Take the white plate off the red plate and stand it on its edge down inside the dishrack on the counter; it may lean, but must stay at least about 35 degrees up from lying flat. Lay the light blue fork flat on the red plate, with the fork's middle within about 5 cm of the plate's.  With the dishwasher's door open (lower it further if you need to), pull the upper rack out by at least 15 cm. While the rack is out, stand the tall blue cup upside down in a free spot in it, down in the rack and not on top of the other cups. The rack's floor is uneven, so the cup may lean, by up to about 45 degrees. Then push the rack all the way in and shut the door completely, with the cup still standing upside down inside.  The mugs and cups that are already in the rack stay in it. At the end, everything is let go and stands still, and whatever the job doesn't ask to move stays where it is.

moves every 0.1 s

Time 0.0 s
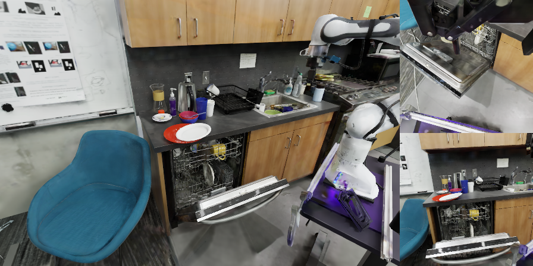C529 R642580509494599486449485415087e715525421

R486507501497503502460
R473513502494505505460
R460519503492507507460
R465518504493507506460
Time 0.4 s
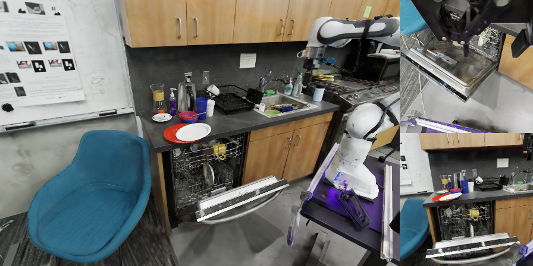C529 R636583509490598482447480417059e712523423

R462519505492508506470
R459519505491509508480
R454520505490510509490
R464516504493508507500
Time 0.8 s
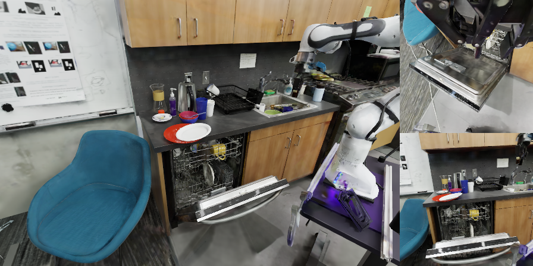C529 R626589510483595475444470423033e708520429

R463517505492509507500
R459517504492509508500
R454519504491510509500
R464516504493508506500
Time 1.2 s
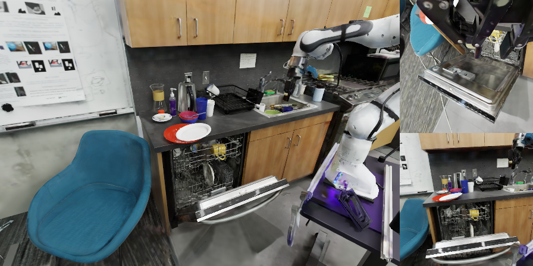C529 R615594511474592470441460429033e703517435

R463517504492509506500
R460517505492510507500
R455518506491512509500
R465515505493509507500
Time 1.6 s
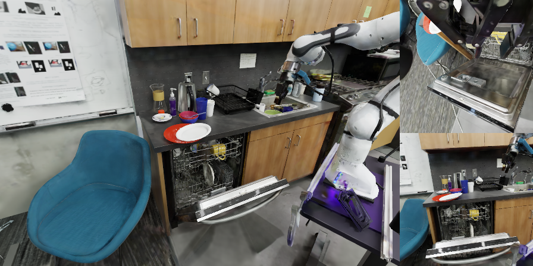C529 R605598511467588466440452436033e699515440

R464517506493510507500
R461518506493511507500
R456519506493512509500
R466516505494509507500
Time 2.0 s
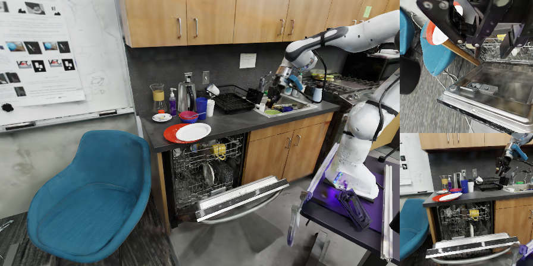C529 R593604513457582463437443447033e693513447

R465518506495509507500
R463519507495510508500
R457520509495512510500
R467517507496509508500
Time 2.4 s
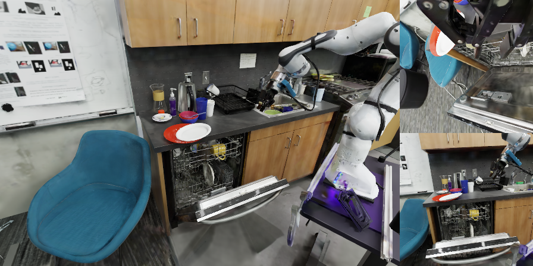C529 R584608514448577463437436456033e687512451

R467519508497509508500
R464520509497511509500
R458521510497513511500
R469517508498509508500
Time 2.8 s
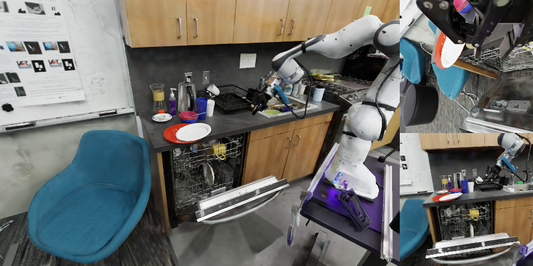C529 R572614515437569466439428468033e679512455

R469520508499510507500
R466519511499512508500
R461518512499513510500
R458521512499514510500
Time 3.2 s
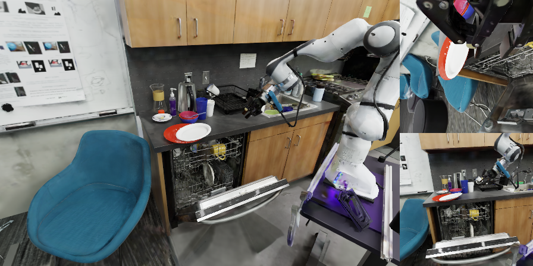C529 R562619516427562472442422478033e672513459

R455524514500515510500
R457523514500515509500
R455524514500515508500
R455523514500515508500
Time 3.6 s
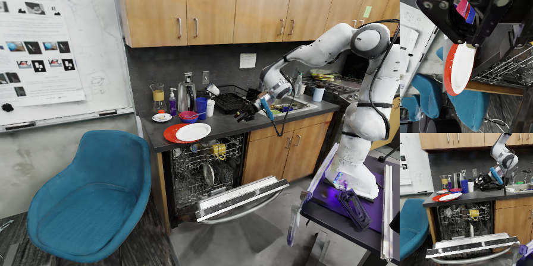C529 R551625518418554482448416489033e661515462

R457521514501514507500
R468516513501511505500
R473514512502509504500
R476511511502508504500
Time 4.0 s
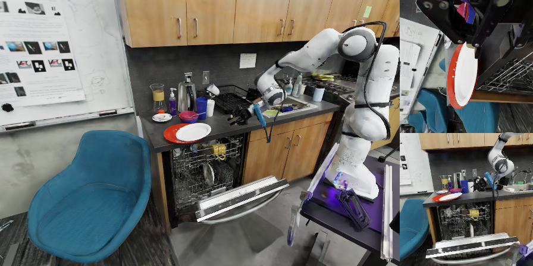C529 R542631520413548490452412495033e652518464

R478508510502508504500
R480508508501507503500
R482507507501506502500
R484506507501505502500
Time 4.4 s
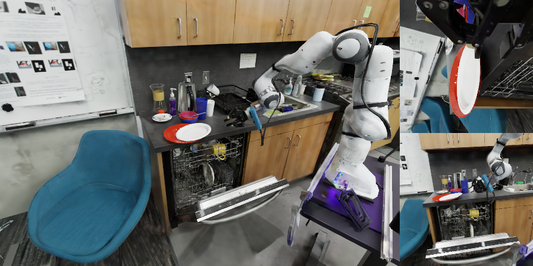C529 R538633522411545495455411499033e648520465

R486505506502505502500
R487504506502505502500
R487504505502504502500
R488503504502503501500
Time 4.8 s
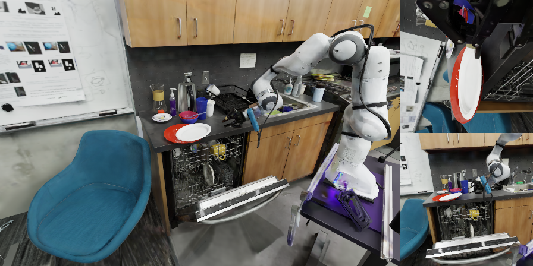C529 R534635523410543499457410501033e645521465

R491502503
R493500503
R495499503
R496499503
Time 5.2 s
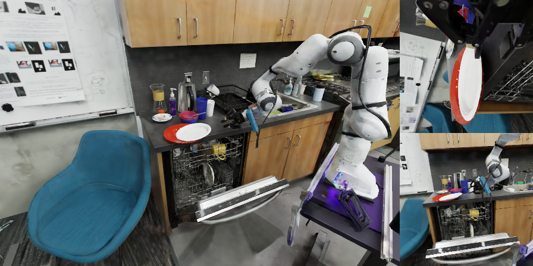C529 R533635523410543500457410501033e643522465

R496499503
R497500502
R498500501
hold
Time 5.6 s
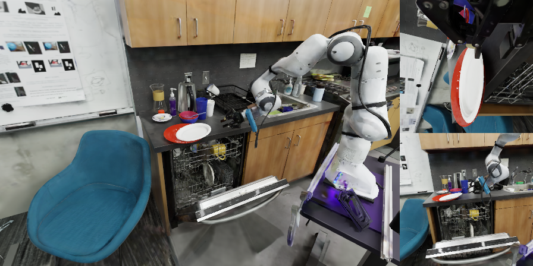C529 R532635524410543501457410500033e643522465

hold
hold
hold
hold
R487506499499501500500
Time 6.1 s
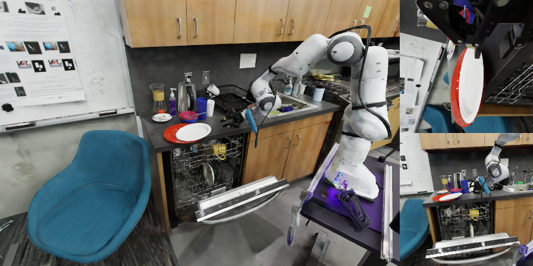C529 R532635524410543501457410500033e642522465

R473512497
R465516496500501500500
R462520496
R464520499
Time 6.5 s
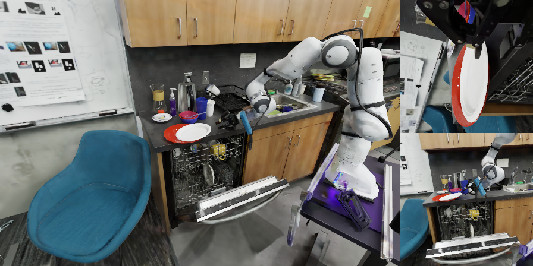C529 R524638522409542502458409501033e637526466

R469517502500501500500
R475513504
R480510505
R483508505
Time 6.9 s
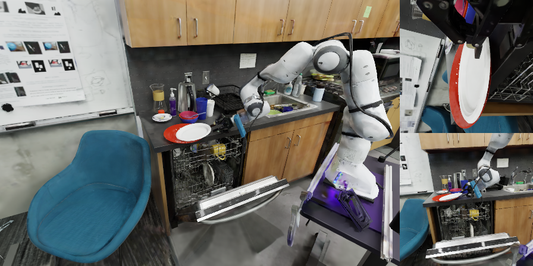C529 R517642521409542502458409501033e631530466

R486506504
R488505503
R489504503
R490504502
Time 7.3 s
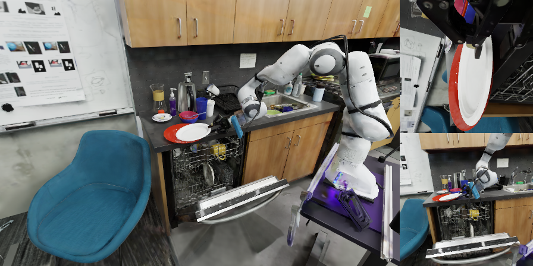C529 R513644522409542503458409501033e628532467

R490504502
R492503502
R495502502
R497501502
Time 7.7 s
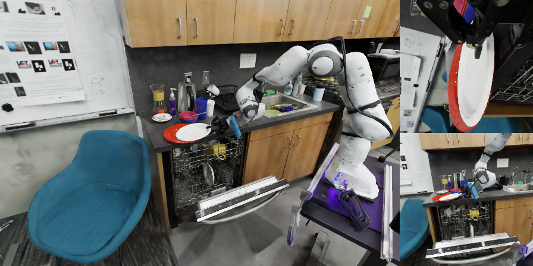C529 R511645522409542503458409501033e626534467

R499500502
R499499502
hold
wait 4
R501500500499501500466
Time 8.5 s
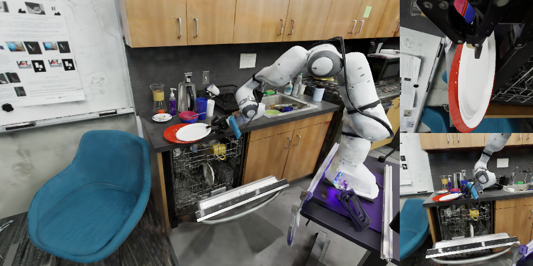C529 R511645522409542503458409501033e626534467

R501500500499501500466
R500500500499500500469
R500500500500500500479
R500500500500500500489
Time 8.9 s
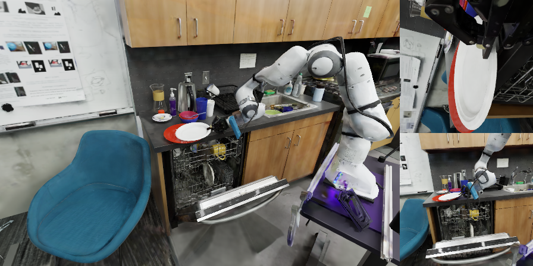C529 R511645523409542503458409502010e626534467

R500500500500500500490
R500500500500500500490
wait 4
R502484501501499499490
R504467502
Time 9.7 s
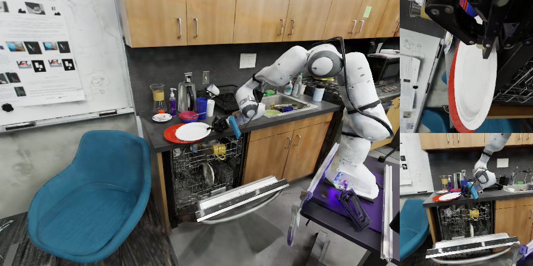C529 R511644523410543504457410502010e627533467

R516447507504496497490
R528431511507494495490
R539422515510493494490
R536440509507494496490
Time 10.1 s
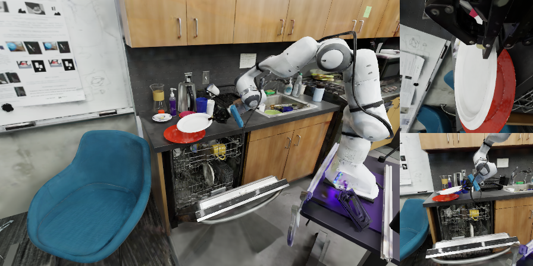C529 R514627529412547503453412493010e635527465

R541443507507494496490
R544447508509493493490
R548443514512492490490
R547440521515493487490
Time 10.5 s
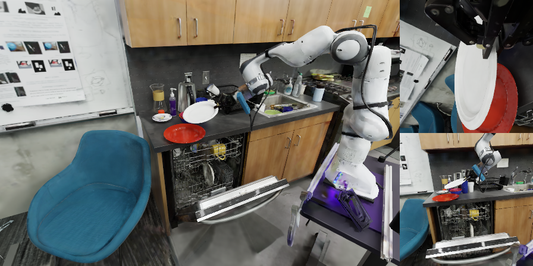C529 R522614534415552504448416483010e645521463

R547440525518494486490
R543448527519496484490
R540457528520497483490
R537465529520497483490
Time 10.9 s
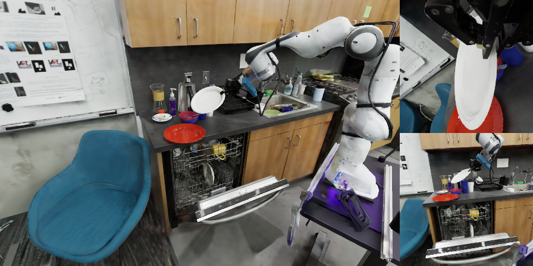C529 R532593546424564515436433463010e657516461

R535469531521498482490
R535471533521498482490
R535471534521498482490
R535470535520498482490
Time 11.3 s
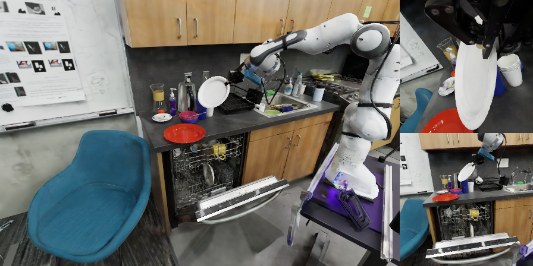C529 R540582558436571530427455449010e662514461

R534468537521499482490
R533468538521499482490
R532469539520499481490
R530476540519501479490
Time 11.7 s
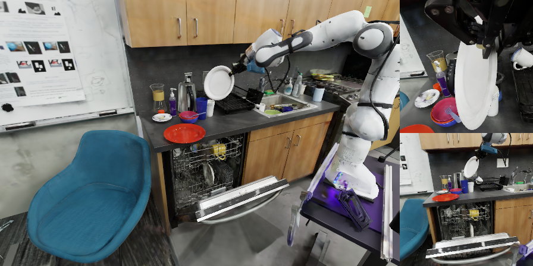C529 R547570570446570547422480441010e665514461

R529481542518502477490
R523493544517505476490
R517503547516508475490
R509517550514511474490
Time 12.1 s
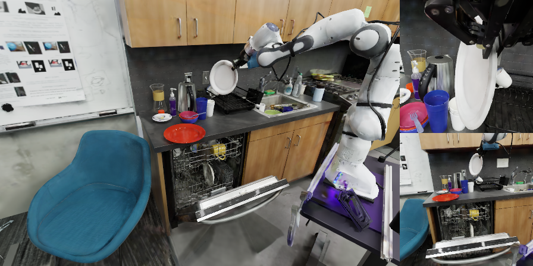C529 R552564580462569561419506442010e662515463

R503526552513514474490
R499530554513515474490
R497531556513516474490
R499522543510513481490
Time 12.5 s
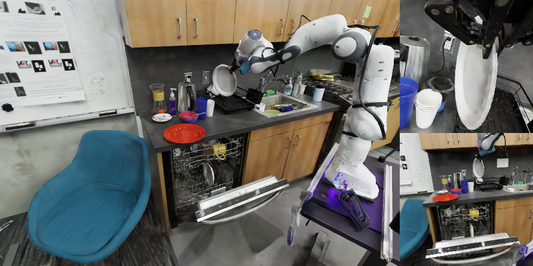C529 R551573592484567572417530454009e650520469

R498518540510512482490
R501514536510512483490
R504511534510512482490
R505508527508510486490
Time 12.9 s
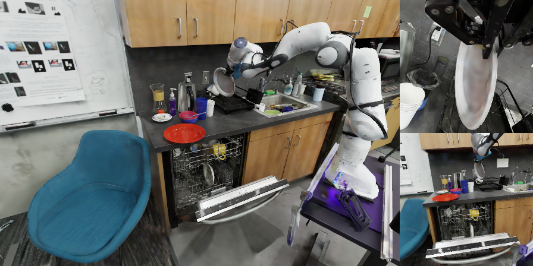C529 R549578601498563578418543463009e639527473

R505507524507509487490
R507505522507508488490
R509504520507508488490
R509503518506507489490
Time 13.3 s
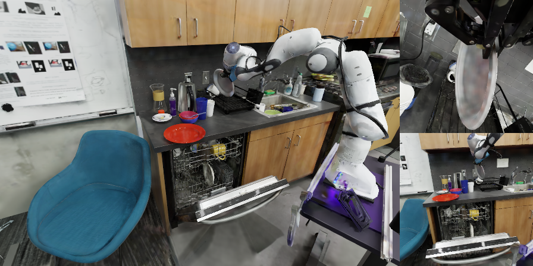C529 R547580605505560580419550468009e634531476

R509503516505507490490
R509502515505507490490
R510502515505507490490
R510502514505507490490
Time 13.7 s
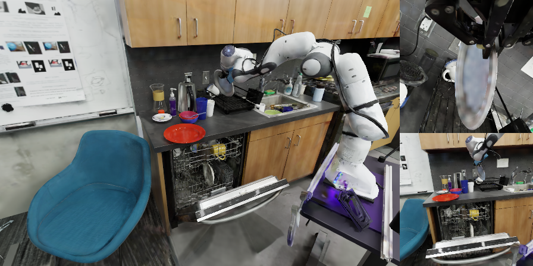C529 R547582608511557581421554472009e630535477

R511501512505506491490
R511500509504505492490
R512498507503505493490
R513497505503504494490
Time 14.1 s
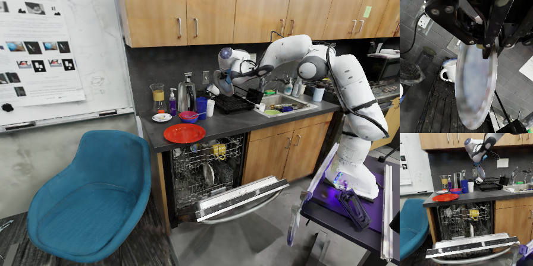C529 R546583610514555582422557475009e627538479

R513497504502504494490
R514497503502504494490
R511498502501503496490
R507499501501502497490
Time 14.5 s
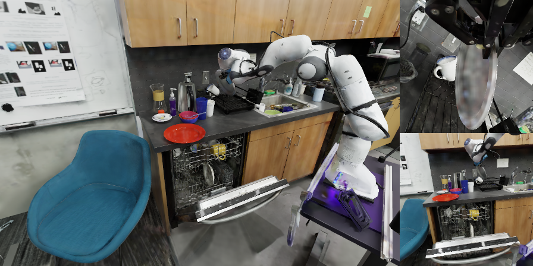C529 R548582611518553583423560478009e627538479

R503500501
hold
hold
hold
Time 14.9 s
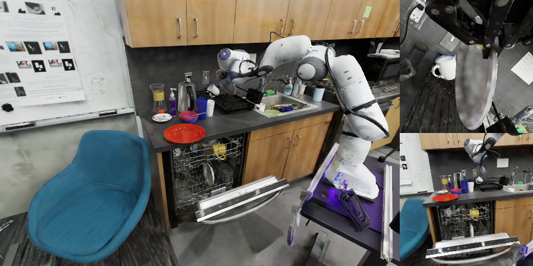C529 R549582611520552583424562479009e626539479

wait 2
R491512501503502499490
R482523503506504499490
R477530504508505498490
R472538505510506498490
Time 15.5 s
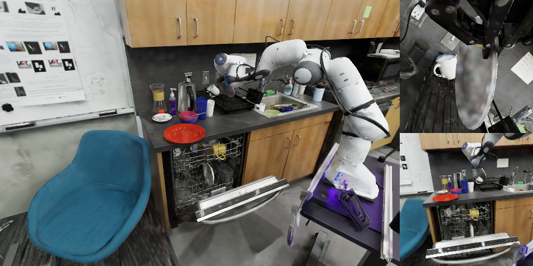C529 R547586611522550584425563483009e623542479

R471540506511506498490
R474535507510506499490
R480534508508505499490
R487530509507503500490
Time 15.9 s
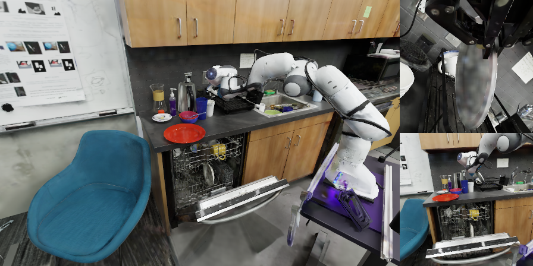C529 R539598611528542586426566492009e614555481

R492524509505502500490
R499521508503501501490
R502517506
R504514504
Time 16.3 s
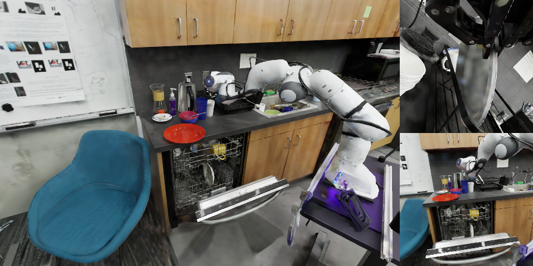C529 R538606612530538587426567496009e612562482

R504512503
R504512503
R505512502
R505514502
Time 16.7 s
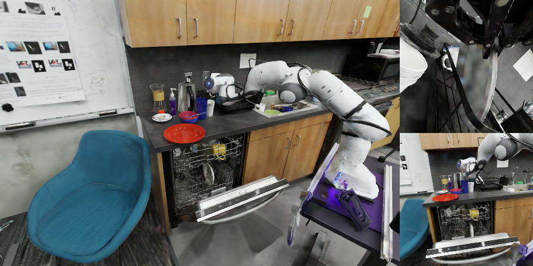C529 R539609613531537588426567497009e611563482

R506515502
R505514502
R504512502
R503509501
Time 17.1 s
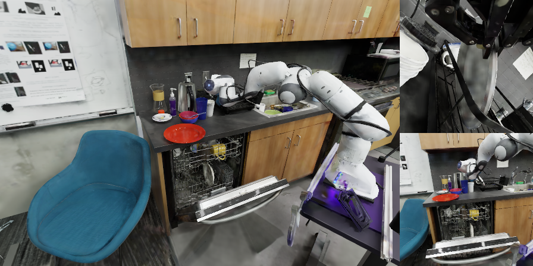C529 R540611613532537587426568498009e611563482

R502507501
R501506501
R501506501
R501506501
R502505500
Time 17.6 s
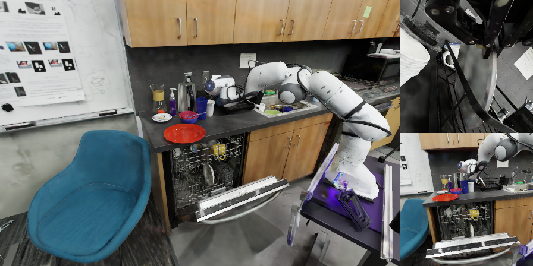C529 R540612614530537588426567497009e611563483

R502503499
R501502498
R500501497
R500501497
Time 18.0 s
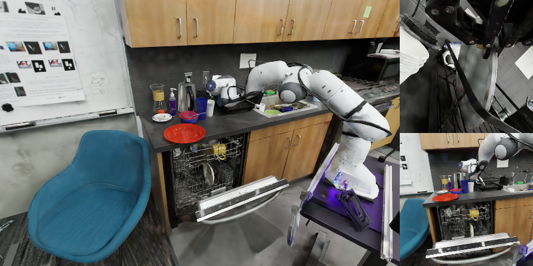C529 R540612614529538588425567496009e612562482

R499501497
R499501498
R499501499
hold
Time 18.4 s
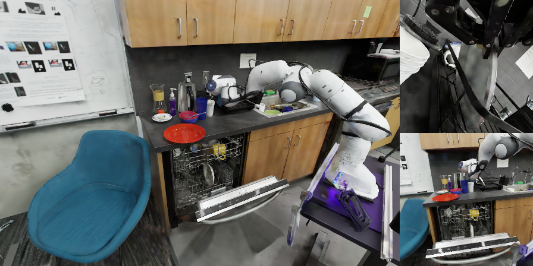C529 R540612613529538588425566496009e612561482

hold
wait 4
R499501500500501500526
R499501500500501500526
R498501500500501500526
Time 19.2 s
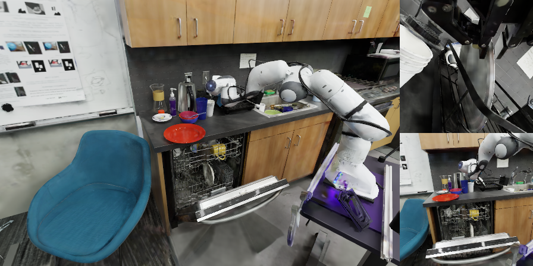C529 R539613613529539588425566495024e612561482

R501499502500501500516
R497500500501501500507
R492501496
R488496483
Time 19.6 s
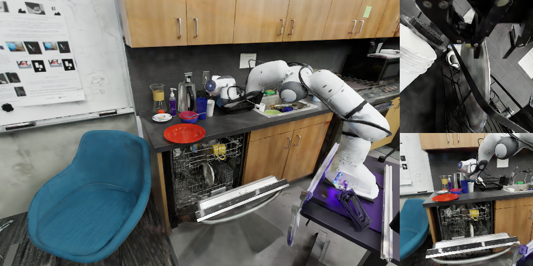C529 R538613612528539588425566494036e611561481

R485490471
R488489471
R488488464497497499500
R489489460494492499500
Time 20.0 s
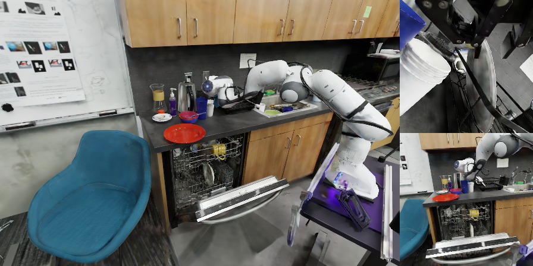C529 R532611603526540588425566492036e611560478

R497492469493492499500
R498495468490487499500
R497499469487481498500
R496502466485477498500
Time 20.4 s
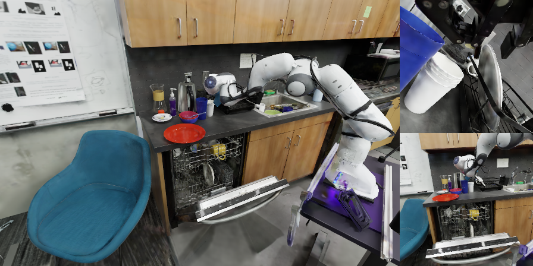C529 R527610595514547587425563478036e614551474

R496502462484475498500
R496503460484474498500
R496504460483474498500
R496505461483474497500
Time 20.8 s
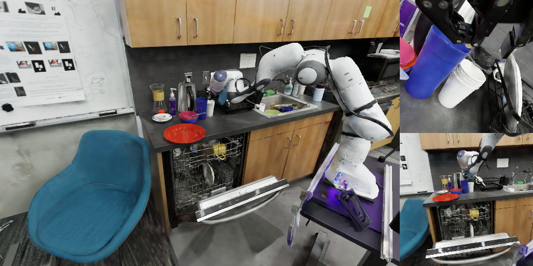C529 R522611586496558581432558455036e621541472

R496507462483475496500
R495508463483475496500
R493509464483475496500
R498507475488482497500
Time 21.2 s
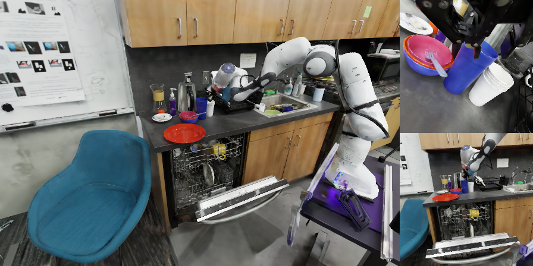C529 R517613573478572566449549429036e628535474

R499506479489483497500
R499507481490484496500
R498507482490484496500
R501505489493488497500
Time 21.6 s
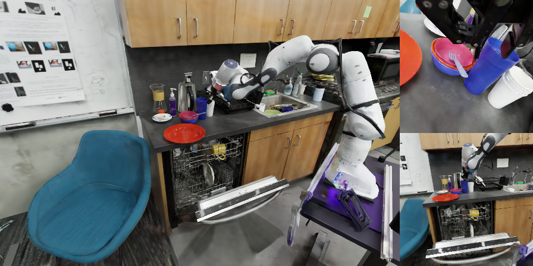C529 R514614567471579554462543418036e631534476

R502505492494490498500
R503505493495491498500
R503505494495491499500
R503505494495492499500
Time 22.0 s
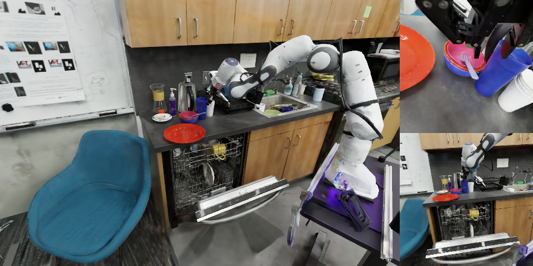C529 R512615564468581549468539414036e632534478

R504505495495492499500
R504505496496492499500
R504505496496493498500
R506504499497495498500
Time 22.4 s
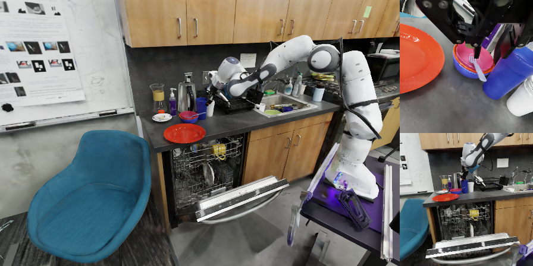C529 R511615561465584542475535410036e633533479

R507504502498497499500
R508504504
R509504505
R509504505
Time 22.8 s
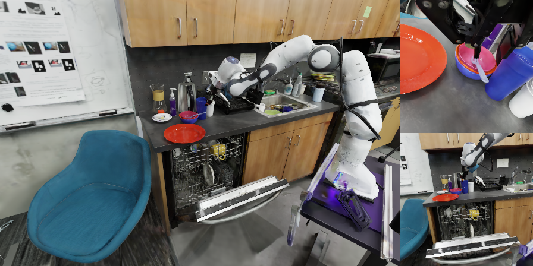C529 R511615560464584541477535409036e633533479

R509504505
R508503504
R506502503
R503500500
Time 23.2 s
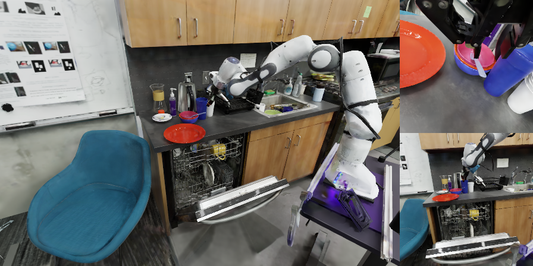C529 R513616562465585540477534409036e634533480

hold
R499498498
hold
hold
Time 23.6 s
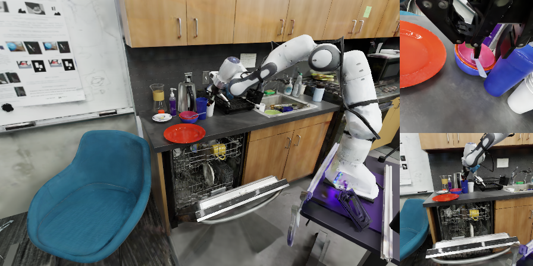C529 R513616561465585540478534409036e634533480

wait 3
R493513507500501500500
R487525513500502500500
R485528515
R478535521500504500500
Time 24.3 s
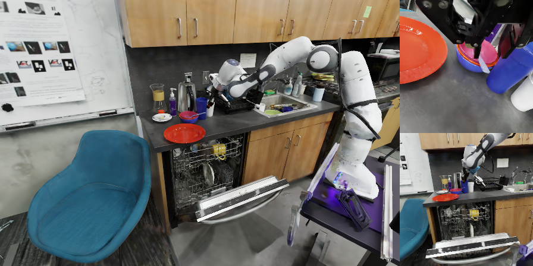C529 R513621562466585539478533408036e632535481

R474536525501505501500
R473532524501505501500
R473530522502504501500
R474526520502504501500
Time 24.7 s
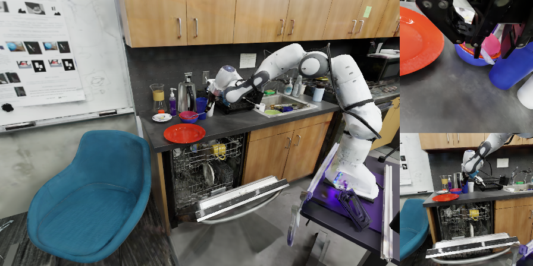C529 R509629566467586539476533408036e628541484

R476522519502504501500
R479517516502504501500
R481514515502503501500
R484513513502503501500
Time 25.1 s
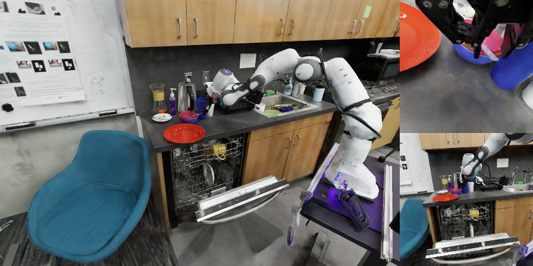C529 R506635569467586539476533409036e624547487

R485512512502503501500
R486512512502503501500
R487512511502503501500
R487512511502503501500
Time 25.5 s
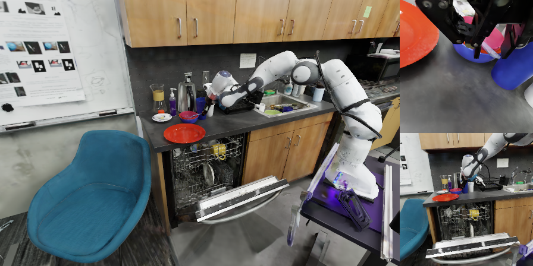C529 R505637570467586540475533409036e623550488

R487510510502503501500
R488508509502503501500
R489506508502502501500
R490504507502502500500
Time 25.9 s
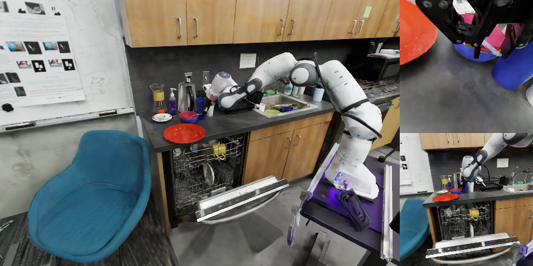C529 R504638571467585540475533409036e622552489

R491503506502502500500
R491503506502502500500
R492504505502502500500
R493504504
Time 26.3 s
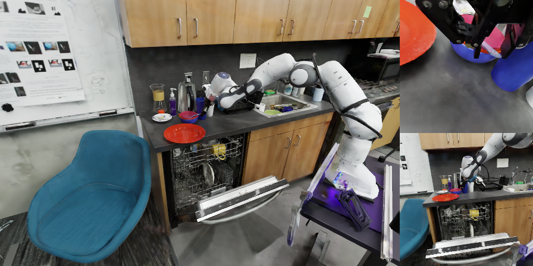C529 R503639572466585541475533409036e621553489

R495503503
R497501503
R500499503
R502498502
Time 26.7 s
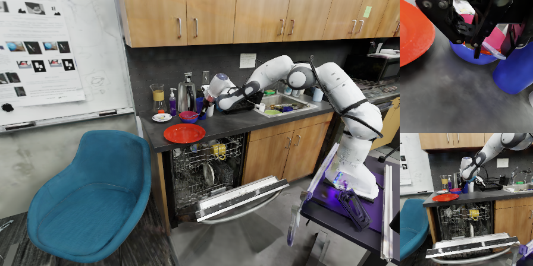C529 R501640572466584542473534410036e619555489

R503498501
R504499500
R504500499
R503500499
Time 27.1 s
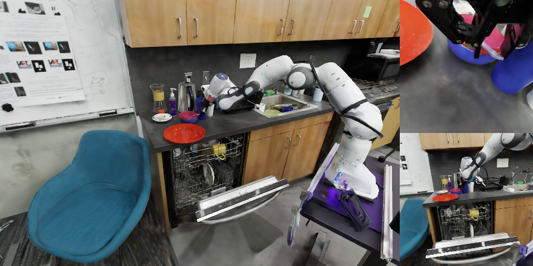C529 R501639573467584542473534410036e619555489

R503500499
R502499499
R502499498
R502499498
R502499498
R502499498
R502499498
R502499498
R502499498
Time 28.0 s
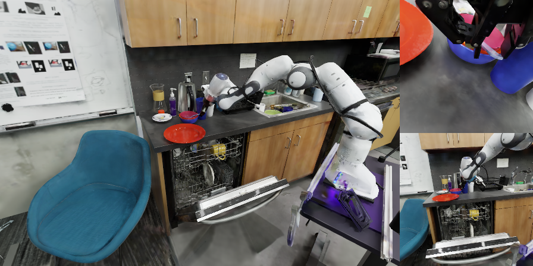C529 R501639573467584542473535410036e619555489

R502500498
R502501498
R501501498
R501501499500500500464
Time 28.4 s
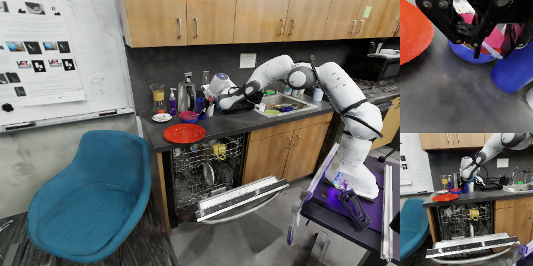C529 R502639573467585542473535410034e620554489

R500500499500500500464
R500500500500500500466
R499500500500500500477
R499500500500500500484
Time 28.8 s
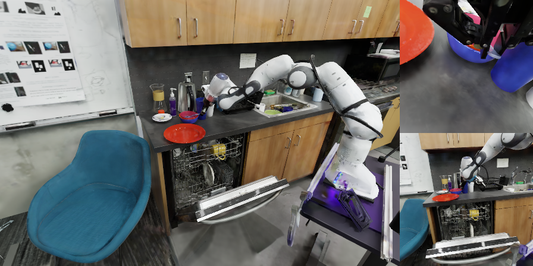C529 R502639573467585542473535410016e620554489

R499500500500500500484
R499500501500500500484
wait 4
R504487498501498507490
R508474494503496514490
R505476479501496516490
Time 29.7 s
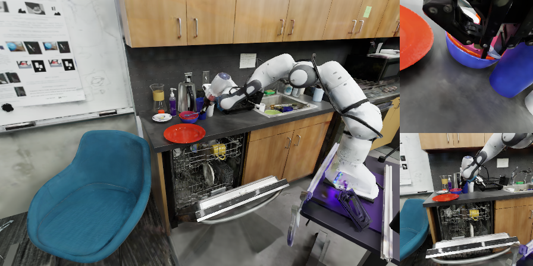C529 R501636573461582543473534410016e621552488

R503484464499497515490
R499494456497498512490
R493500450496498511490
R490504449495499511490
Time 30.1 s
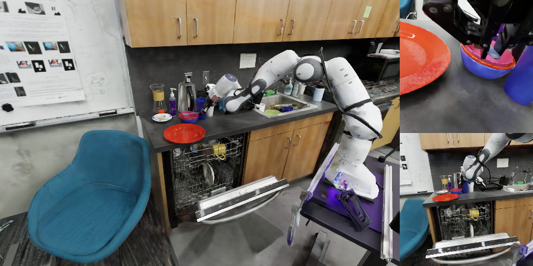C529 R500634561451578540471528409016e624546485

R489505451495500511490
R488505452495500510490
R488505454495501510490
R489503458495501510490
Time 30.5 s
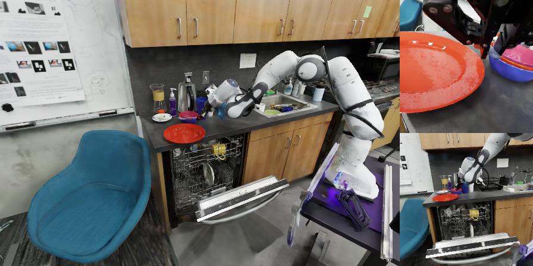C529 R495637546445576534469520407016e623544481

R489505459495502510490
R489507460494502510490
R490508463494502509490
R490511464494503508490
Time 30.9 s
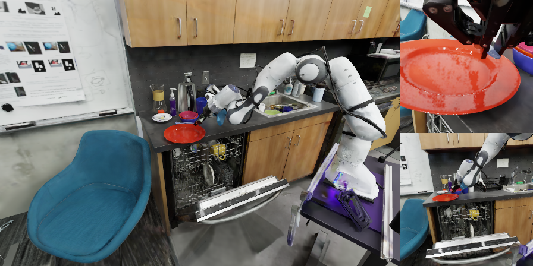C529 R491640532440574530468511406016e620544477

R491512468494503508490
R491512472494503507490
R491511480496502507490
R492512488497502506490
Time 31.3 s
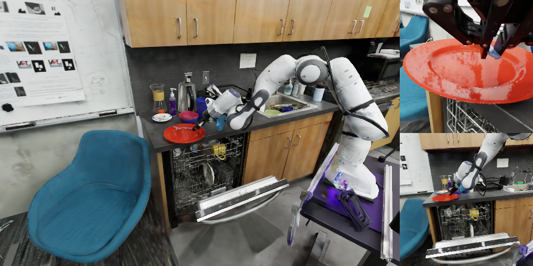C529 R489643523438574526466504406016e619544474

R493513494498502506490
R493513497499502505490
R493512498499502505490
R493508500500501505490
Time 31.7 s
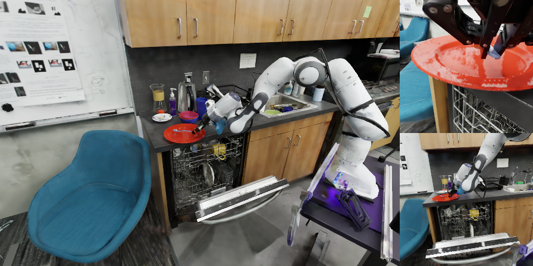C529 R489647519437573524466501406016e617546473

R494507502500501504490
R494507505501501504490
R495508506501501504490
R494509506501501504490
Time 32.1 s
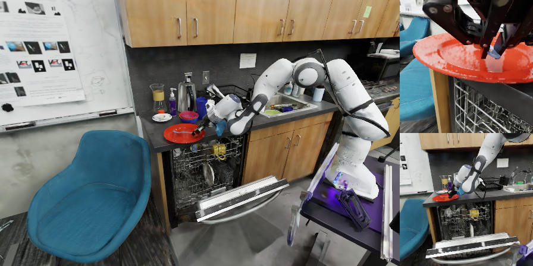C529 R489650518436573524466500406016e616547473

R494508506501501504490
R494505506501502504490
R493502507501502504490
R493500507502501504490
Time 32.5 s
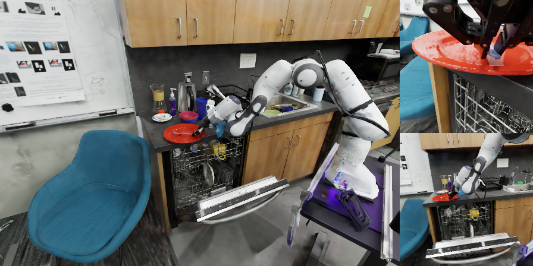C529 R489651518436573523465500406016e615548473

R493500506502501504490
R493500506502501504490
R493501505501501503490
R494501503
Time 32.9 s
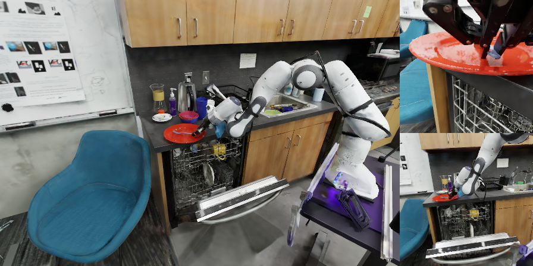C529 R488651519435572525464499407016e615549472

R495500503
R497499503
R498499502
hold
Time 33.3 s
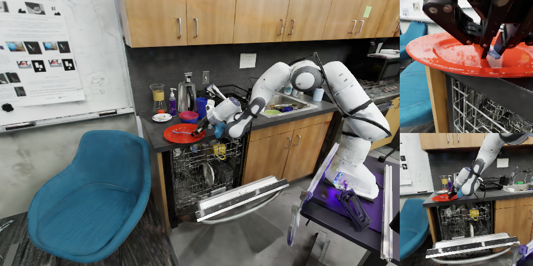C529 R487651520434571525464499407016e614550472

hold
hold
hold
hold
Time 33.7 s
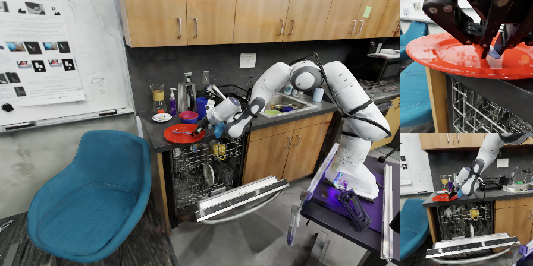C529 R487651520434571525464500407016e614550472

hold
hold
hold
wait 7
R502500500500500500518
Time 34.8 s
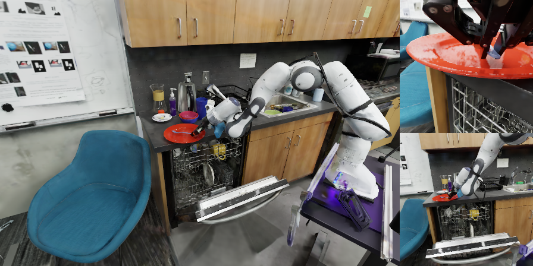C529 R487651520434571525464500407016e614550472

R502500500500500500518
R502500500500500500518
R502500500500500500510
R508481498
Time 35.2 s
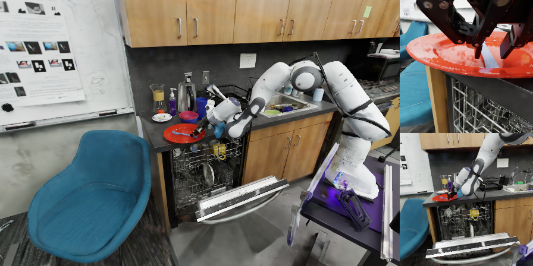C529 R487651520434571525464500407034e614549472

R514462495
R523457485502498494500
R533459474502497488500
R535469471502497485500
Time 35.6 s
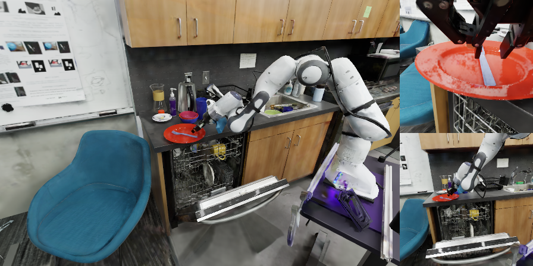C529 R490642517437573525466503406034e618543470

R538480463503496482500
R540489461504495479500
R536495468505495482500
R537496469506495481500
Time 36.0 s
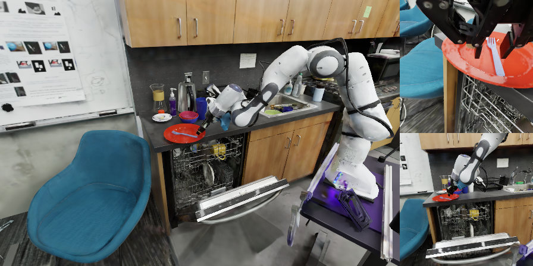C529 R497640507448582523471509405034e624535464

R538497471507495480500
R534496477507496482500
R533501478510497482500
R533507480514496481500
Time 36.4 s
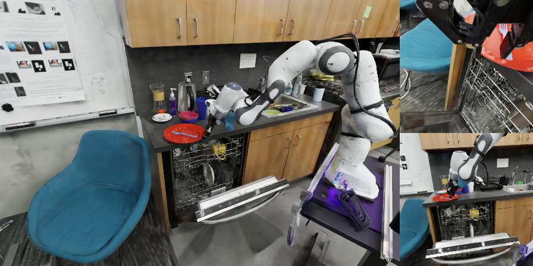C529 R506642496464590526481520404034e628530458

R529521489519498483500
R522530496523500486500
R513524504519502492500
R504529512520502496500
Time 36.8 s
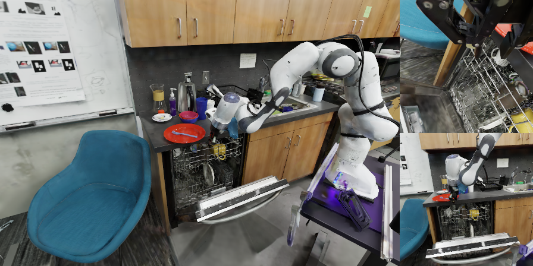C529 R514650491477589540490539408034e625532451

R498532519522502499500
R495528521520502500500
R491532521522502501500
R488533520524501501500
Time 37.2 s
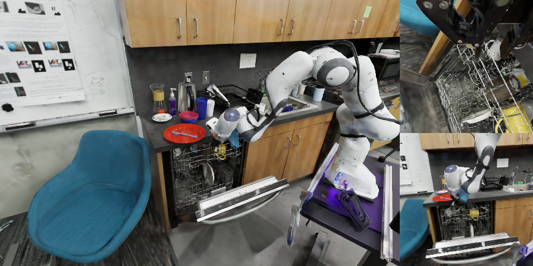C529 R517661495480582554493554416034e619538445

R486527519522501502500
R484530519524500502500
R482531520526500502500
R482524519523499503500
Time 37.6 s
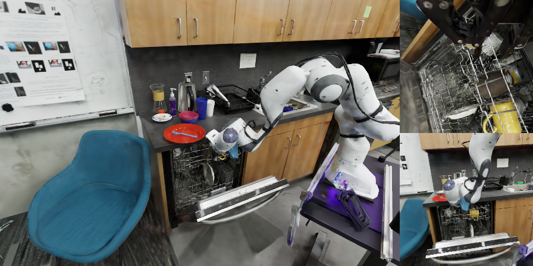C529 R517673499483571569495569428034e612548438

R477523525525498502500
R472521532527497501500
R472511528522497502500
R467507533522495501500
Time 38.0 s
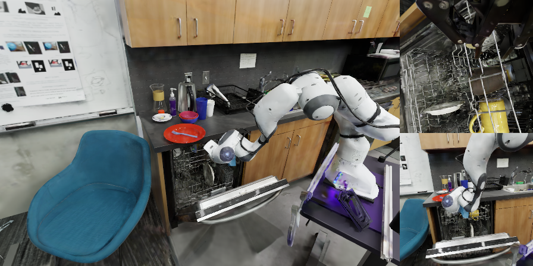C529 R516682506485557581500582442034e605561433

R464501537522494500500
R464496537521494500500
R464497537519494499500
R466498535516494499500
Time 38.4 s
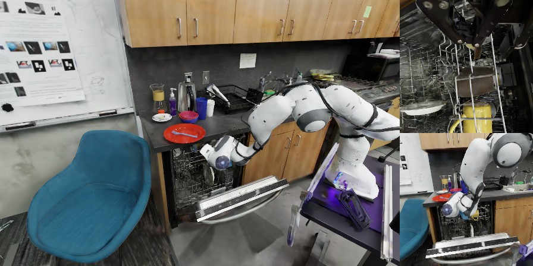C529 R511683515485544588505590456034e601572433

R468498533514494499500
R471497528511495500500
R474497524509495501500
R476496519507496502500
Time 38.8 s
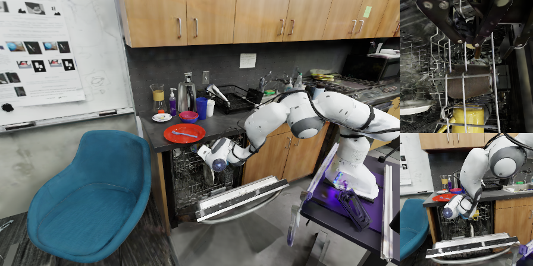C529 R508685522484539591508592462034e599579435

R478495516505496502500
R480494514505496502500
R481494513504496502500
R482494512504496502500
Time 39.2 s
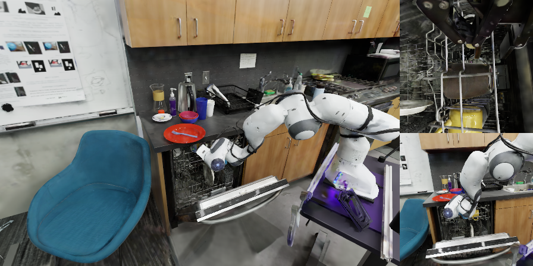C529 R507686527484537591508593464034e598582438

R482495512504496502500
R482495510503496502500
R483495507503496502500
R483494504503496502500
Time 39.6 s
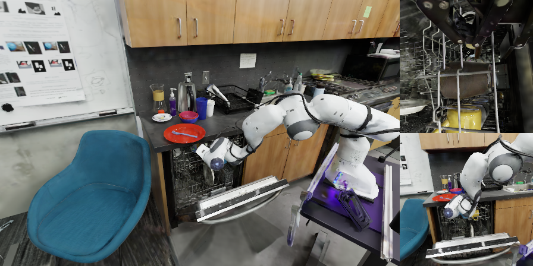C529 R506686529484537592508593464034e598583439

R484494502503496502500
R484494501503496502500
R485494501503496502500
R488495502502497502500
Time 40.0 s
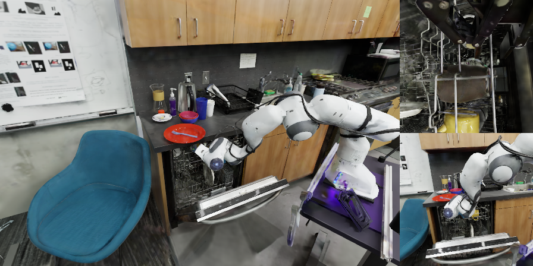C529 R504685529482536592509593466034e598584439

R492496502502498502500
R496498502
hold
hold
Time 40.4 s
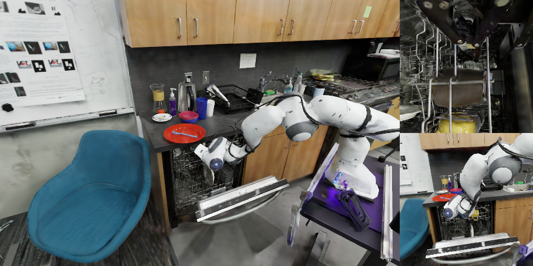C529 R502685530480534592509594467034e598585440

hold
R501500499499501501466
R501500499499500501466
R501500499499500500469
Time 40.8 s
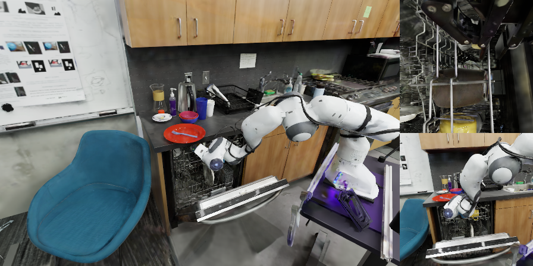C529 R502685530480534592508594467015e598585440

R501500499500500500479
R501498500500500500489
R501497500500501500491
R501497500500501500491
R501497500500501500491
R501497500
R501497500
R501497500
R501497500
R505497491
R509497481
R515497468
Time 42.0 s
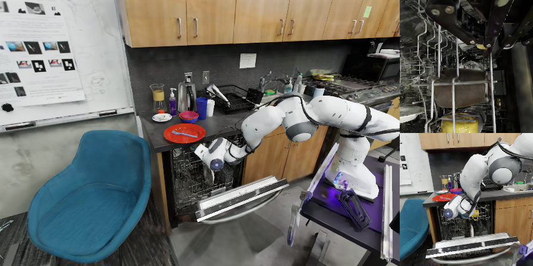C529 R502685530480534592508594467008e598585440

R521497455
R522497454
R524497448
R526497445
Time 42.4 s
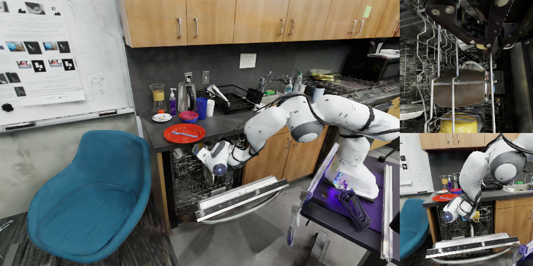C529 R506685521480533592508594468008e599582434

R523497450
R524497448
R525497447
R522497452
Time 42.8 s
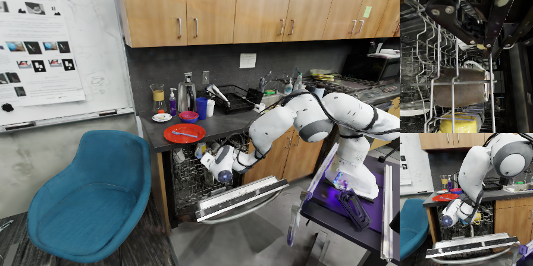C529 R511685509480533592508594468008e602578426

R524497450
R525497448
R522497453
R522497453
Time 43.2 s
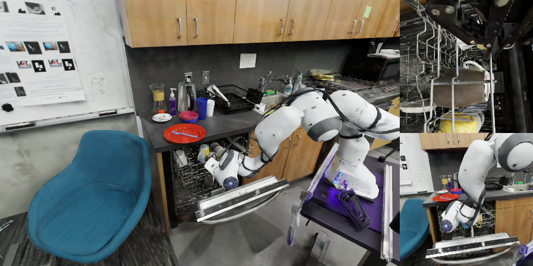C529 R516685498480533592508595468008e604574420

R521497457
R519497460
R517497465
R513497474
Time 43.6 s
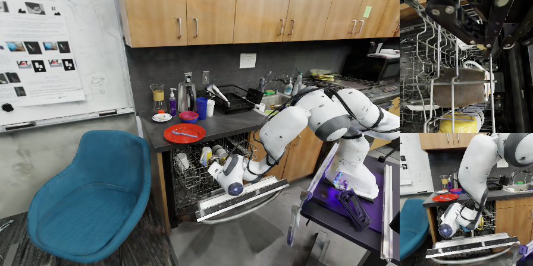C529 R520685489480533592508595468008e607571416

R511497477
R510497480
R510497481
R510497480
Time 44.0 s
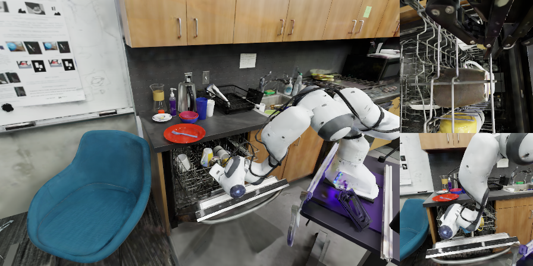C529 R522685486480533592508594468008e608570415

R510497479
R511497479
R511497478
R510497481
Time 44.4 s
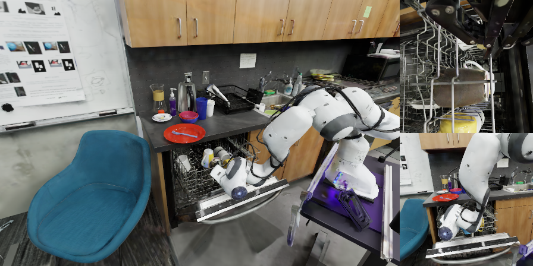C529 R523685484480533592508594468008e608570414

R508497484
R507497487
R506497489
R506497490
R506497490
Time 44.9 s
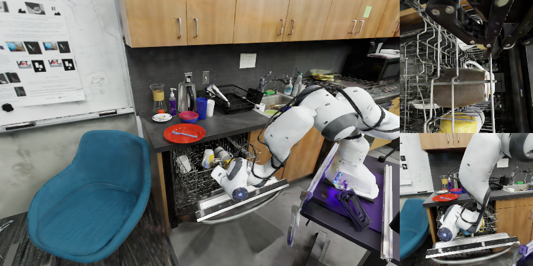C529 R523685482480533592508594468008e609569413

R505497491
R505497492
R503497495
R501497499
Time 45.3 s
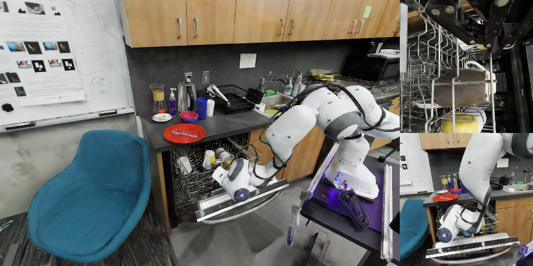C529 R525685479480535592508594466008e610568413

R500497503
R499497505
R499497506
R499496505501500501540
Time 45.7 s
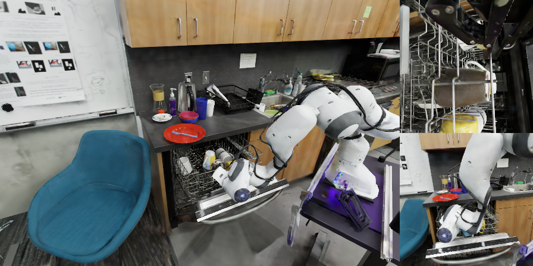C529 R525685478480535592508594466009e610567412

R499496505501500501540
R502488491501500498540
R505484476501498495540
R503476484504495487540
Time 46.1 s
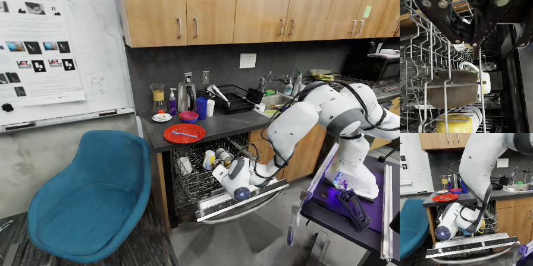C529 R525680477481533592506594467043e611564413

R502470496506493479540
R500467512507492473539
R499468525507492470530
R497470531507491469520
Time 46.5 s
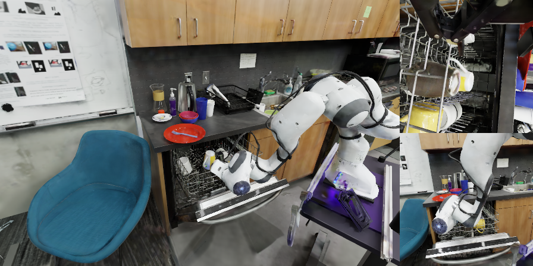C529 R525667479483530594526593475082e614557414

R495471532507490468510
R494472531507490468500
R494471529507490468500
R493471530507490468500
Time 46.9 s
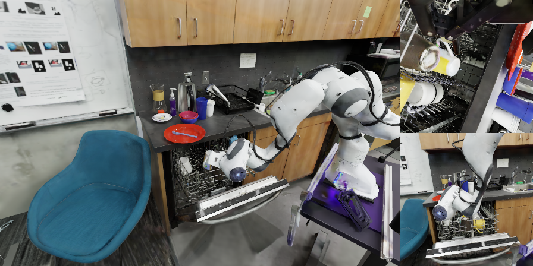C529 R524655488486527595551585484087e615551419

R492471530507490468500
R490473535506490468500
R488474540506490468500
R486479543506491470500
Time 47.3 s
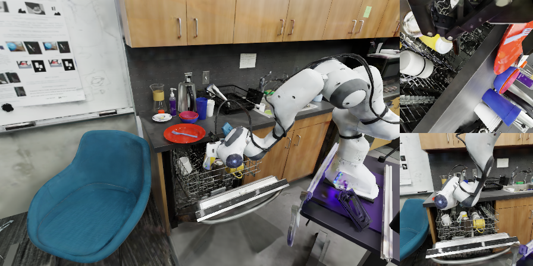C529 R522645497487525596570571492087e617546424

R484483543505491472500
R483490539504492476500
R479494538503491477500
R476496539502491478500
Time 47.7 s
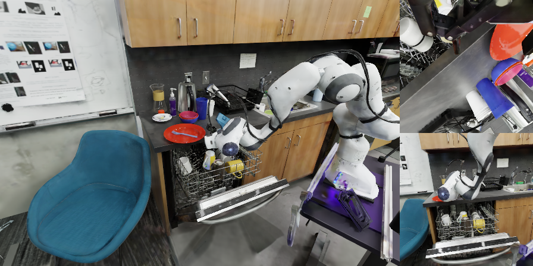C529 R522635511490521597585552498087e617543430

R473497541502491478500
R475502531501492483500
R473503532501492483500
R472503534501491482500
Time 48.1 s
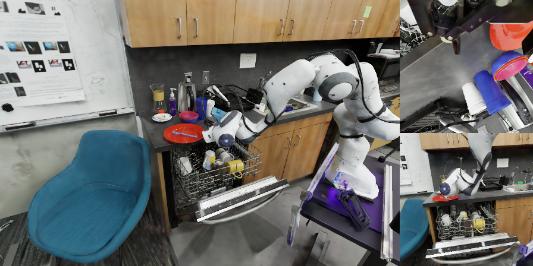C529 R520631521491521597591542500087e616543434

R470502539502491480500
R472506533501492483500
R471506535501492483500
R469507537502491482500
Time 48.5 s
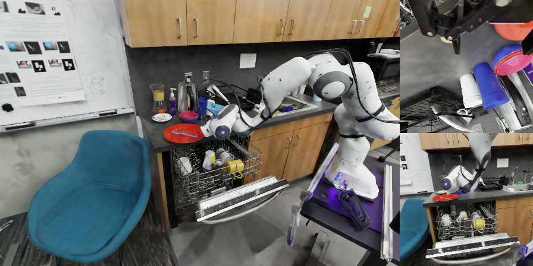C529 R517626533492521597596528502087e615543439

R466506541503491480500
R468509534503491483500
R468511537503491483500
R467513539503491483500
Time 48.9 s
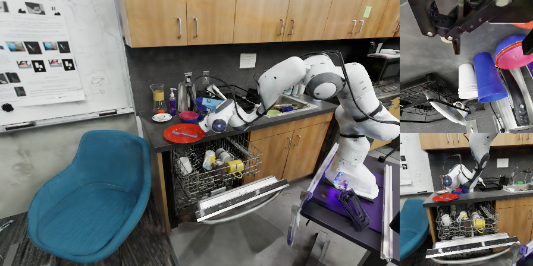C529 R515622543492520598599515505087e613545444

R467513541503491483500
R468515535502491485500
R470521532501492488500
R472526526501492491500
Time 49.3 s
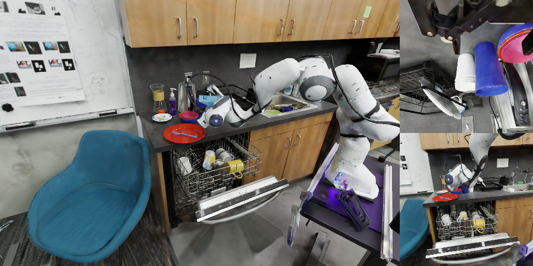C529 R512620554493519598600507506087e611548449

R473529523501493492500
R474530520500493493500
R474529517500493493500
R475528514500493494500
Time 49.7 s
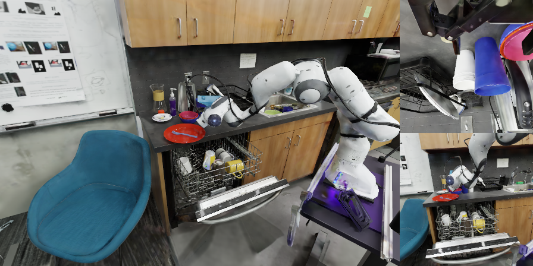C529 R511622559493518598600505506087e609551451

R476527512499493494500
R477528510499493494500
R478528510499493494500
R478528510499493494500
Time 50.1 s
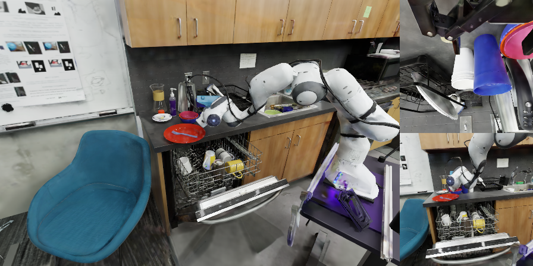C529 R510623562493518598600505506087e608553453

R479527508499493494500
R479526505499493494500
R480526503499493494500
R480525501499493494500
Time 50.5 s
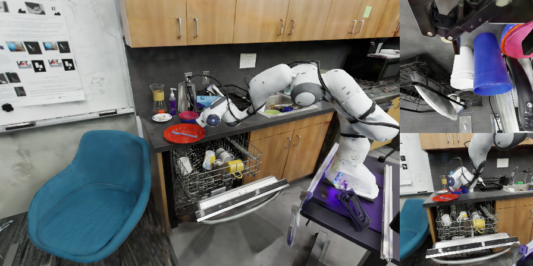C529 R510623564493517598600505506087e607555454

R481525501499493494500
R481525501499493494500
R484523501499494495500
R488518501500496496500
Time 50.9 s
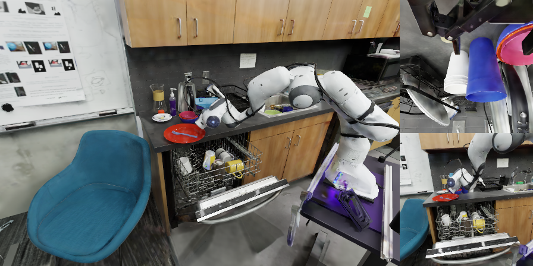C529 R507628564489519598599501511087e606557455

R492511501500497498500
R496504500
R498499499
R501496499
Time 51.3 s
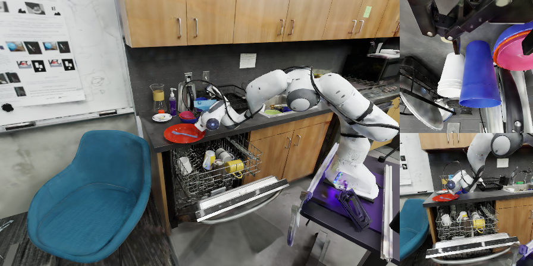C529 R504630565487519597599499513087e604560456

R502497499
R503498499
R504499499
R504499499
R500502513
R497505527
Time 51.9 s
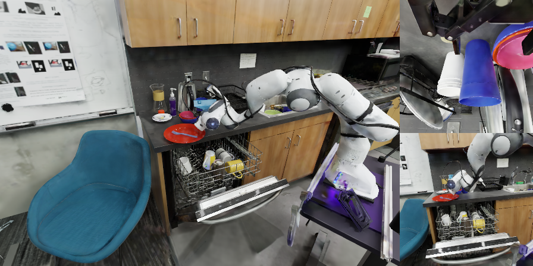C529 R504630565487519597599499513087e604560456

R495506534
R491510543
R487514545
R486514535
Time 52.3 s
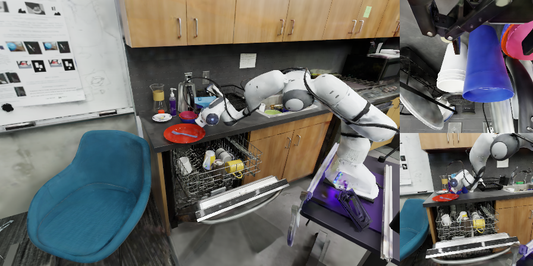C529 R505630578487520597599500513087e604564464

R486516532
R486515527
R487514520
R488513518
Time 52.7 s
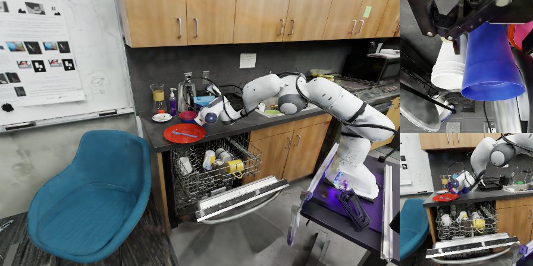C529 R504632586487519597599499513087e604570469

R488513516
R489513514
R490512511
R492512509
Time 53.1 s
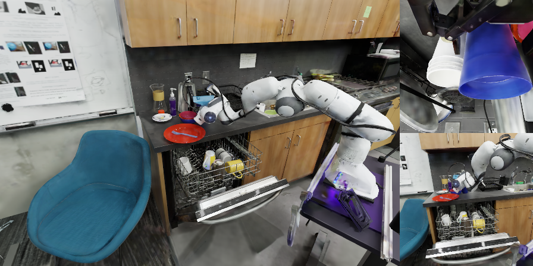C529 R502632591487518597599499513087e604574473

R494512507
R495512507
R495513507
R496513507
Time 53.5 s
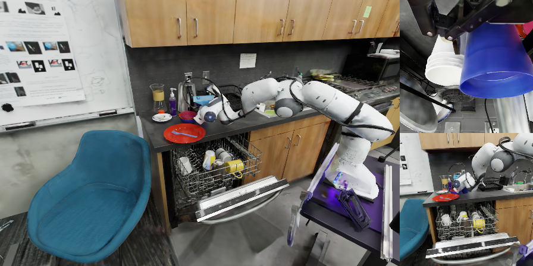C529 R502633594487518598599499513087e604576475

R495513504
R495512501
R495512498
R495511497
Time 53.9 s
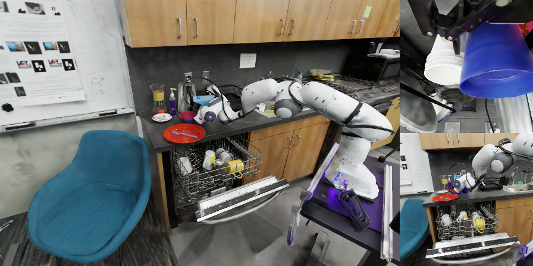C529 R502633596487518598599499513087e604578477

R495511497
R495511497
R496510498
R497507499
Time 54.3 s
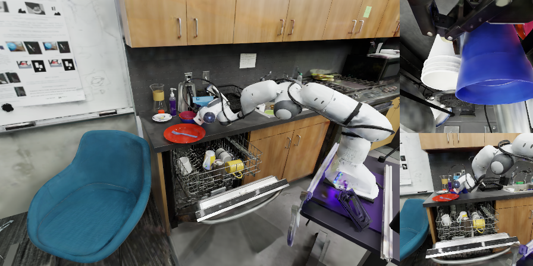C529 R501636595487519597599500513087e604579477

R498503500
hold
R501497501
R501497501
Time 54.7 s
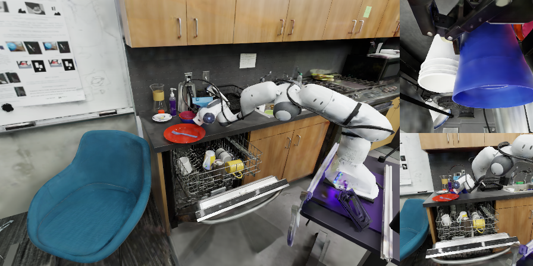C529 R501636595487519597599500513087e604581477

R502498500
R502499499
hold
R501499499500501500460
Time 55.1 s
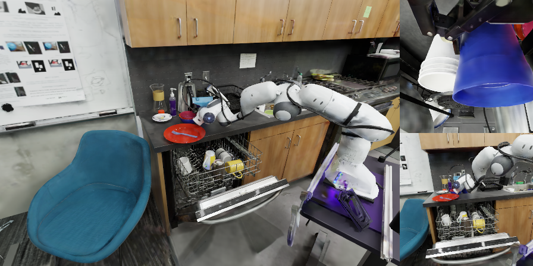C529 R501636595487519597599500513087e604581477

R501499499500501500460
R501499499500501500460
R501499499500501500460
R501499499500501500460
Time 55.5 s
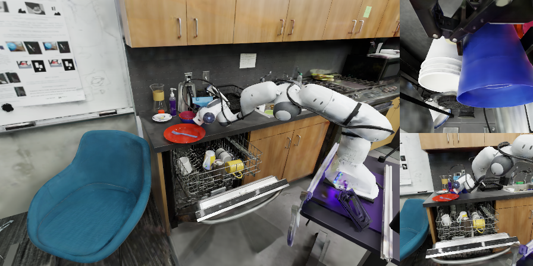C529 R501636595487519597599500513079e604581477

R501499499500501500460
hold
hold
hold
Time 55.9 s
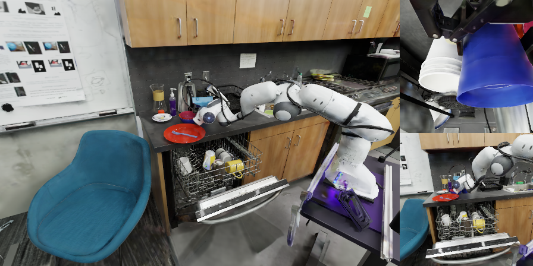C529 R501636595487520597599500513079e604581477

hold
R503488491
R505477483500501500490
R516473474500506503490
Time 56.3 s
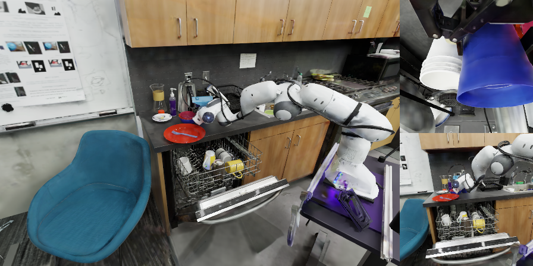C529 R501635594488519597599500512079e603580477

R528473467499511505490
R535479464498513507490
R543486463498514510490
R548490465499513512490
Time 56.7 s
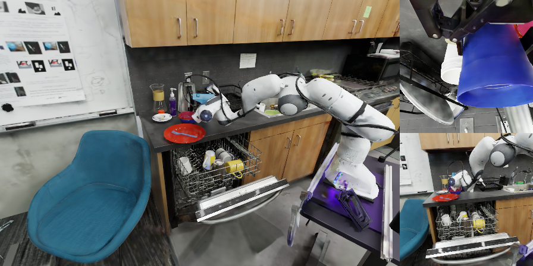C529 R505627585497518598600504502079e603570469

R552492467500513514490
R543494477500510511490
R545495478502508512490
R548495479505506514490
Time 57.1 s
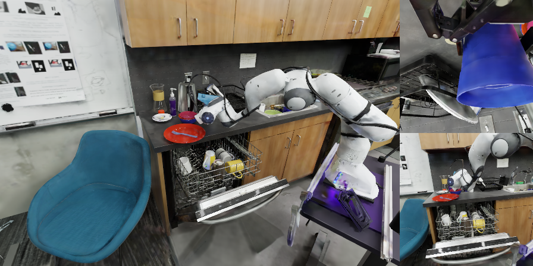C529 R516626576507518598598515490079e605561460

R552495477507506516490
R554494474509505517490
R554494473511504518490
R553493474511503518490
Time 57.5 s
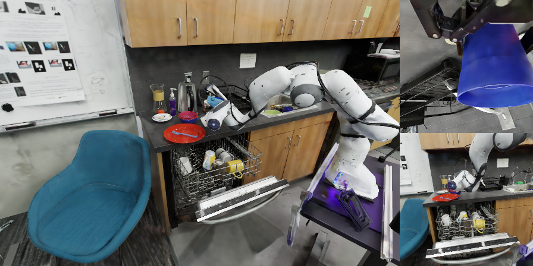C529 R527627570512512599595527486079e607555454

R553493475511502518490
R552492475511501518490
R550492477511501518490
R537491484508500513490
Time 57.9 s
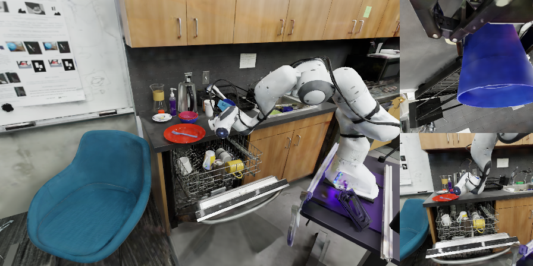C529 R542628561515503599589543485079e610550446

R524491492508499530490
R512489499509498549490
R507489504511498564490
R505489505512498571490
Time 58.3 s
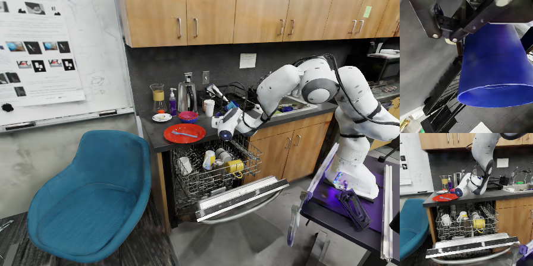C529 R546628559516502599562578489079e611548444

R504490504512498573490
R503490503513498574490
R502490503513498575490
R502490503513498575490
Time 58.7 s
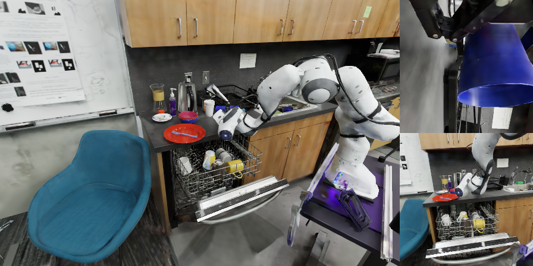C529 R546628559516502599494600499079e611548444

R502490503513498575490
R502491503513498575490
R503491503513498575490
R503491503513498575490
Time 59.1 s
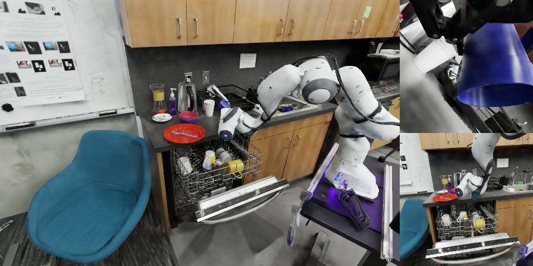C529 R546627559516502599428569510079e611548443

R503492504513499575490
R503492504513499575490
R503502503516497553490
R503510503517497531490
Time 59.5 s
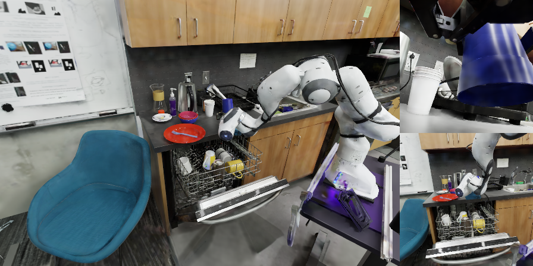C529 R546627559515500599402511515079e610549443

R502513503516498514490
R499516503515497506490
R495514504514497503490
R492511505513497502490
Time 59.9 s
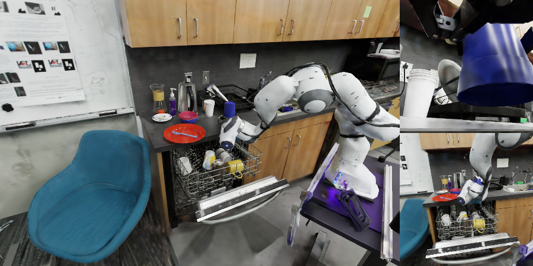C529 R549633558516491598401504516079e607555441

R491508506511497502490
R491505506509497502490
R492505505507497503490
R493505505505498503490
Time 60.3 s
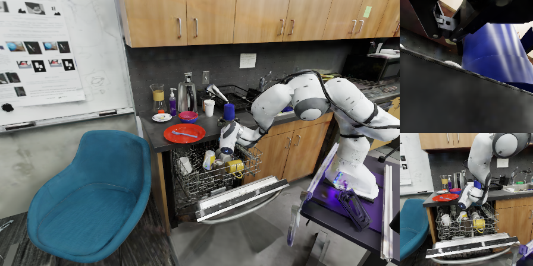C529 R548636558515484598401504515079e604562440

R494505505504498503490
R495505505503498503490
R496503505503498504490
R496501506503499504490e496510499
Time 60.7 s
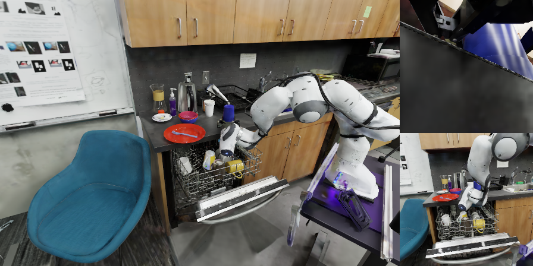C529 R547638558514482597401504515079e603564439

R496500506502499504490
R496500506502499503490
R496499506502498503490
R496499506502498502490
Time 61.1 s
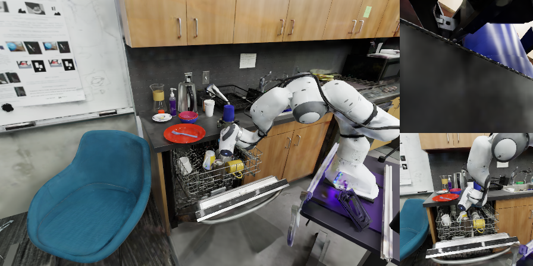C529 R547638558515482597401503515079e603565439

R496499506502498502490
R497499505
R497500503
R497500502
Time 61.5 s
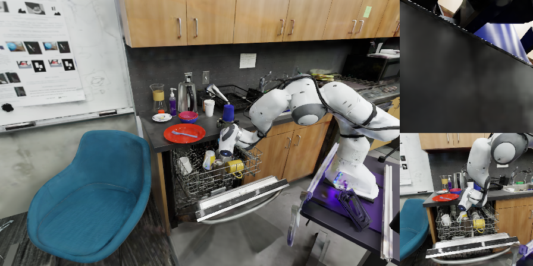C529 R547638559514480597401500515079e602567439

R498500500
hold
hold
hold
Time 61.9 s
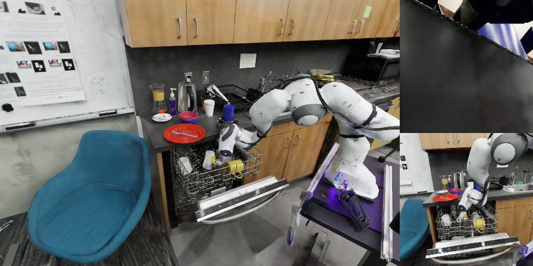C529 R546638560514480597401500514079e602567439

R500500499499500500514
R501500500500500500508
R501499500500500500508
hold
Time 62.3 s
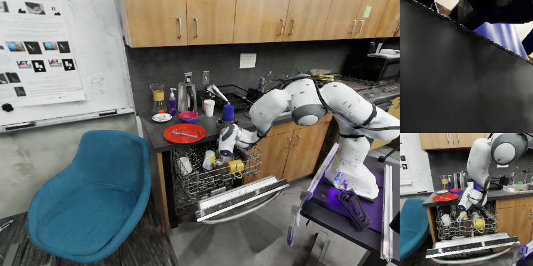C529 R546638560514480597401500514087e602567439

hold
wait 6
R503491498492499501500
R505483497484498502500
R506480499476497502500
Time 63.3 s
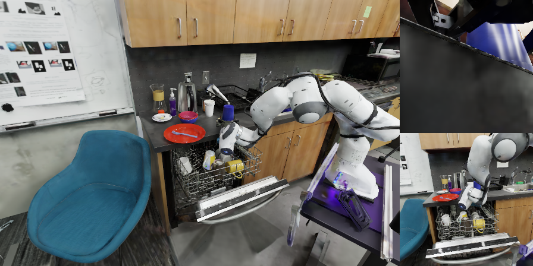C529 R545637560512486598401499512087e604562440

R507478500472497502500
R508483498469497500500
R509488496469497499500
R508493495469496499500
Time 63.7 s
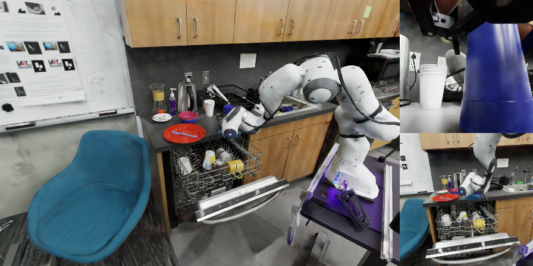C529 R546632560509509599400499509087e612547443

R507494496469496499500
R507494496469496499500
R506494497469497499500
R505494496469497499500
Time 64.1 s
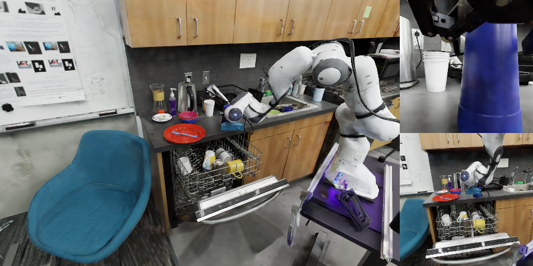C529 R546631559504536593400501504087e622534450

R502494497470497499500
R499493498470496499500
R497493500471496499500
R497493500471495500500
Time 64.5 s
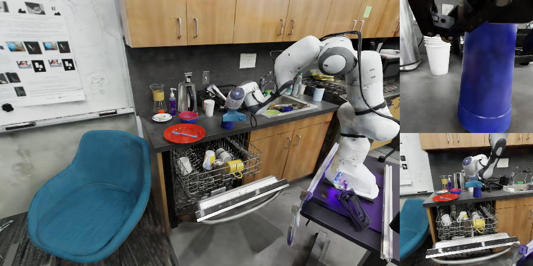C529 R547629558501564577400501501087e632527457

R497493500471495500500
R496494501480496500500
R496494502488497500500
R495497501494497500500
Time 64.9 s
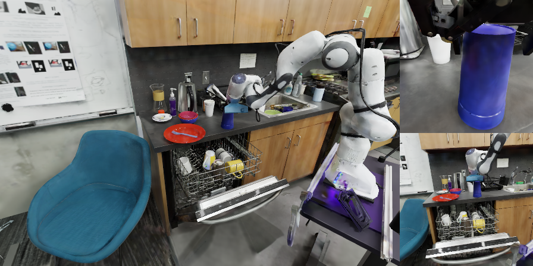C529 R547628558499577564400500498087e637525461

R495501500496498500500
R495502501497499500500
R497501503
R498500504
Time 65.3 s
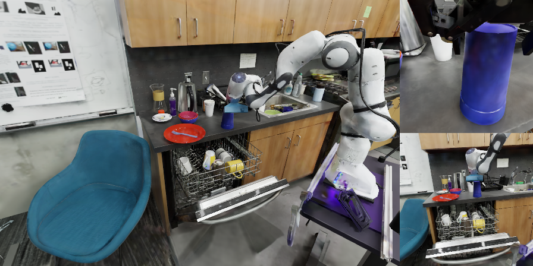C529 R547628557498579562400500497087e637525462

R498499505
R497499504
R497500502
R498501500
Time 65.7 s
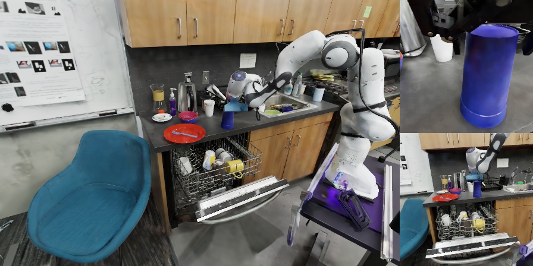C529 R546627558498579561400500496087e637525462

R498502500
R499502501
R500502501
hold
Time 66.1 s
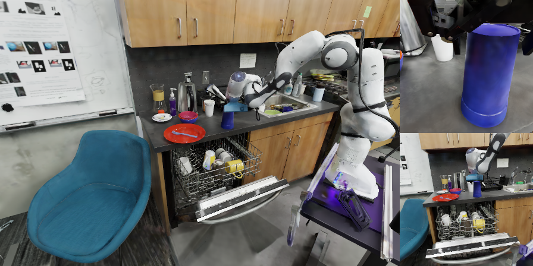C529 R546628558498579561400500496087e637525462

hold
hold
hold
hold
R501499500500500500460
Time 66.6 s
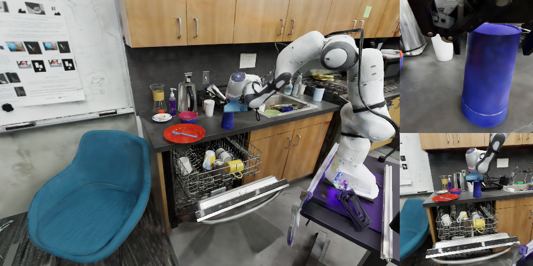C529 R546628558498579561400500496086e636525463

R501500500500500500460
R501500500500500500460
R501500500500500500460
R501500500500500500460
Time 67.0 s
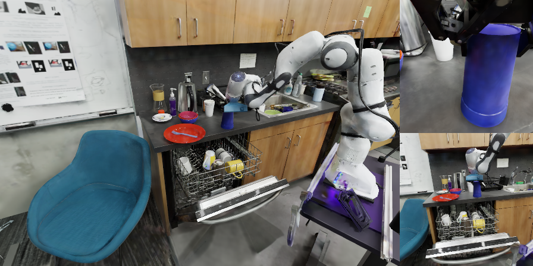C529 R546628558498579561400500496070e636525463

R501500500500500500460
R501500500500500500460
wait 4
R503489491
R506477482
R505475468500498499490
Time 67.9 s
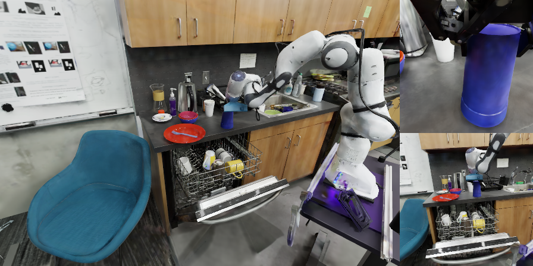C529 R545626557497579561400499496070e637524462

R505476455500497498490
R506481447500496498490
R506486443500496497490
R506489443500497498490
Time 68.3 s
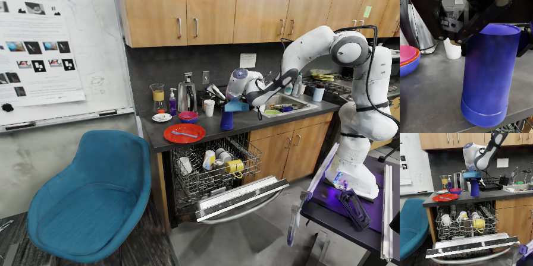C529 R543622544495580560400500491070e642521458

R505490444500497498490
R506491460
R504493461501498499490
R502494461502498499490
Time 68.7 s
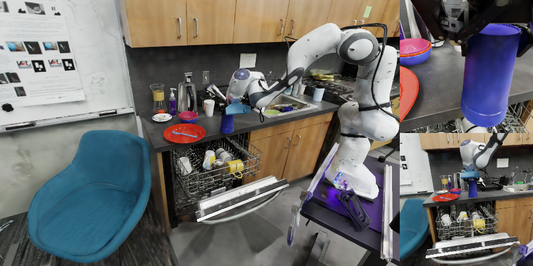C529 R541621531493581559401501487070e646519456

R498495455502498498490
R500495463502498498490
R494497464502498499490
R490500466502498499490
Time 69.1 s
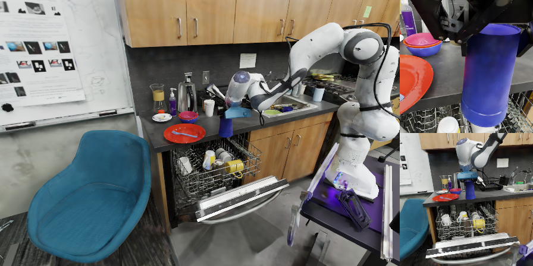C529 R537622520491581558402502483070e646519454

R485504464502498499490
R488504471
R483508472503499500490
R478511473503498500490
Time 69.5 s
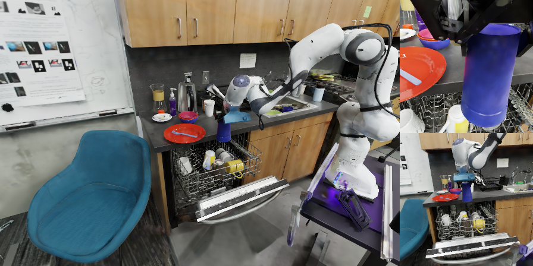C529 R533625510489581558402502479070e644519452

R472514471503498500490
R475511478503498500490
R471514478503498501490
R469516479503498501490
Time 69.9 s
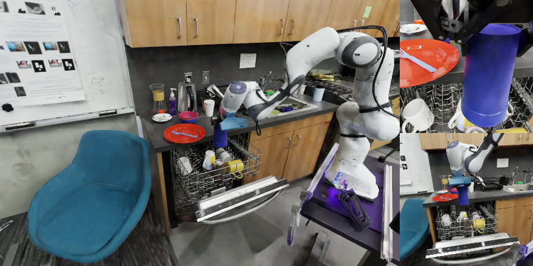C529 R528629503488581558403503476070e640522450

R464519476502498502490
R470515481502498502490
R468519481501498502490
R467522481501498502490
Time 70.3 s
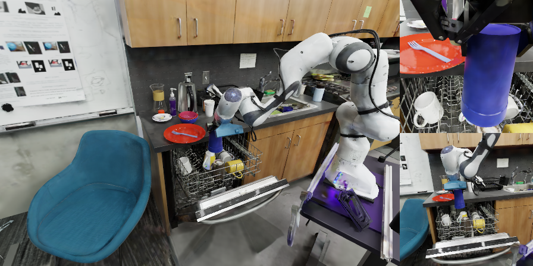C529 R520635496485580558404503472070e632526447

R464525478501498503490
R471520482501499503490
R473526484501499502490
R475532487501499502490
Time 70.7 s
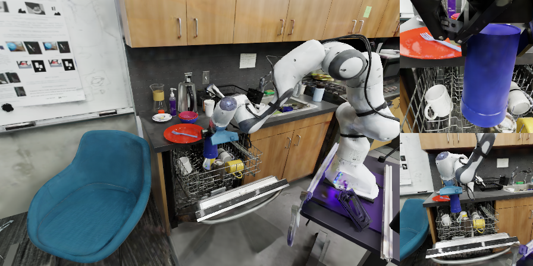C529 R513642492483579559405502470070e626531445

R475535488
R479541492
R482543496
R486541498
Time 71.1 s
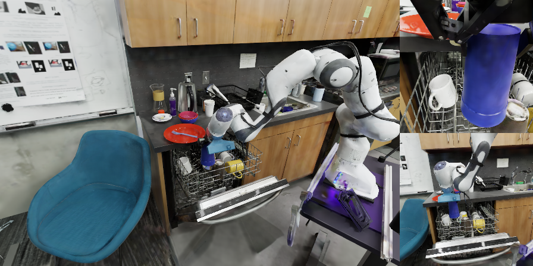C529 R509654489483580558405502469070e619538444

R488529500
R490523501
R492518502501499503490
R493515503501499503490
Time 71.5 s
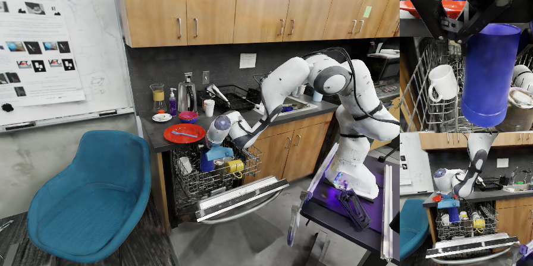C529 R509662489483580558405502469070e615542443

R494514503501499503490
R495512503
R495510503
R495509503
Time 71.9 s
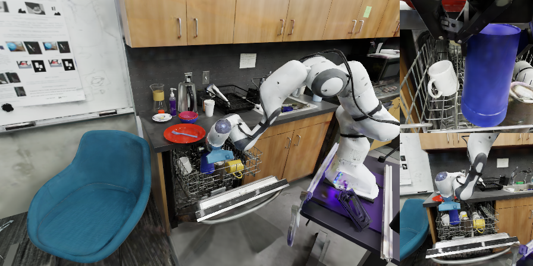C529 R509666489483580558405502469070e613544443

R494509502
R494509502
R494507502
R494504502
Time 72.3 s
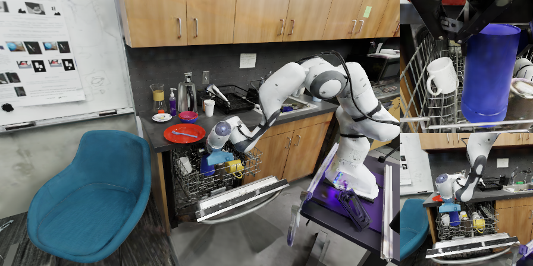C529 R509669489483580558405502469070e613546443

R494501502
R494500502
R494500502
R495500502
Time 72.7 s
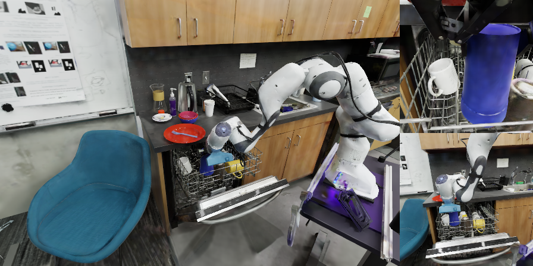C529 R508669489482579558405501469070e612546443

R497500502
R498500501
hold
hold
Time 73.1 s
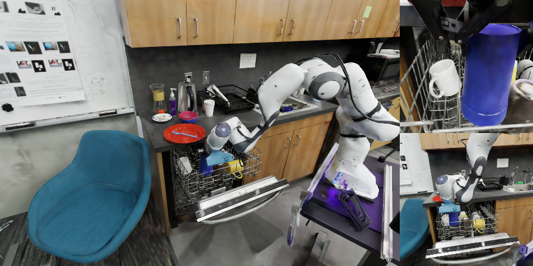C529 R508669490481579559405500469070e612547443

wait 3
R500503500
R500506500
R499508500
R498510500
R497511501
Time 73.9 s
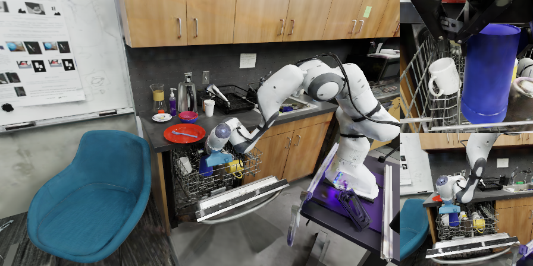C529 R507671490481579558405500469070e611548443

R497511501
R497509501
R497508500
R498508500
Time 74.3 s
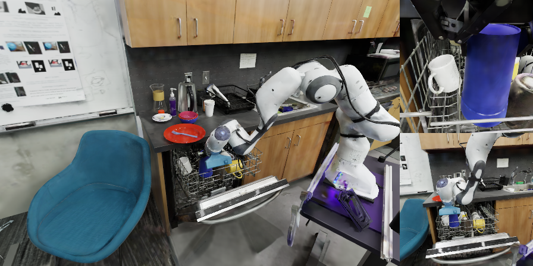C529 R507674490481579558405500469070e610550443

R499509499
R499510499
R499511500
R499511500
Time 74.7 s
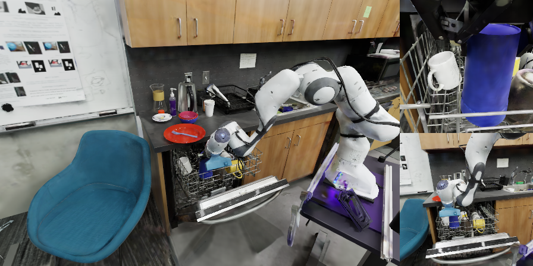C529 R507676490481579558405500469069e609551443

R499508500
R499507500
R499507500
R499508500
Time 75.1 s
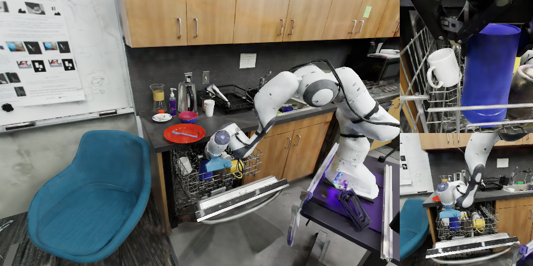C529 R507679490481579558405500469069e608553442

R499510500
R499510501
R499510501
R499510501
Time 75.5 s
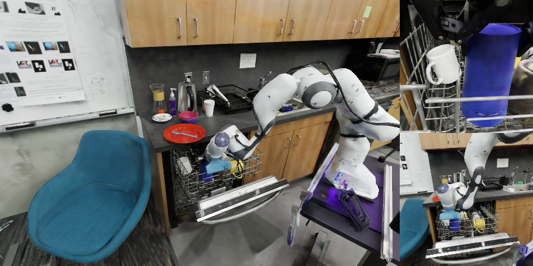C529 R507682489481579558405500469069e607555442

R499510501
R499510501
R499510501
R498510501
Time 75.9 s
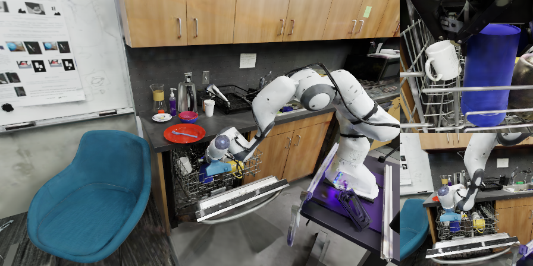C529 R508685489481579558405501469069e606557442

R498510502
R498507502
R499507502
R499507502
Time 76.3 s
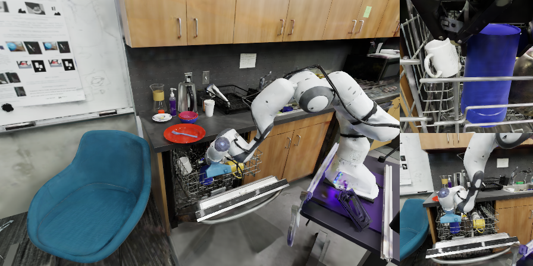C529 R508688489481579558405501469069e605558442

R499508501
R499508502
R499509502
R500510502
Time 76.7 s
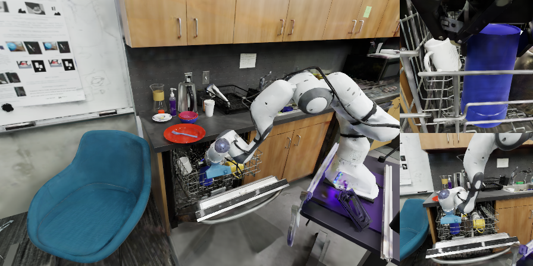C529 R507689489481579558405500469070e605559442

R500510501
R500500500
hold
hold
hold
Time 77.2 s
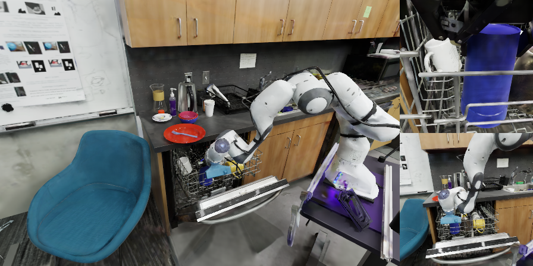C529 R507689489481579558405500469070e604560442

R500500500500500500518
R500500500500500500518
R500500500500500500518
R500500500500500500512
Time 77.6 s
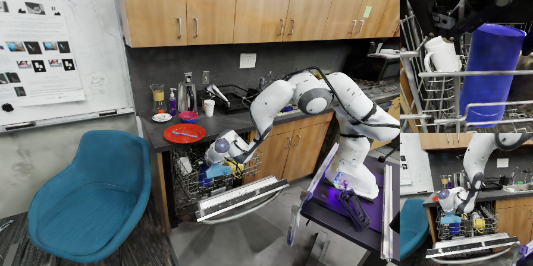C529 R507689489481579558405500469086e604560442

hold
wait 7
R504488491
R508476483
R512464475
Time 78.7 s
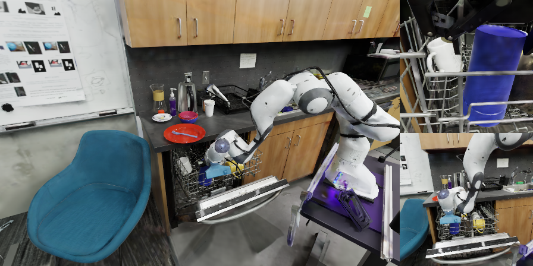C529 R506688487479579558405499468087e605559441

R518454470502501499500
R527459469509500499500
R534468469516500498500
R536483472521499499500
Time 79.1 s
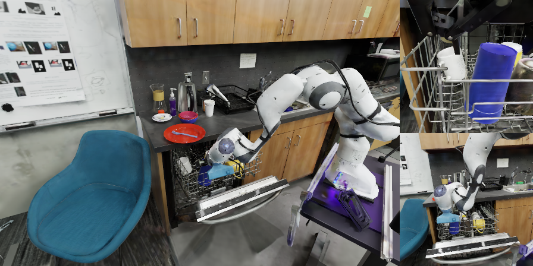C529 R508679478478574563406501465087e609553434

R534495475524498499500
R531505481525496501500
R525511487524494502500
R518510495519495503500
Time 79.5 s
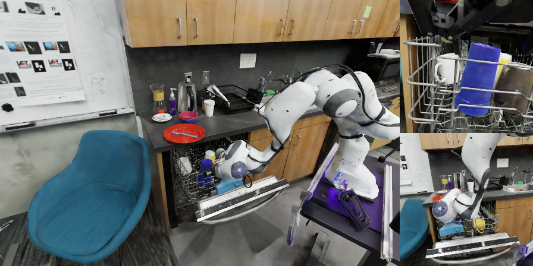C529 R516681470474559576408508461087e612555422

R513511501517495504500
R508508505514495504500
R506505507512496504500
R503501509509498503500
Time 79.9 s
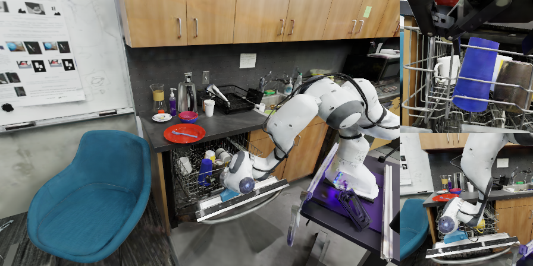C529 R518686470468550580410510458087e611560415

R501497511507499502500
R498493511505499501500
R496492511504500501500
R495492511503500501500
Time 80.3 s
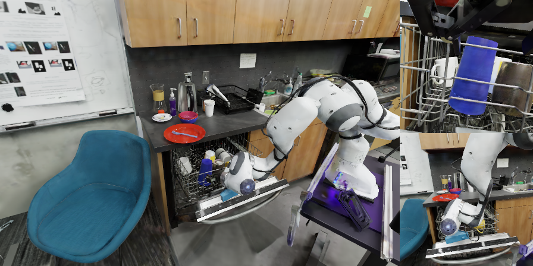C529 R518686472467548582410511458087e611562415

R495494510
R496496508
R497497506
R497498504
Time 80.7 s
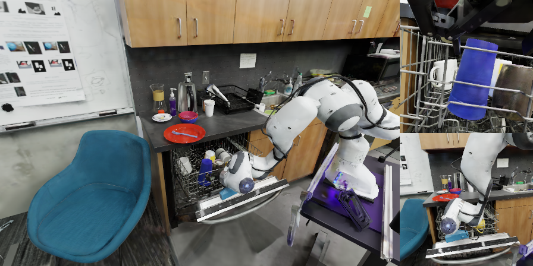C529 R518685474467547582410511458087e611562415

R498499504
R498499504
R498499504
R498499504
R499499503
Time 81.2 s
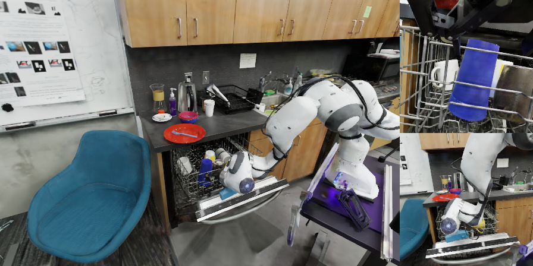C529 R517685474466546582410511457087e611562415

R499499503
R500500503
hold
hold
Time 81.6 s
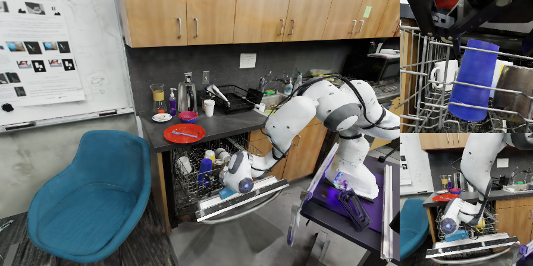C529 R517685475467546582410511458087e610562416

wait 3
R500500503
R498500507501500501500
R495500513502500501500
R493500518
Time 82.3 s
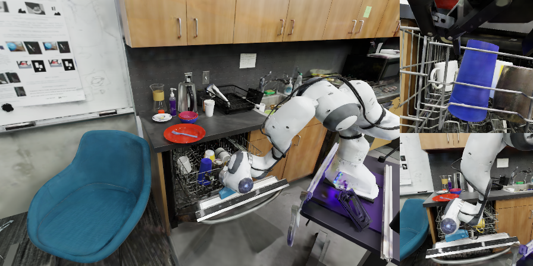C529 R517685476467545583410511458087e610563416

R489500526503500501500
R486499533503500501500
R482499542504500501500
R479499548505500502500
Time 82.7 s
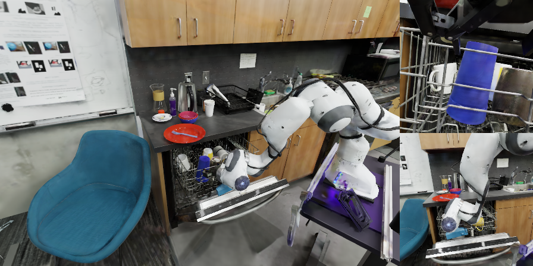C529 R514684483467542584410512459087e608565419

R480500544504499502500
R479502544504499502500
R477503544504499502500
R478504539503498501500
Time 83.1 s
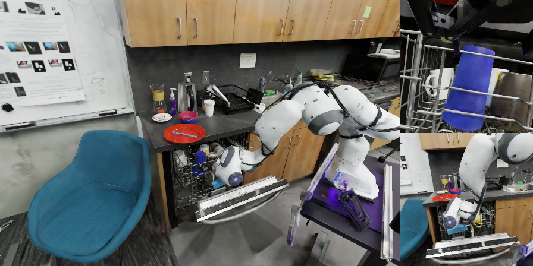C529 R509683496467536587409512460087e604570423

R476504540503498501500
R475504542503498501500
R477504539502498501500
R476504541503497501500
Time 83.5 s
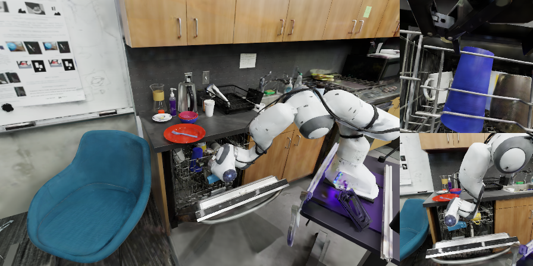C529 R504683507467532589408512461087e602575427

R475504543503497501500
R477504537503497500500
R475505538503497500500
R474505539503497500500
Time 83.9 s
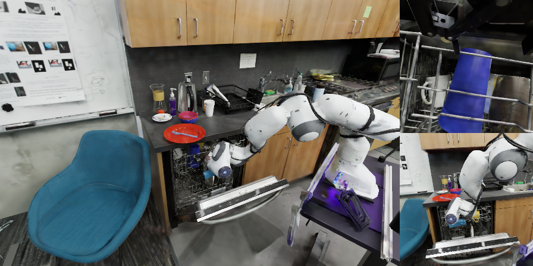C529 R499683520466527590408511462087e599582434

R478505529502497499500
R478504529502496499500
R478504526502496498500
R479503519501496497500
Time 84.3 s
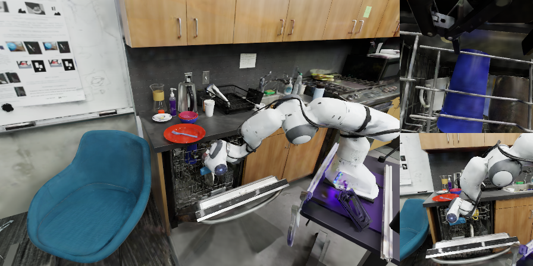C529 R496683530466524591407509463087e598588440

R480503517501496497500
R481503515500496496500
R483504511499496496500
R484504509499496496500
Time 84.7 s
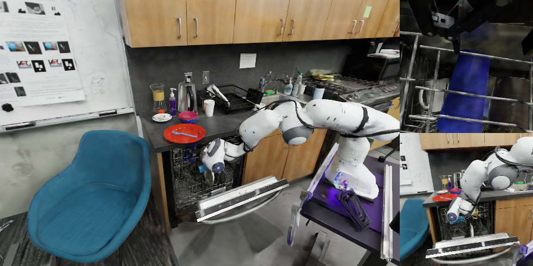C529 R493683535466522591407510463087e597591444

R485504507499496496500
R486504505499496496500
R487504503498496496500
R487503502498496496500
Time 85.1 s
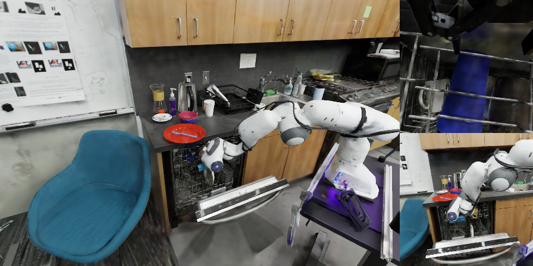C529 R492683538466522592407510463087e597593447

R488503501498496496500
R488503503498496496500
R488502504498496496500
R488502505498497496500
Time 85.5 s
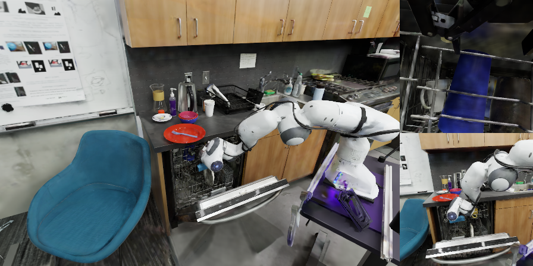C529 R491683538466522591408510463087e597594447

R489502505498497496500
R489502505498497496500
R489502505498497497500
R490502505498497497500
R490502505498497497500
R490502505498497497500
R490502505498497497500
R496502492498497497500
R502502478498497497500
R509501464498497497500
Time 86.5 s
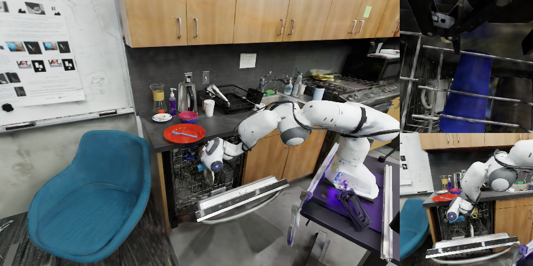C529 R491684538465522591408510462087e597594446

R510501462498497497500
R515498452498497497500
R520493449497498497500
R524490446497499497500
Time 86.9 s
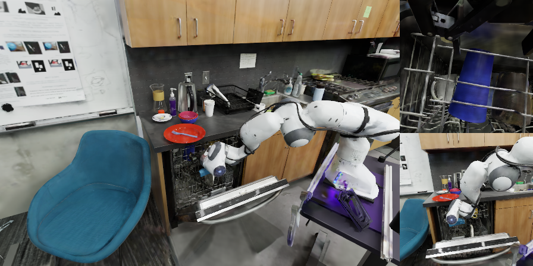C529 R493686527463524590409511460087e597591440

R523488455497500498500
R526488454496500498500
R529489453494500497500
R532491449492500496500
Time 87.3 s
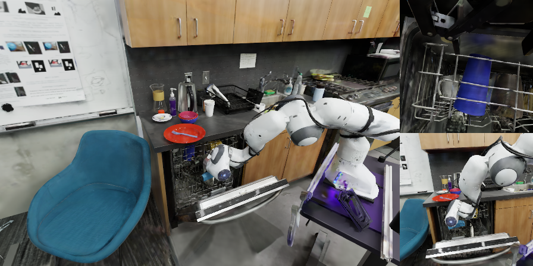C529 R497685516463526589410511459087e599585432

R528491456493500496500
R529492453491500496500
R531493452490501496500
R533494448489501496500
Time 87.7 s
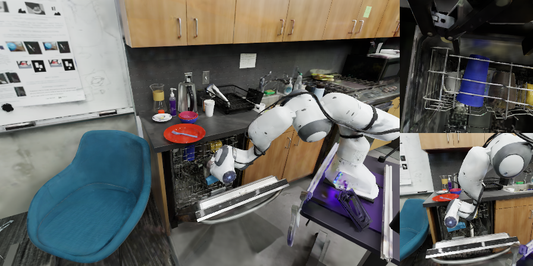C529 R502685505463532587410511458087e601578427

R530494455490501496500
R531494453490501496500
R532494452489501496500
R534496448488501495500
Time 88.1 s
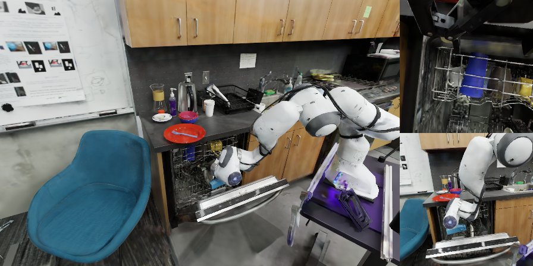C529 R506685495463537585410510457087e604571424

R531495456489501496500
R532495454489500495500
R533496453489500495500
R535497449488500495500
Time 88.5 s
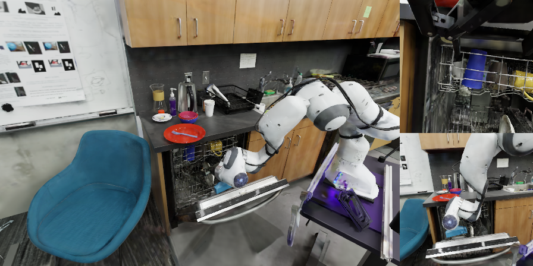C529 R512685483464544582411508456087e607564421

R531497456489500495500
R531499454489500495500
R532501453488501494500
R534504449487500494500
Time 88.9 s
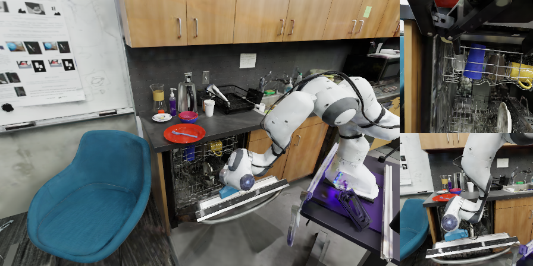C529 R516685473465550579411507456087e610559419

R530503457489500494500
R531504457490499494500
R532507456489500493500
R533510452488500493500
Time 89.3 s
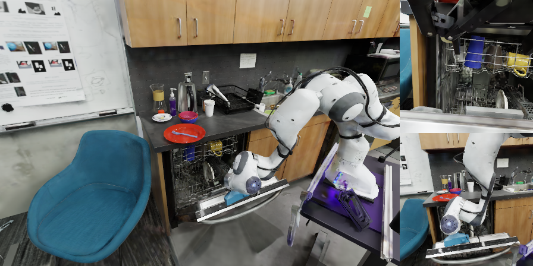C529 R522688461466557575410505456087e613556418

R529508459490499494500
R529510459490499494500
R529513458490499493500
R531517455489500493500
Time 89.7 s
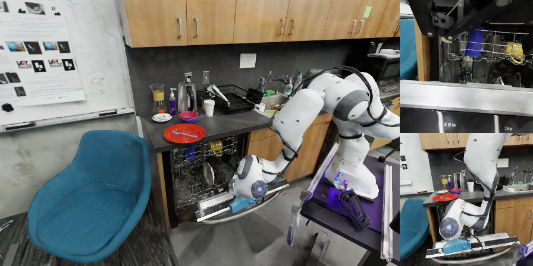C529 R527692452468562571411505456087e614555417

R527513462491500494500
R527515461491500494500
R528517461491500494500
R529521457490500494500
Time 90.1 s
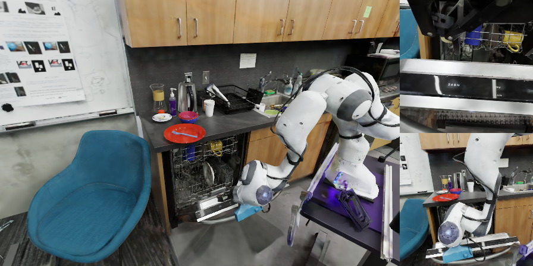C529 R533697440471568567410504456087e614555415

R526519464491499495500
R525521464491499495500
R526524463491500495500
R528528459490501495500
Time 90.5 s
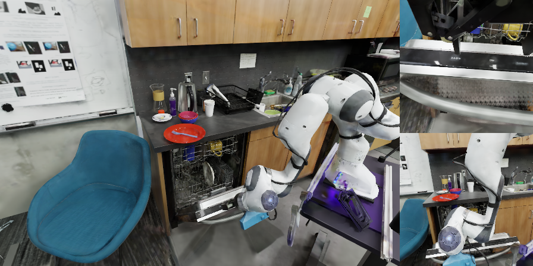C529 R538703431473573562411505456087e614556414

R524524464492501496500
R521527465491501496500
R519531465491501497500
R517536464490501497500
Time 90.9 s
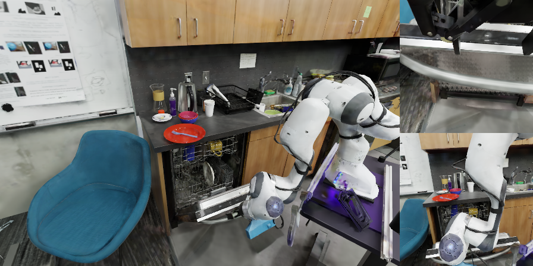C529 R544709422476578558410505456087e614559412

R513544471490502497500
R508551480489502497500
R503546487490502498500
R498548496491502498500
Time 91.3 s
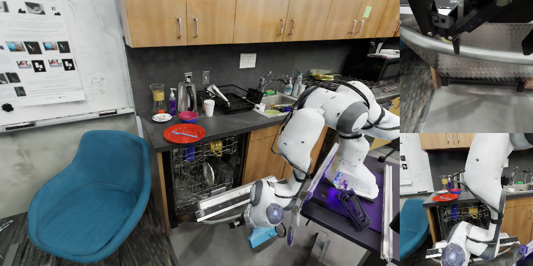C529 R546719418478582553410504456087e611565411

R494549501491501498500
R493541501492501499500
R492543503492501499500
R490545504492500500500
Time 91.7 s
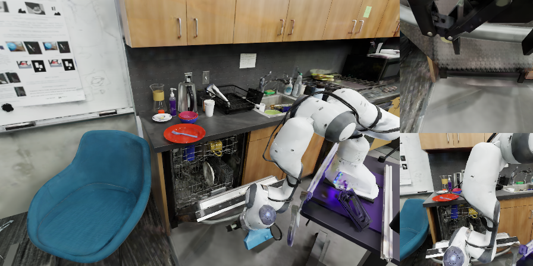C529 R545732421480585549409503458087e607576413

R491537501493499500500e494534499
R491523503494499500500e497521498
R491507505496498501500
R490495506497499500500
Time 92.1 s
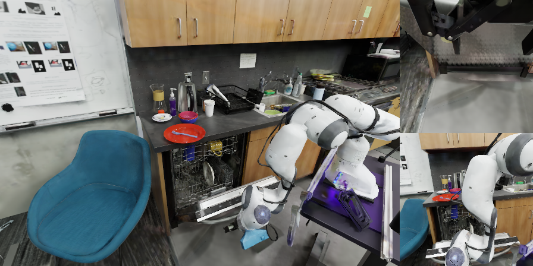C529 R543739425480586547409501459087e605582415

R490488507497498500500
R492485508497498499500
R493482510497498499500
R493477514497498499500
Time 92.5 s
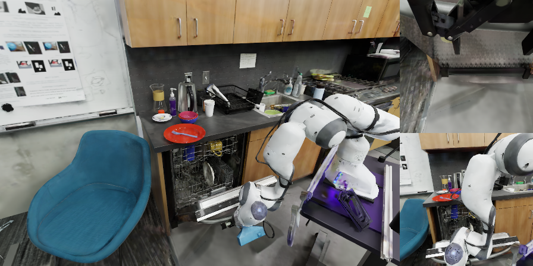C529 R539738427479586546408500460087e604581417

R492471520498497498500
R490464528500497498500
R489459535500497498500
R486453544502497499500
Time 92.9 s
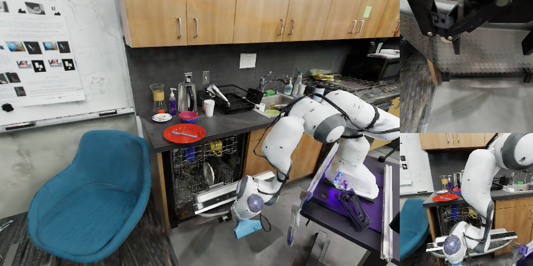C529 R535731433479586547408499460087e604577419

R484450551502497499500
R483448556503497500500
R483449558503496500500
R485454553502496499500
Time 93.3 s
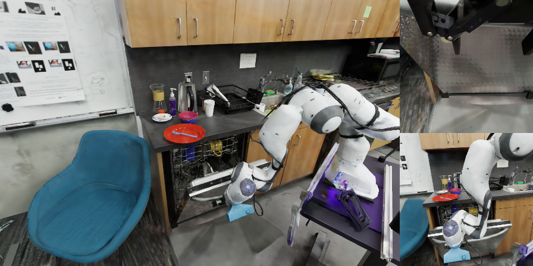C529 R528719450477583551408499461087e604570425

R488460546501496499500
R492466536500496498500
R493470530499496499500
R492472528499496499500
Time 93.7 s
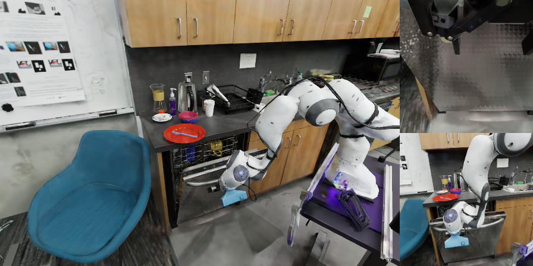C529 R523711463477581554408500461087e604566430

R492473526499496499500
R490473528499496499500
R487474530499495499500
R485475529499495500500
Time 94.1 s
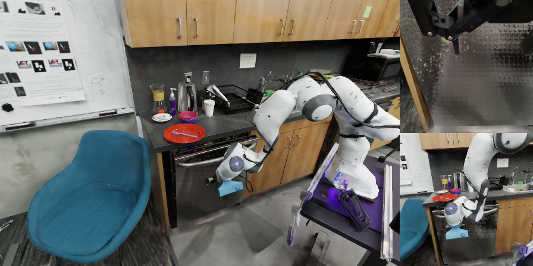C529 R519704476477580556408501462087e604563436

R483476530499495500500
R481478531500495500500
R481479529500495500500
R480480530500495501500
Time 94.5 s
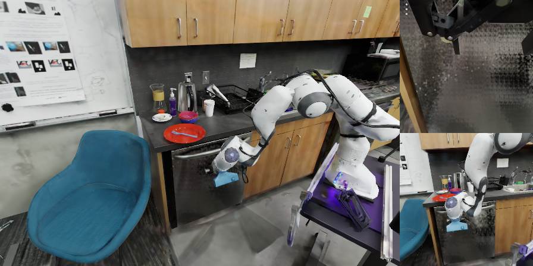C529 R514699488477578558408501462087e604562441

R479481531500495501500
R479483529500495501500
R479486527499495500500
R480489522499495500500
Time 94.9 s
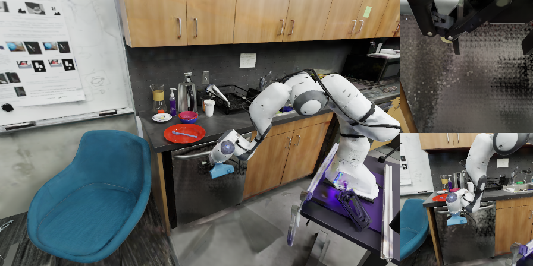C529 R510694500476576560408501462087e603562446

R482493516499495500500
R484497510498495500500
R486500506498495500500
R487501503498495500500
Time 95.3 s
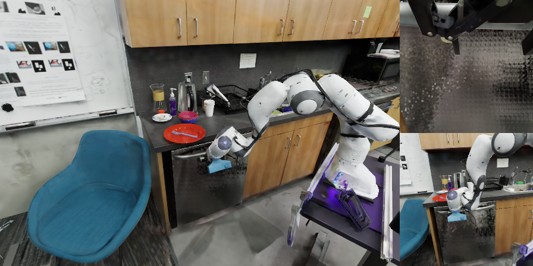C529 R507691507475576561408501461087e603563449

R488501501498495500500
R489501497498495500500
R489501496497496500500
R489500497497496500500
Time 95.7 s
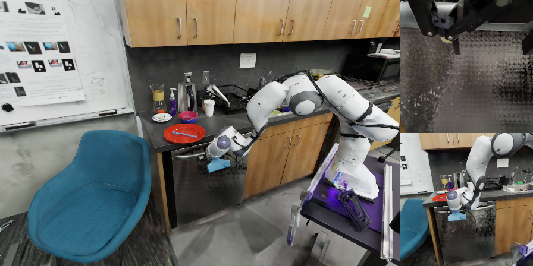C529 R506692509475575561408501461087e602564450

R490500497497496500500
R489499499498495499500
R489497501498495499500
R489497501498496499500
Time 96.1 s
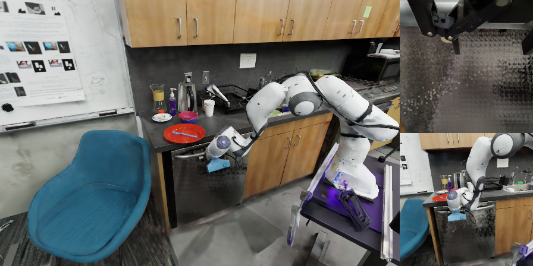C529 R506692509475576561408501461087e602565451

R489496500498496500500
R490495500498496500500
R490495500498496500500
R490495500498496500500
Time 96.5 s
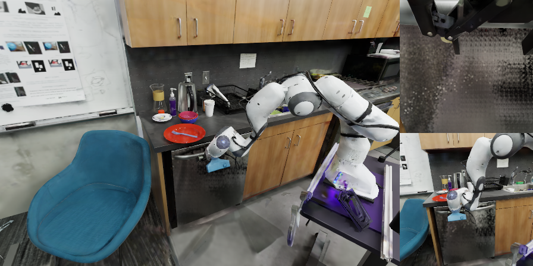C529 R506693509475576560408501461087e602565451

R490495500498496500500
R491494500499495500500
R491494500500496499500
R497486487500496499500
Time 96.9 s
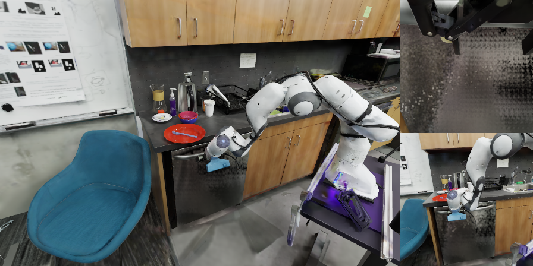C529 R505693509475577559408500460087e602565451

R503477475500496500500
R510469463
R519463454
R529461449
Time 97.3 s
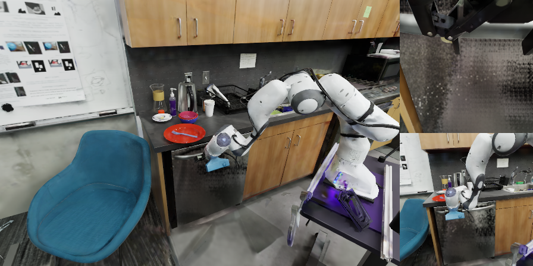C529 R502686501471577557410498456087e604561448

R538463447
R538475461501502498500
R535485474501503498500
R530493487501504498500
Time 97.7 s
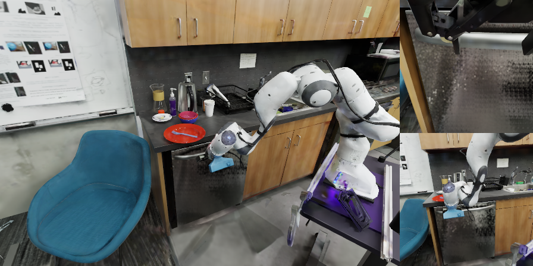C529 R506679491471577556411499455087e608553443

R526498494501504499500
R523499495501504499500
R521499494501503500500
R518498493501503500500
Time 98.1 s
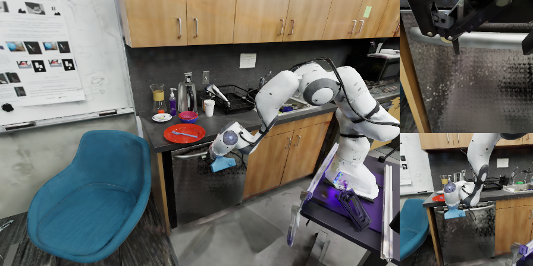C529 R509679491472577557410500456087e609551443

R514498494
R509499496
R504500499
R500501502
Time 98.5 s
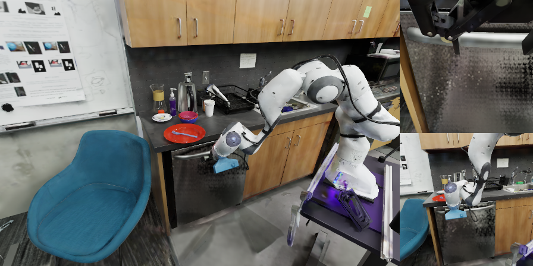C529 R512678489473577558409500458087e611549441

R498501503
R497502502
R497502501
R497502500
R497502500
R497502500
R497502500
R497502500
R497502500
R497502500
R497502500
R497502500
R497502500
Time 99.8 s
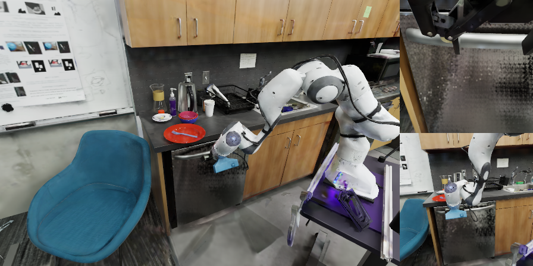C529 R512678490473577558409500458087e611549441

R498502500
R499502500
hold
hold
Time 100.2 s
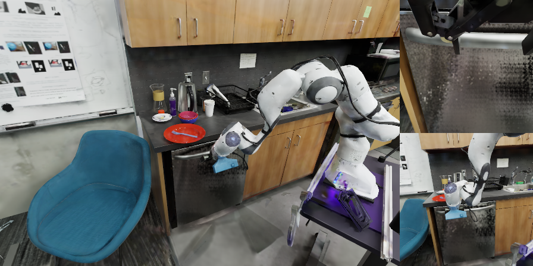C529 R512679490473576559409500458087e610549441

hold
hold
hold
hold
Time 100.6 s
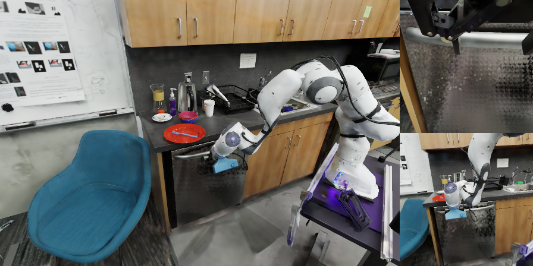C529 R512679490473577558409500458087e610549441

hold
hold
hold
hold
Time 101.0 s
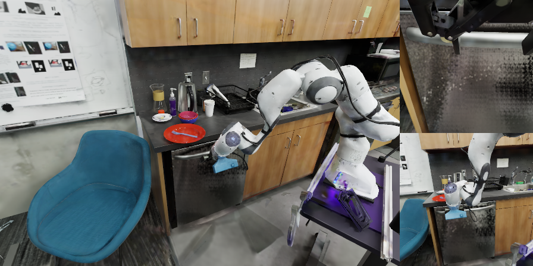C529 R512679490473577558409500458087e610549441

hold
hold
hold
hold
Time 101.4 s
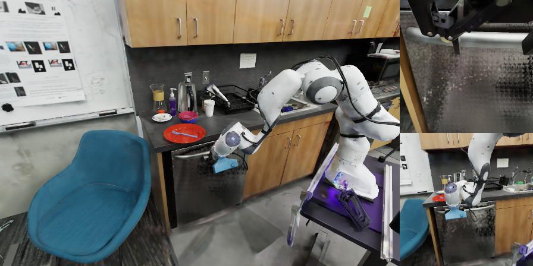C529 R512679490473577558409500458087e610549441

done
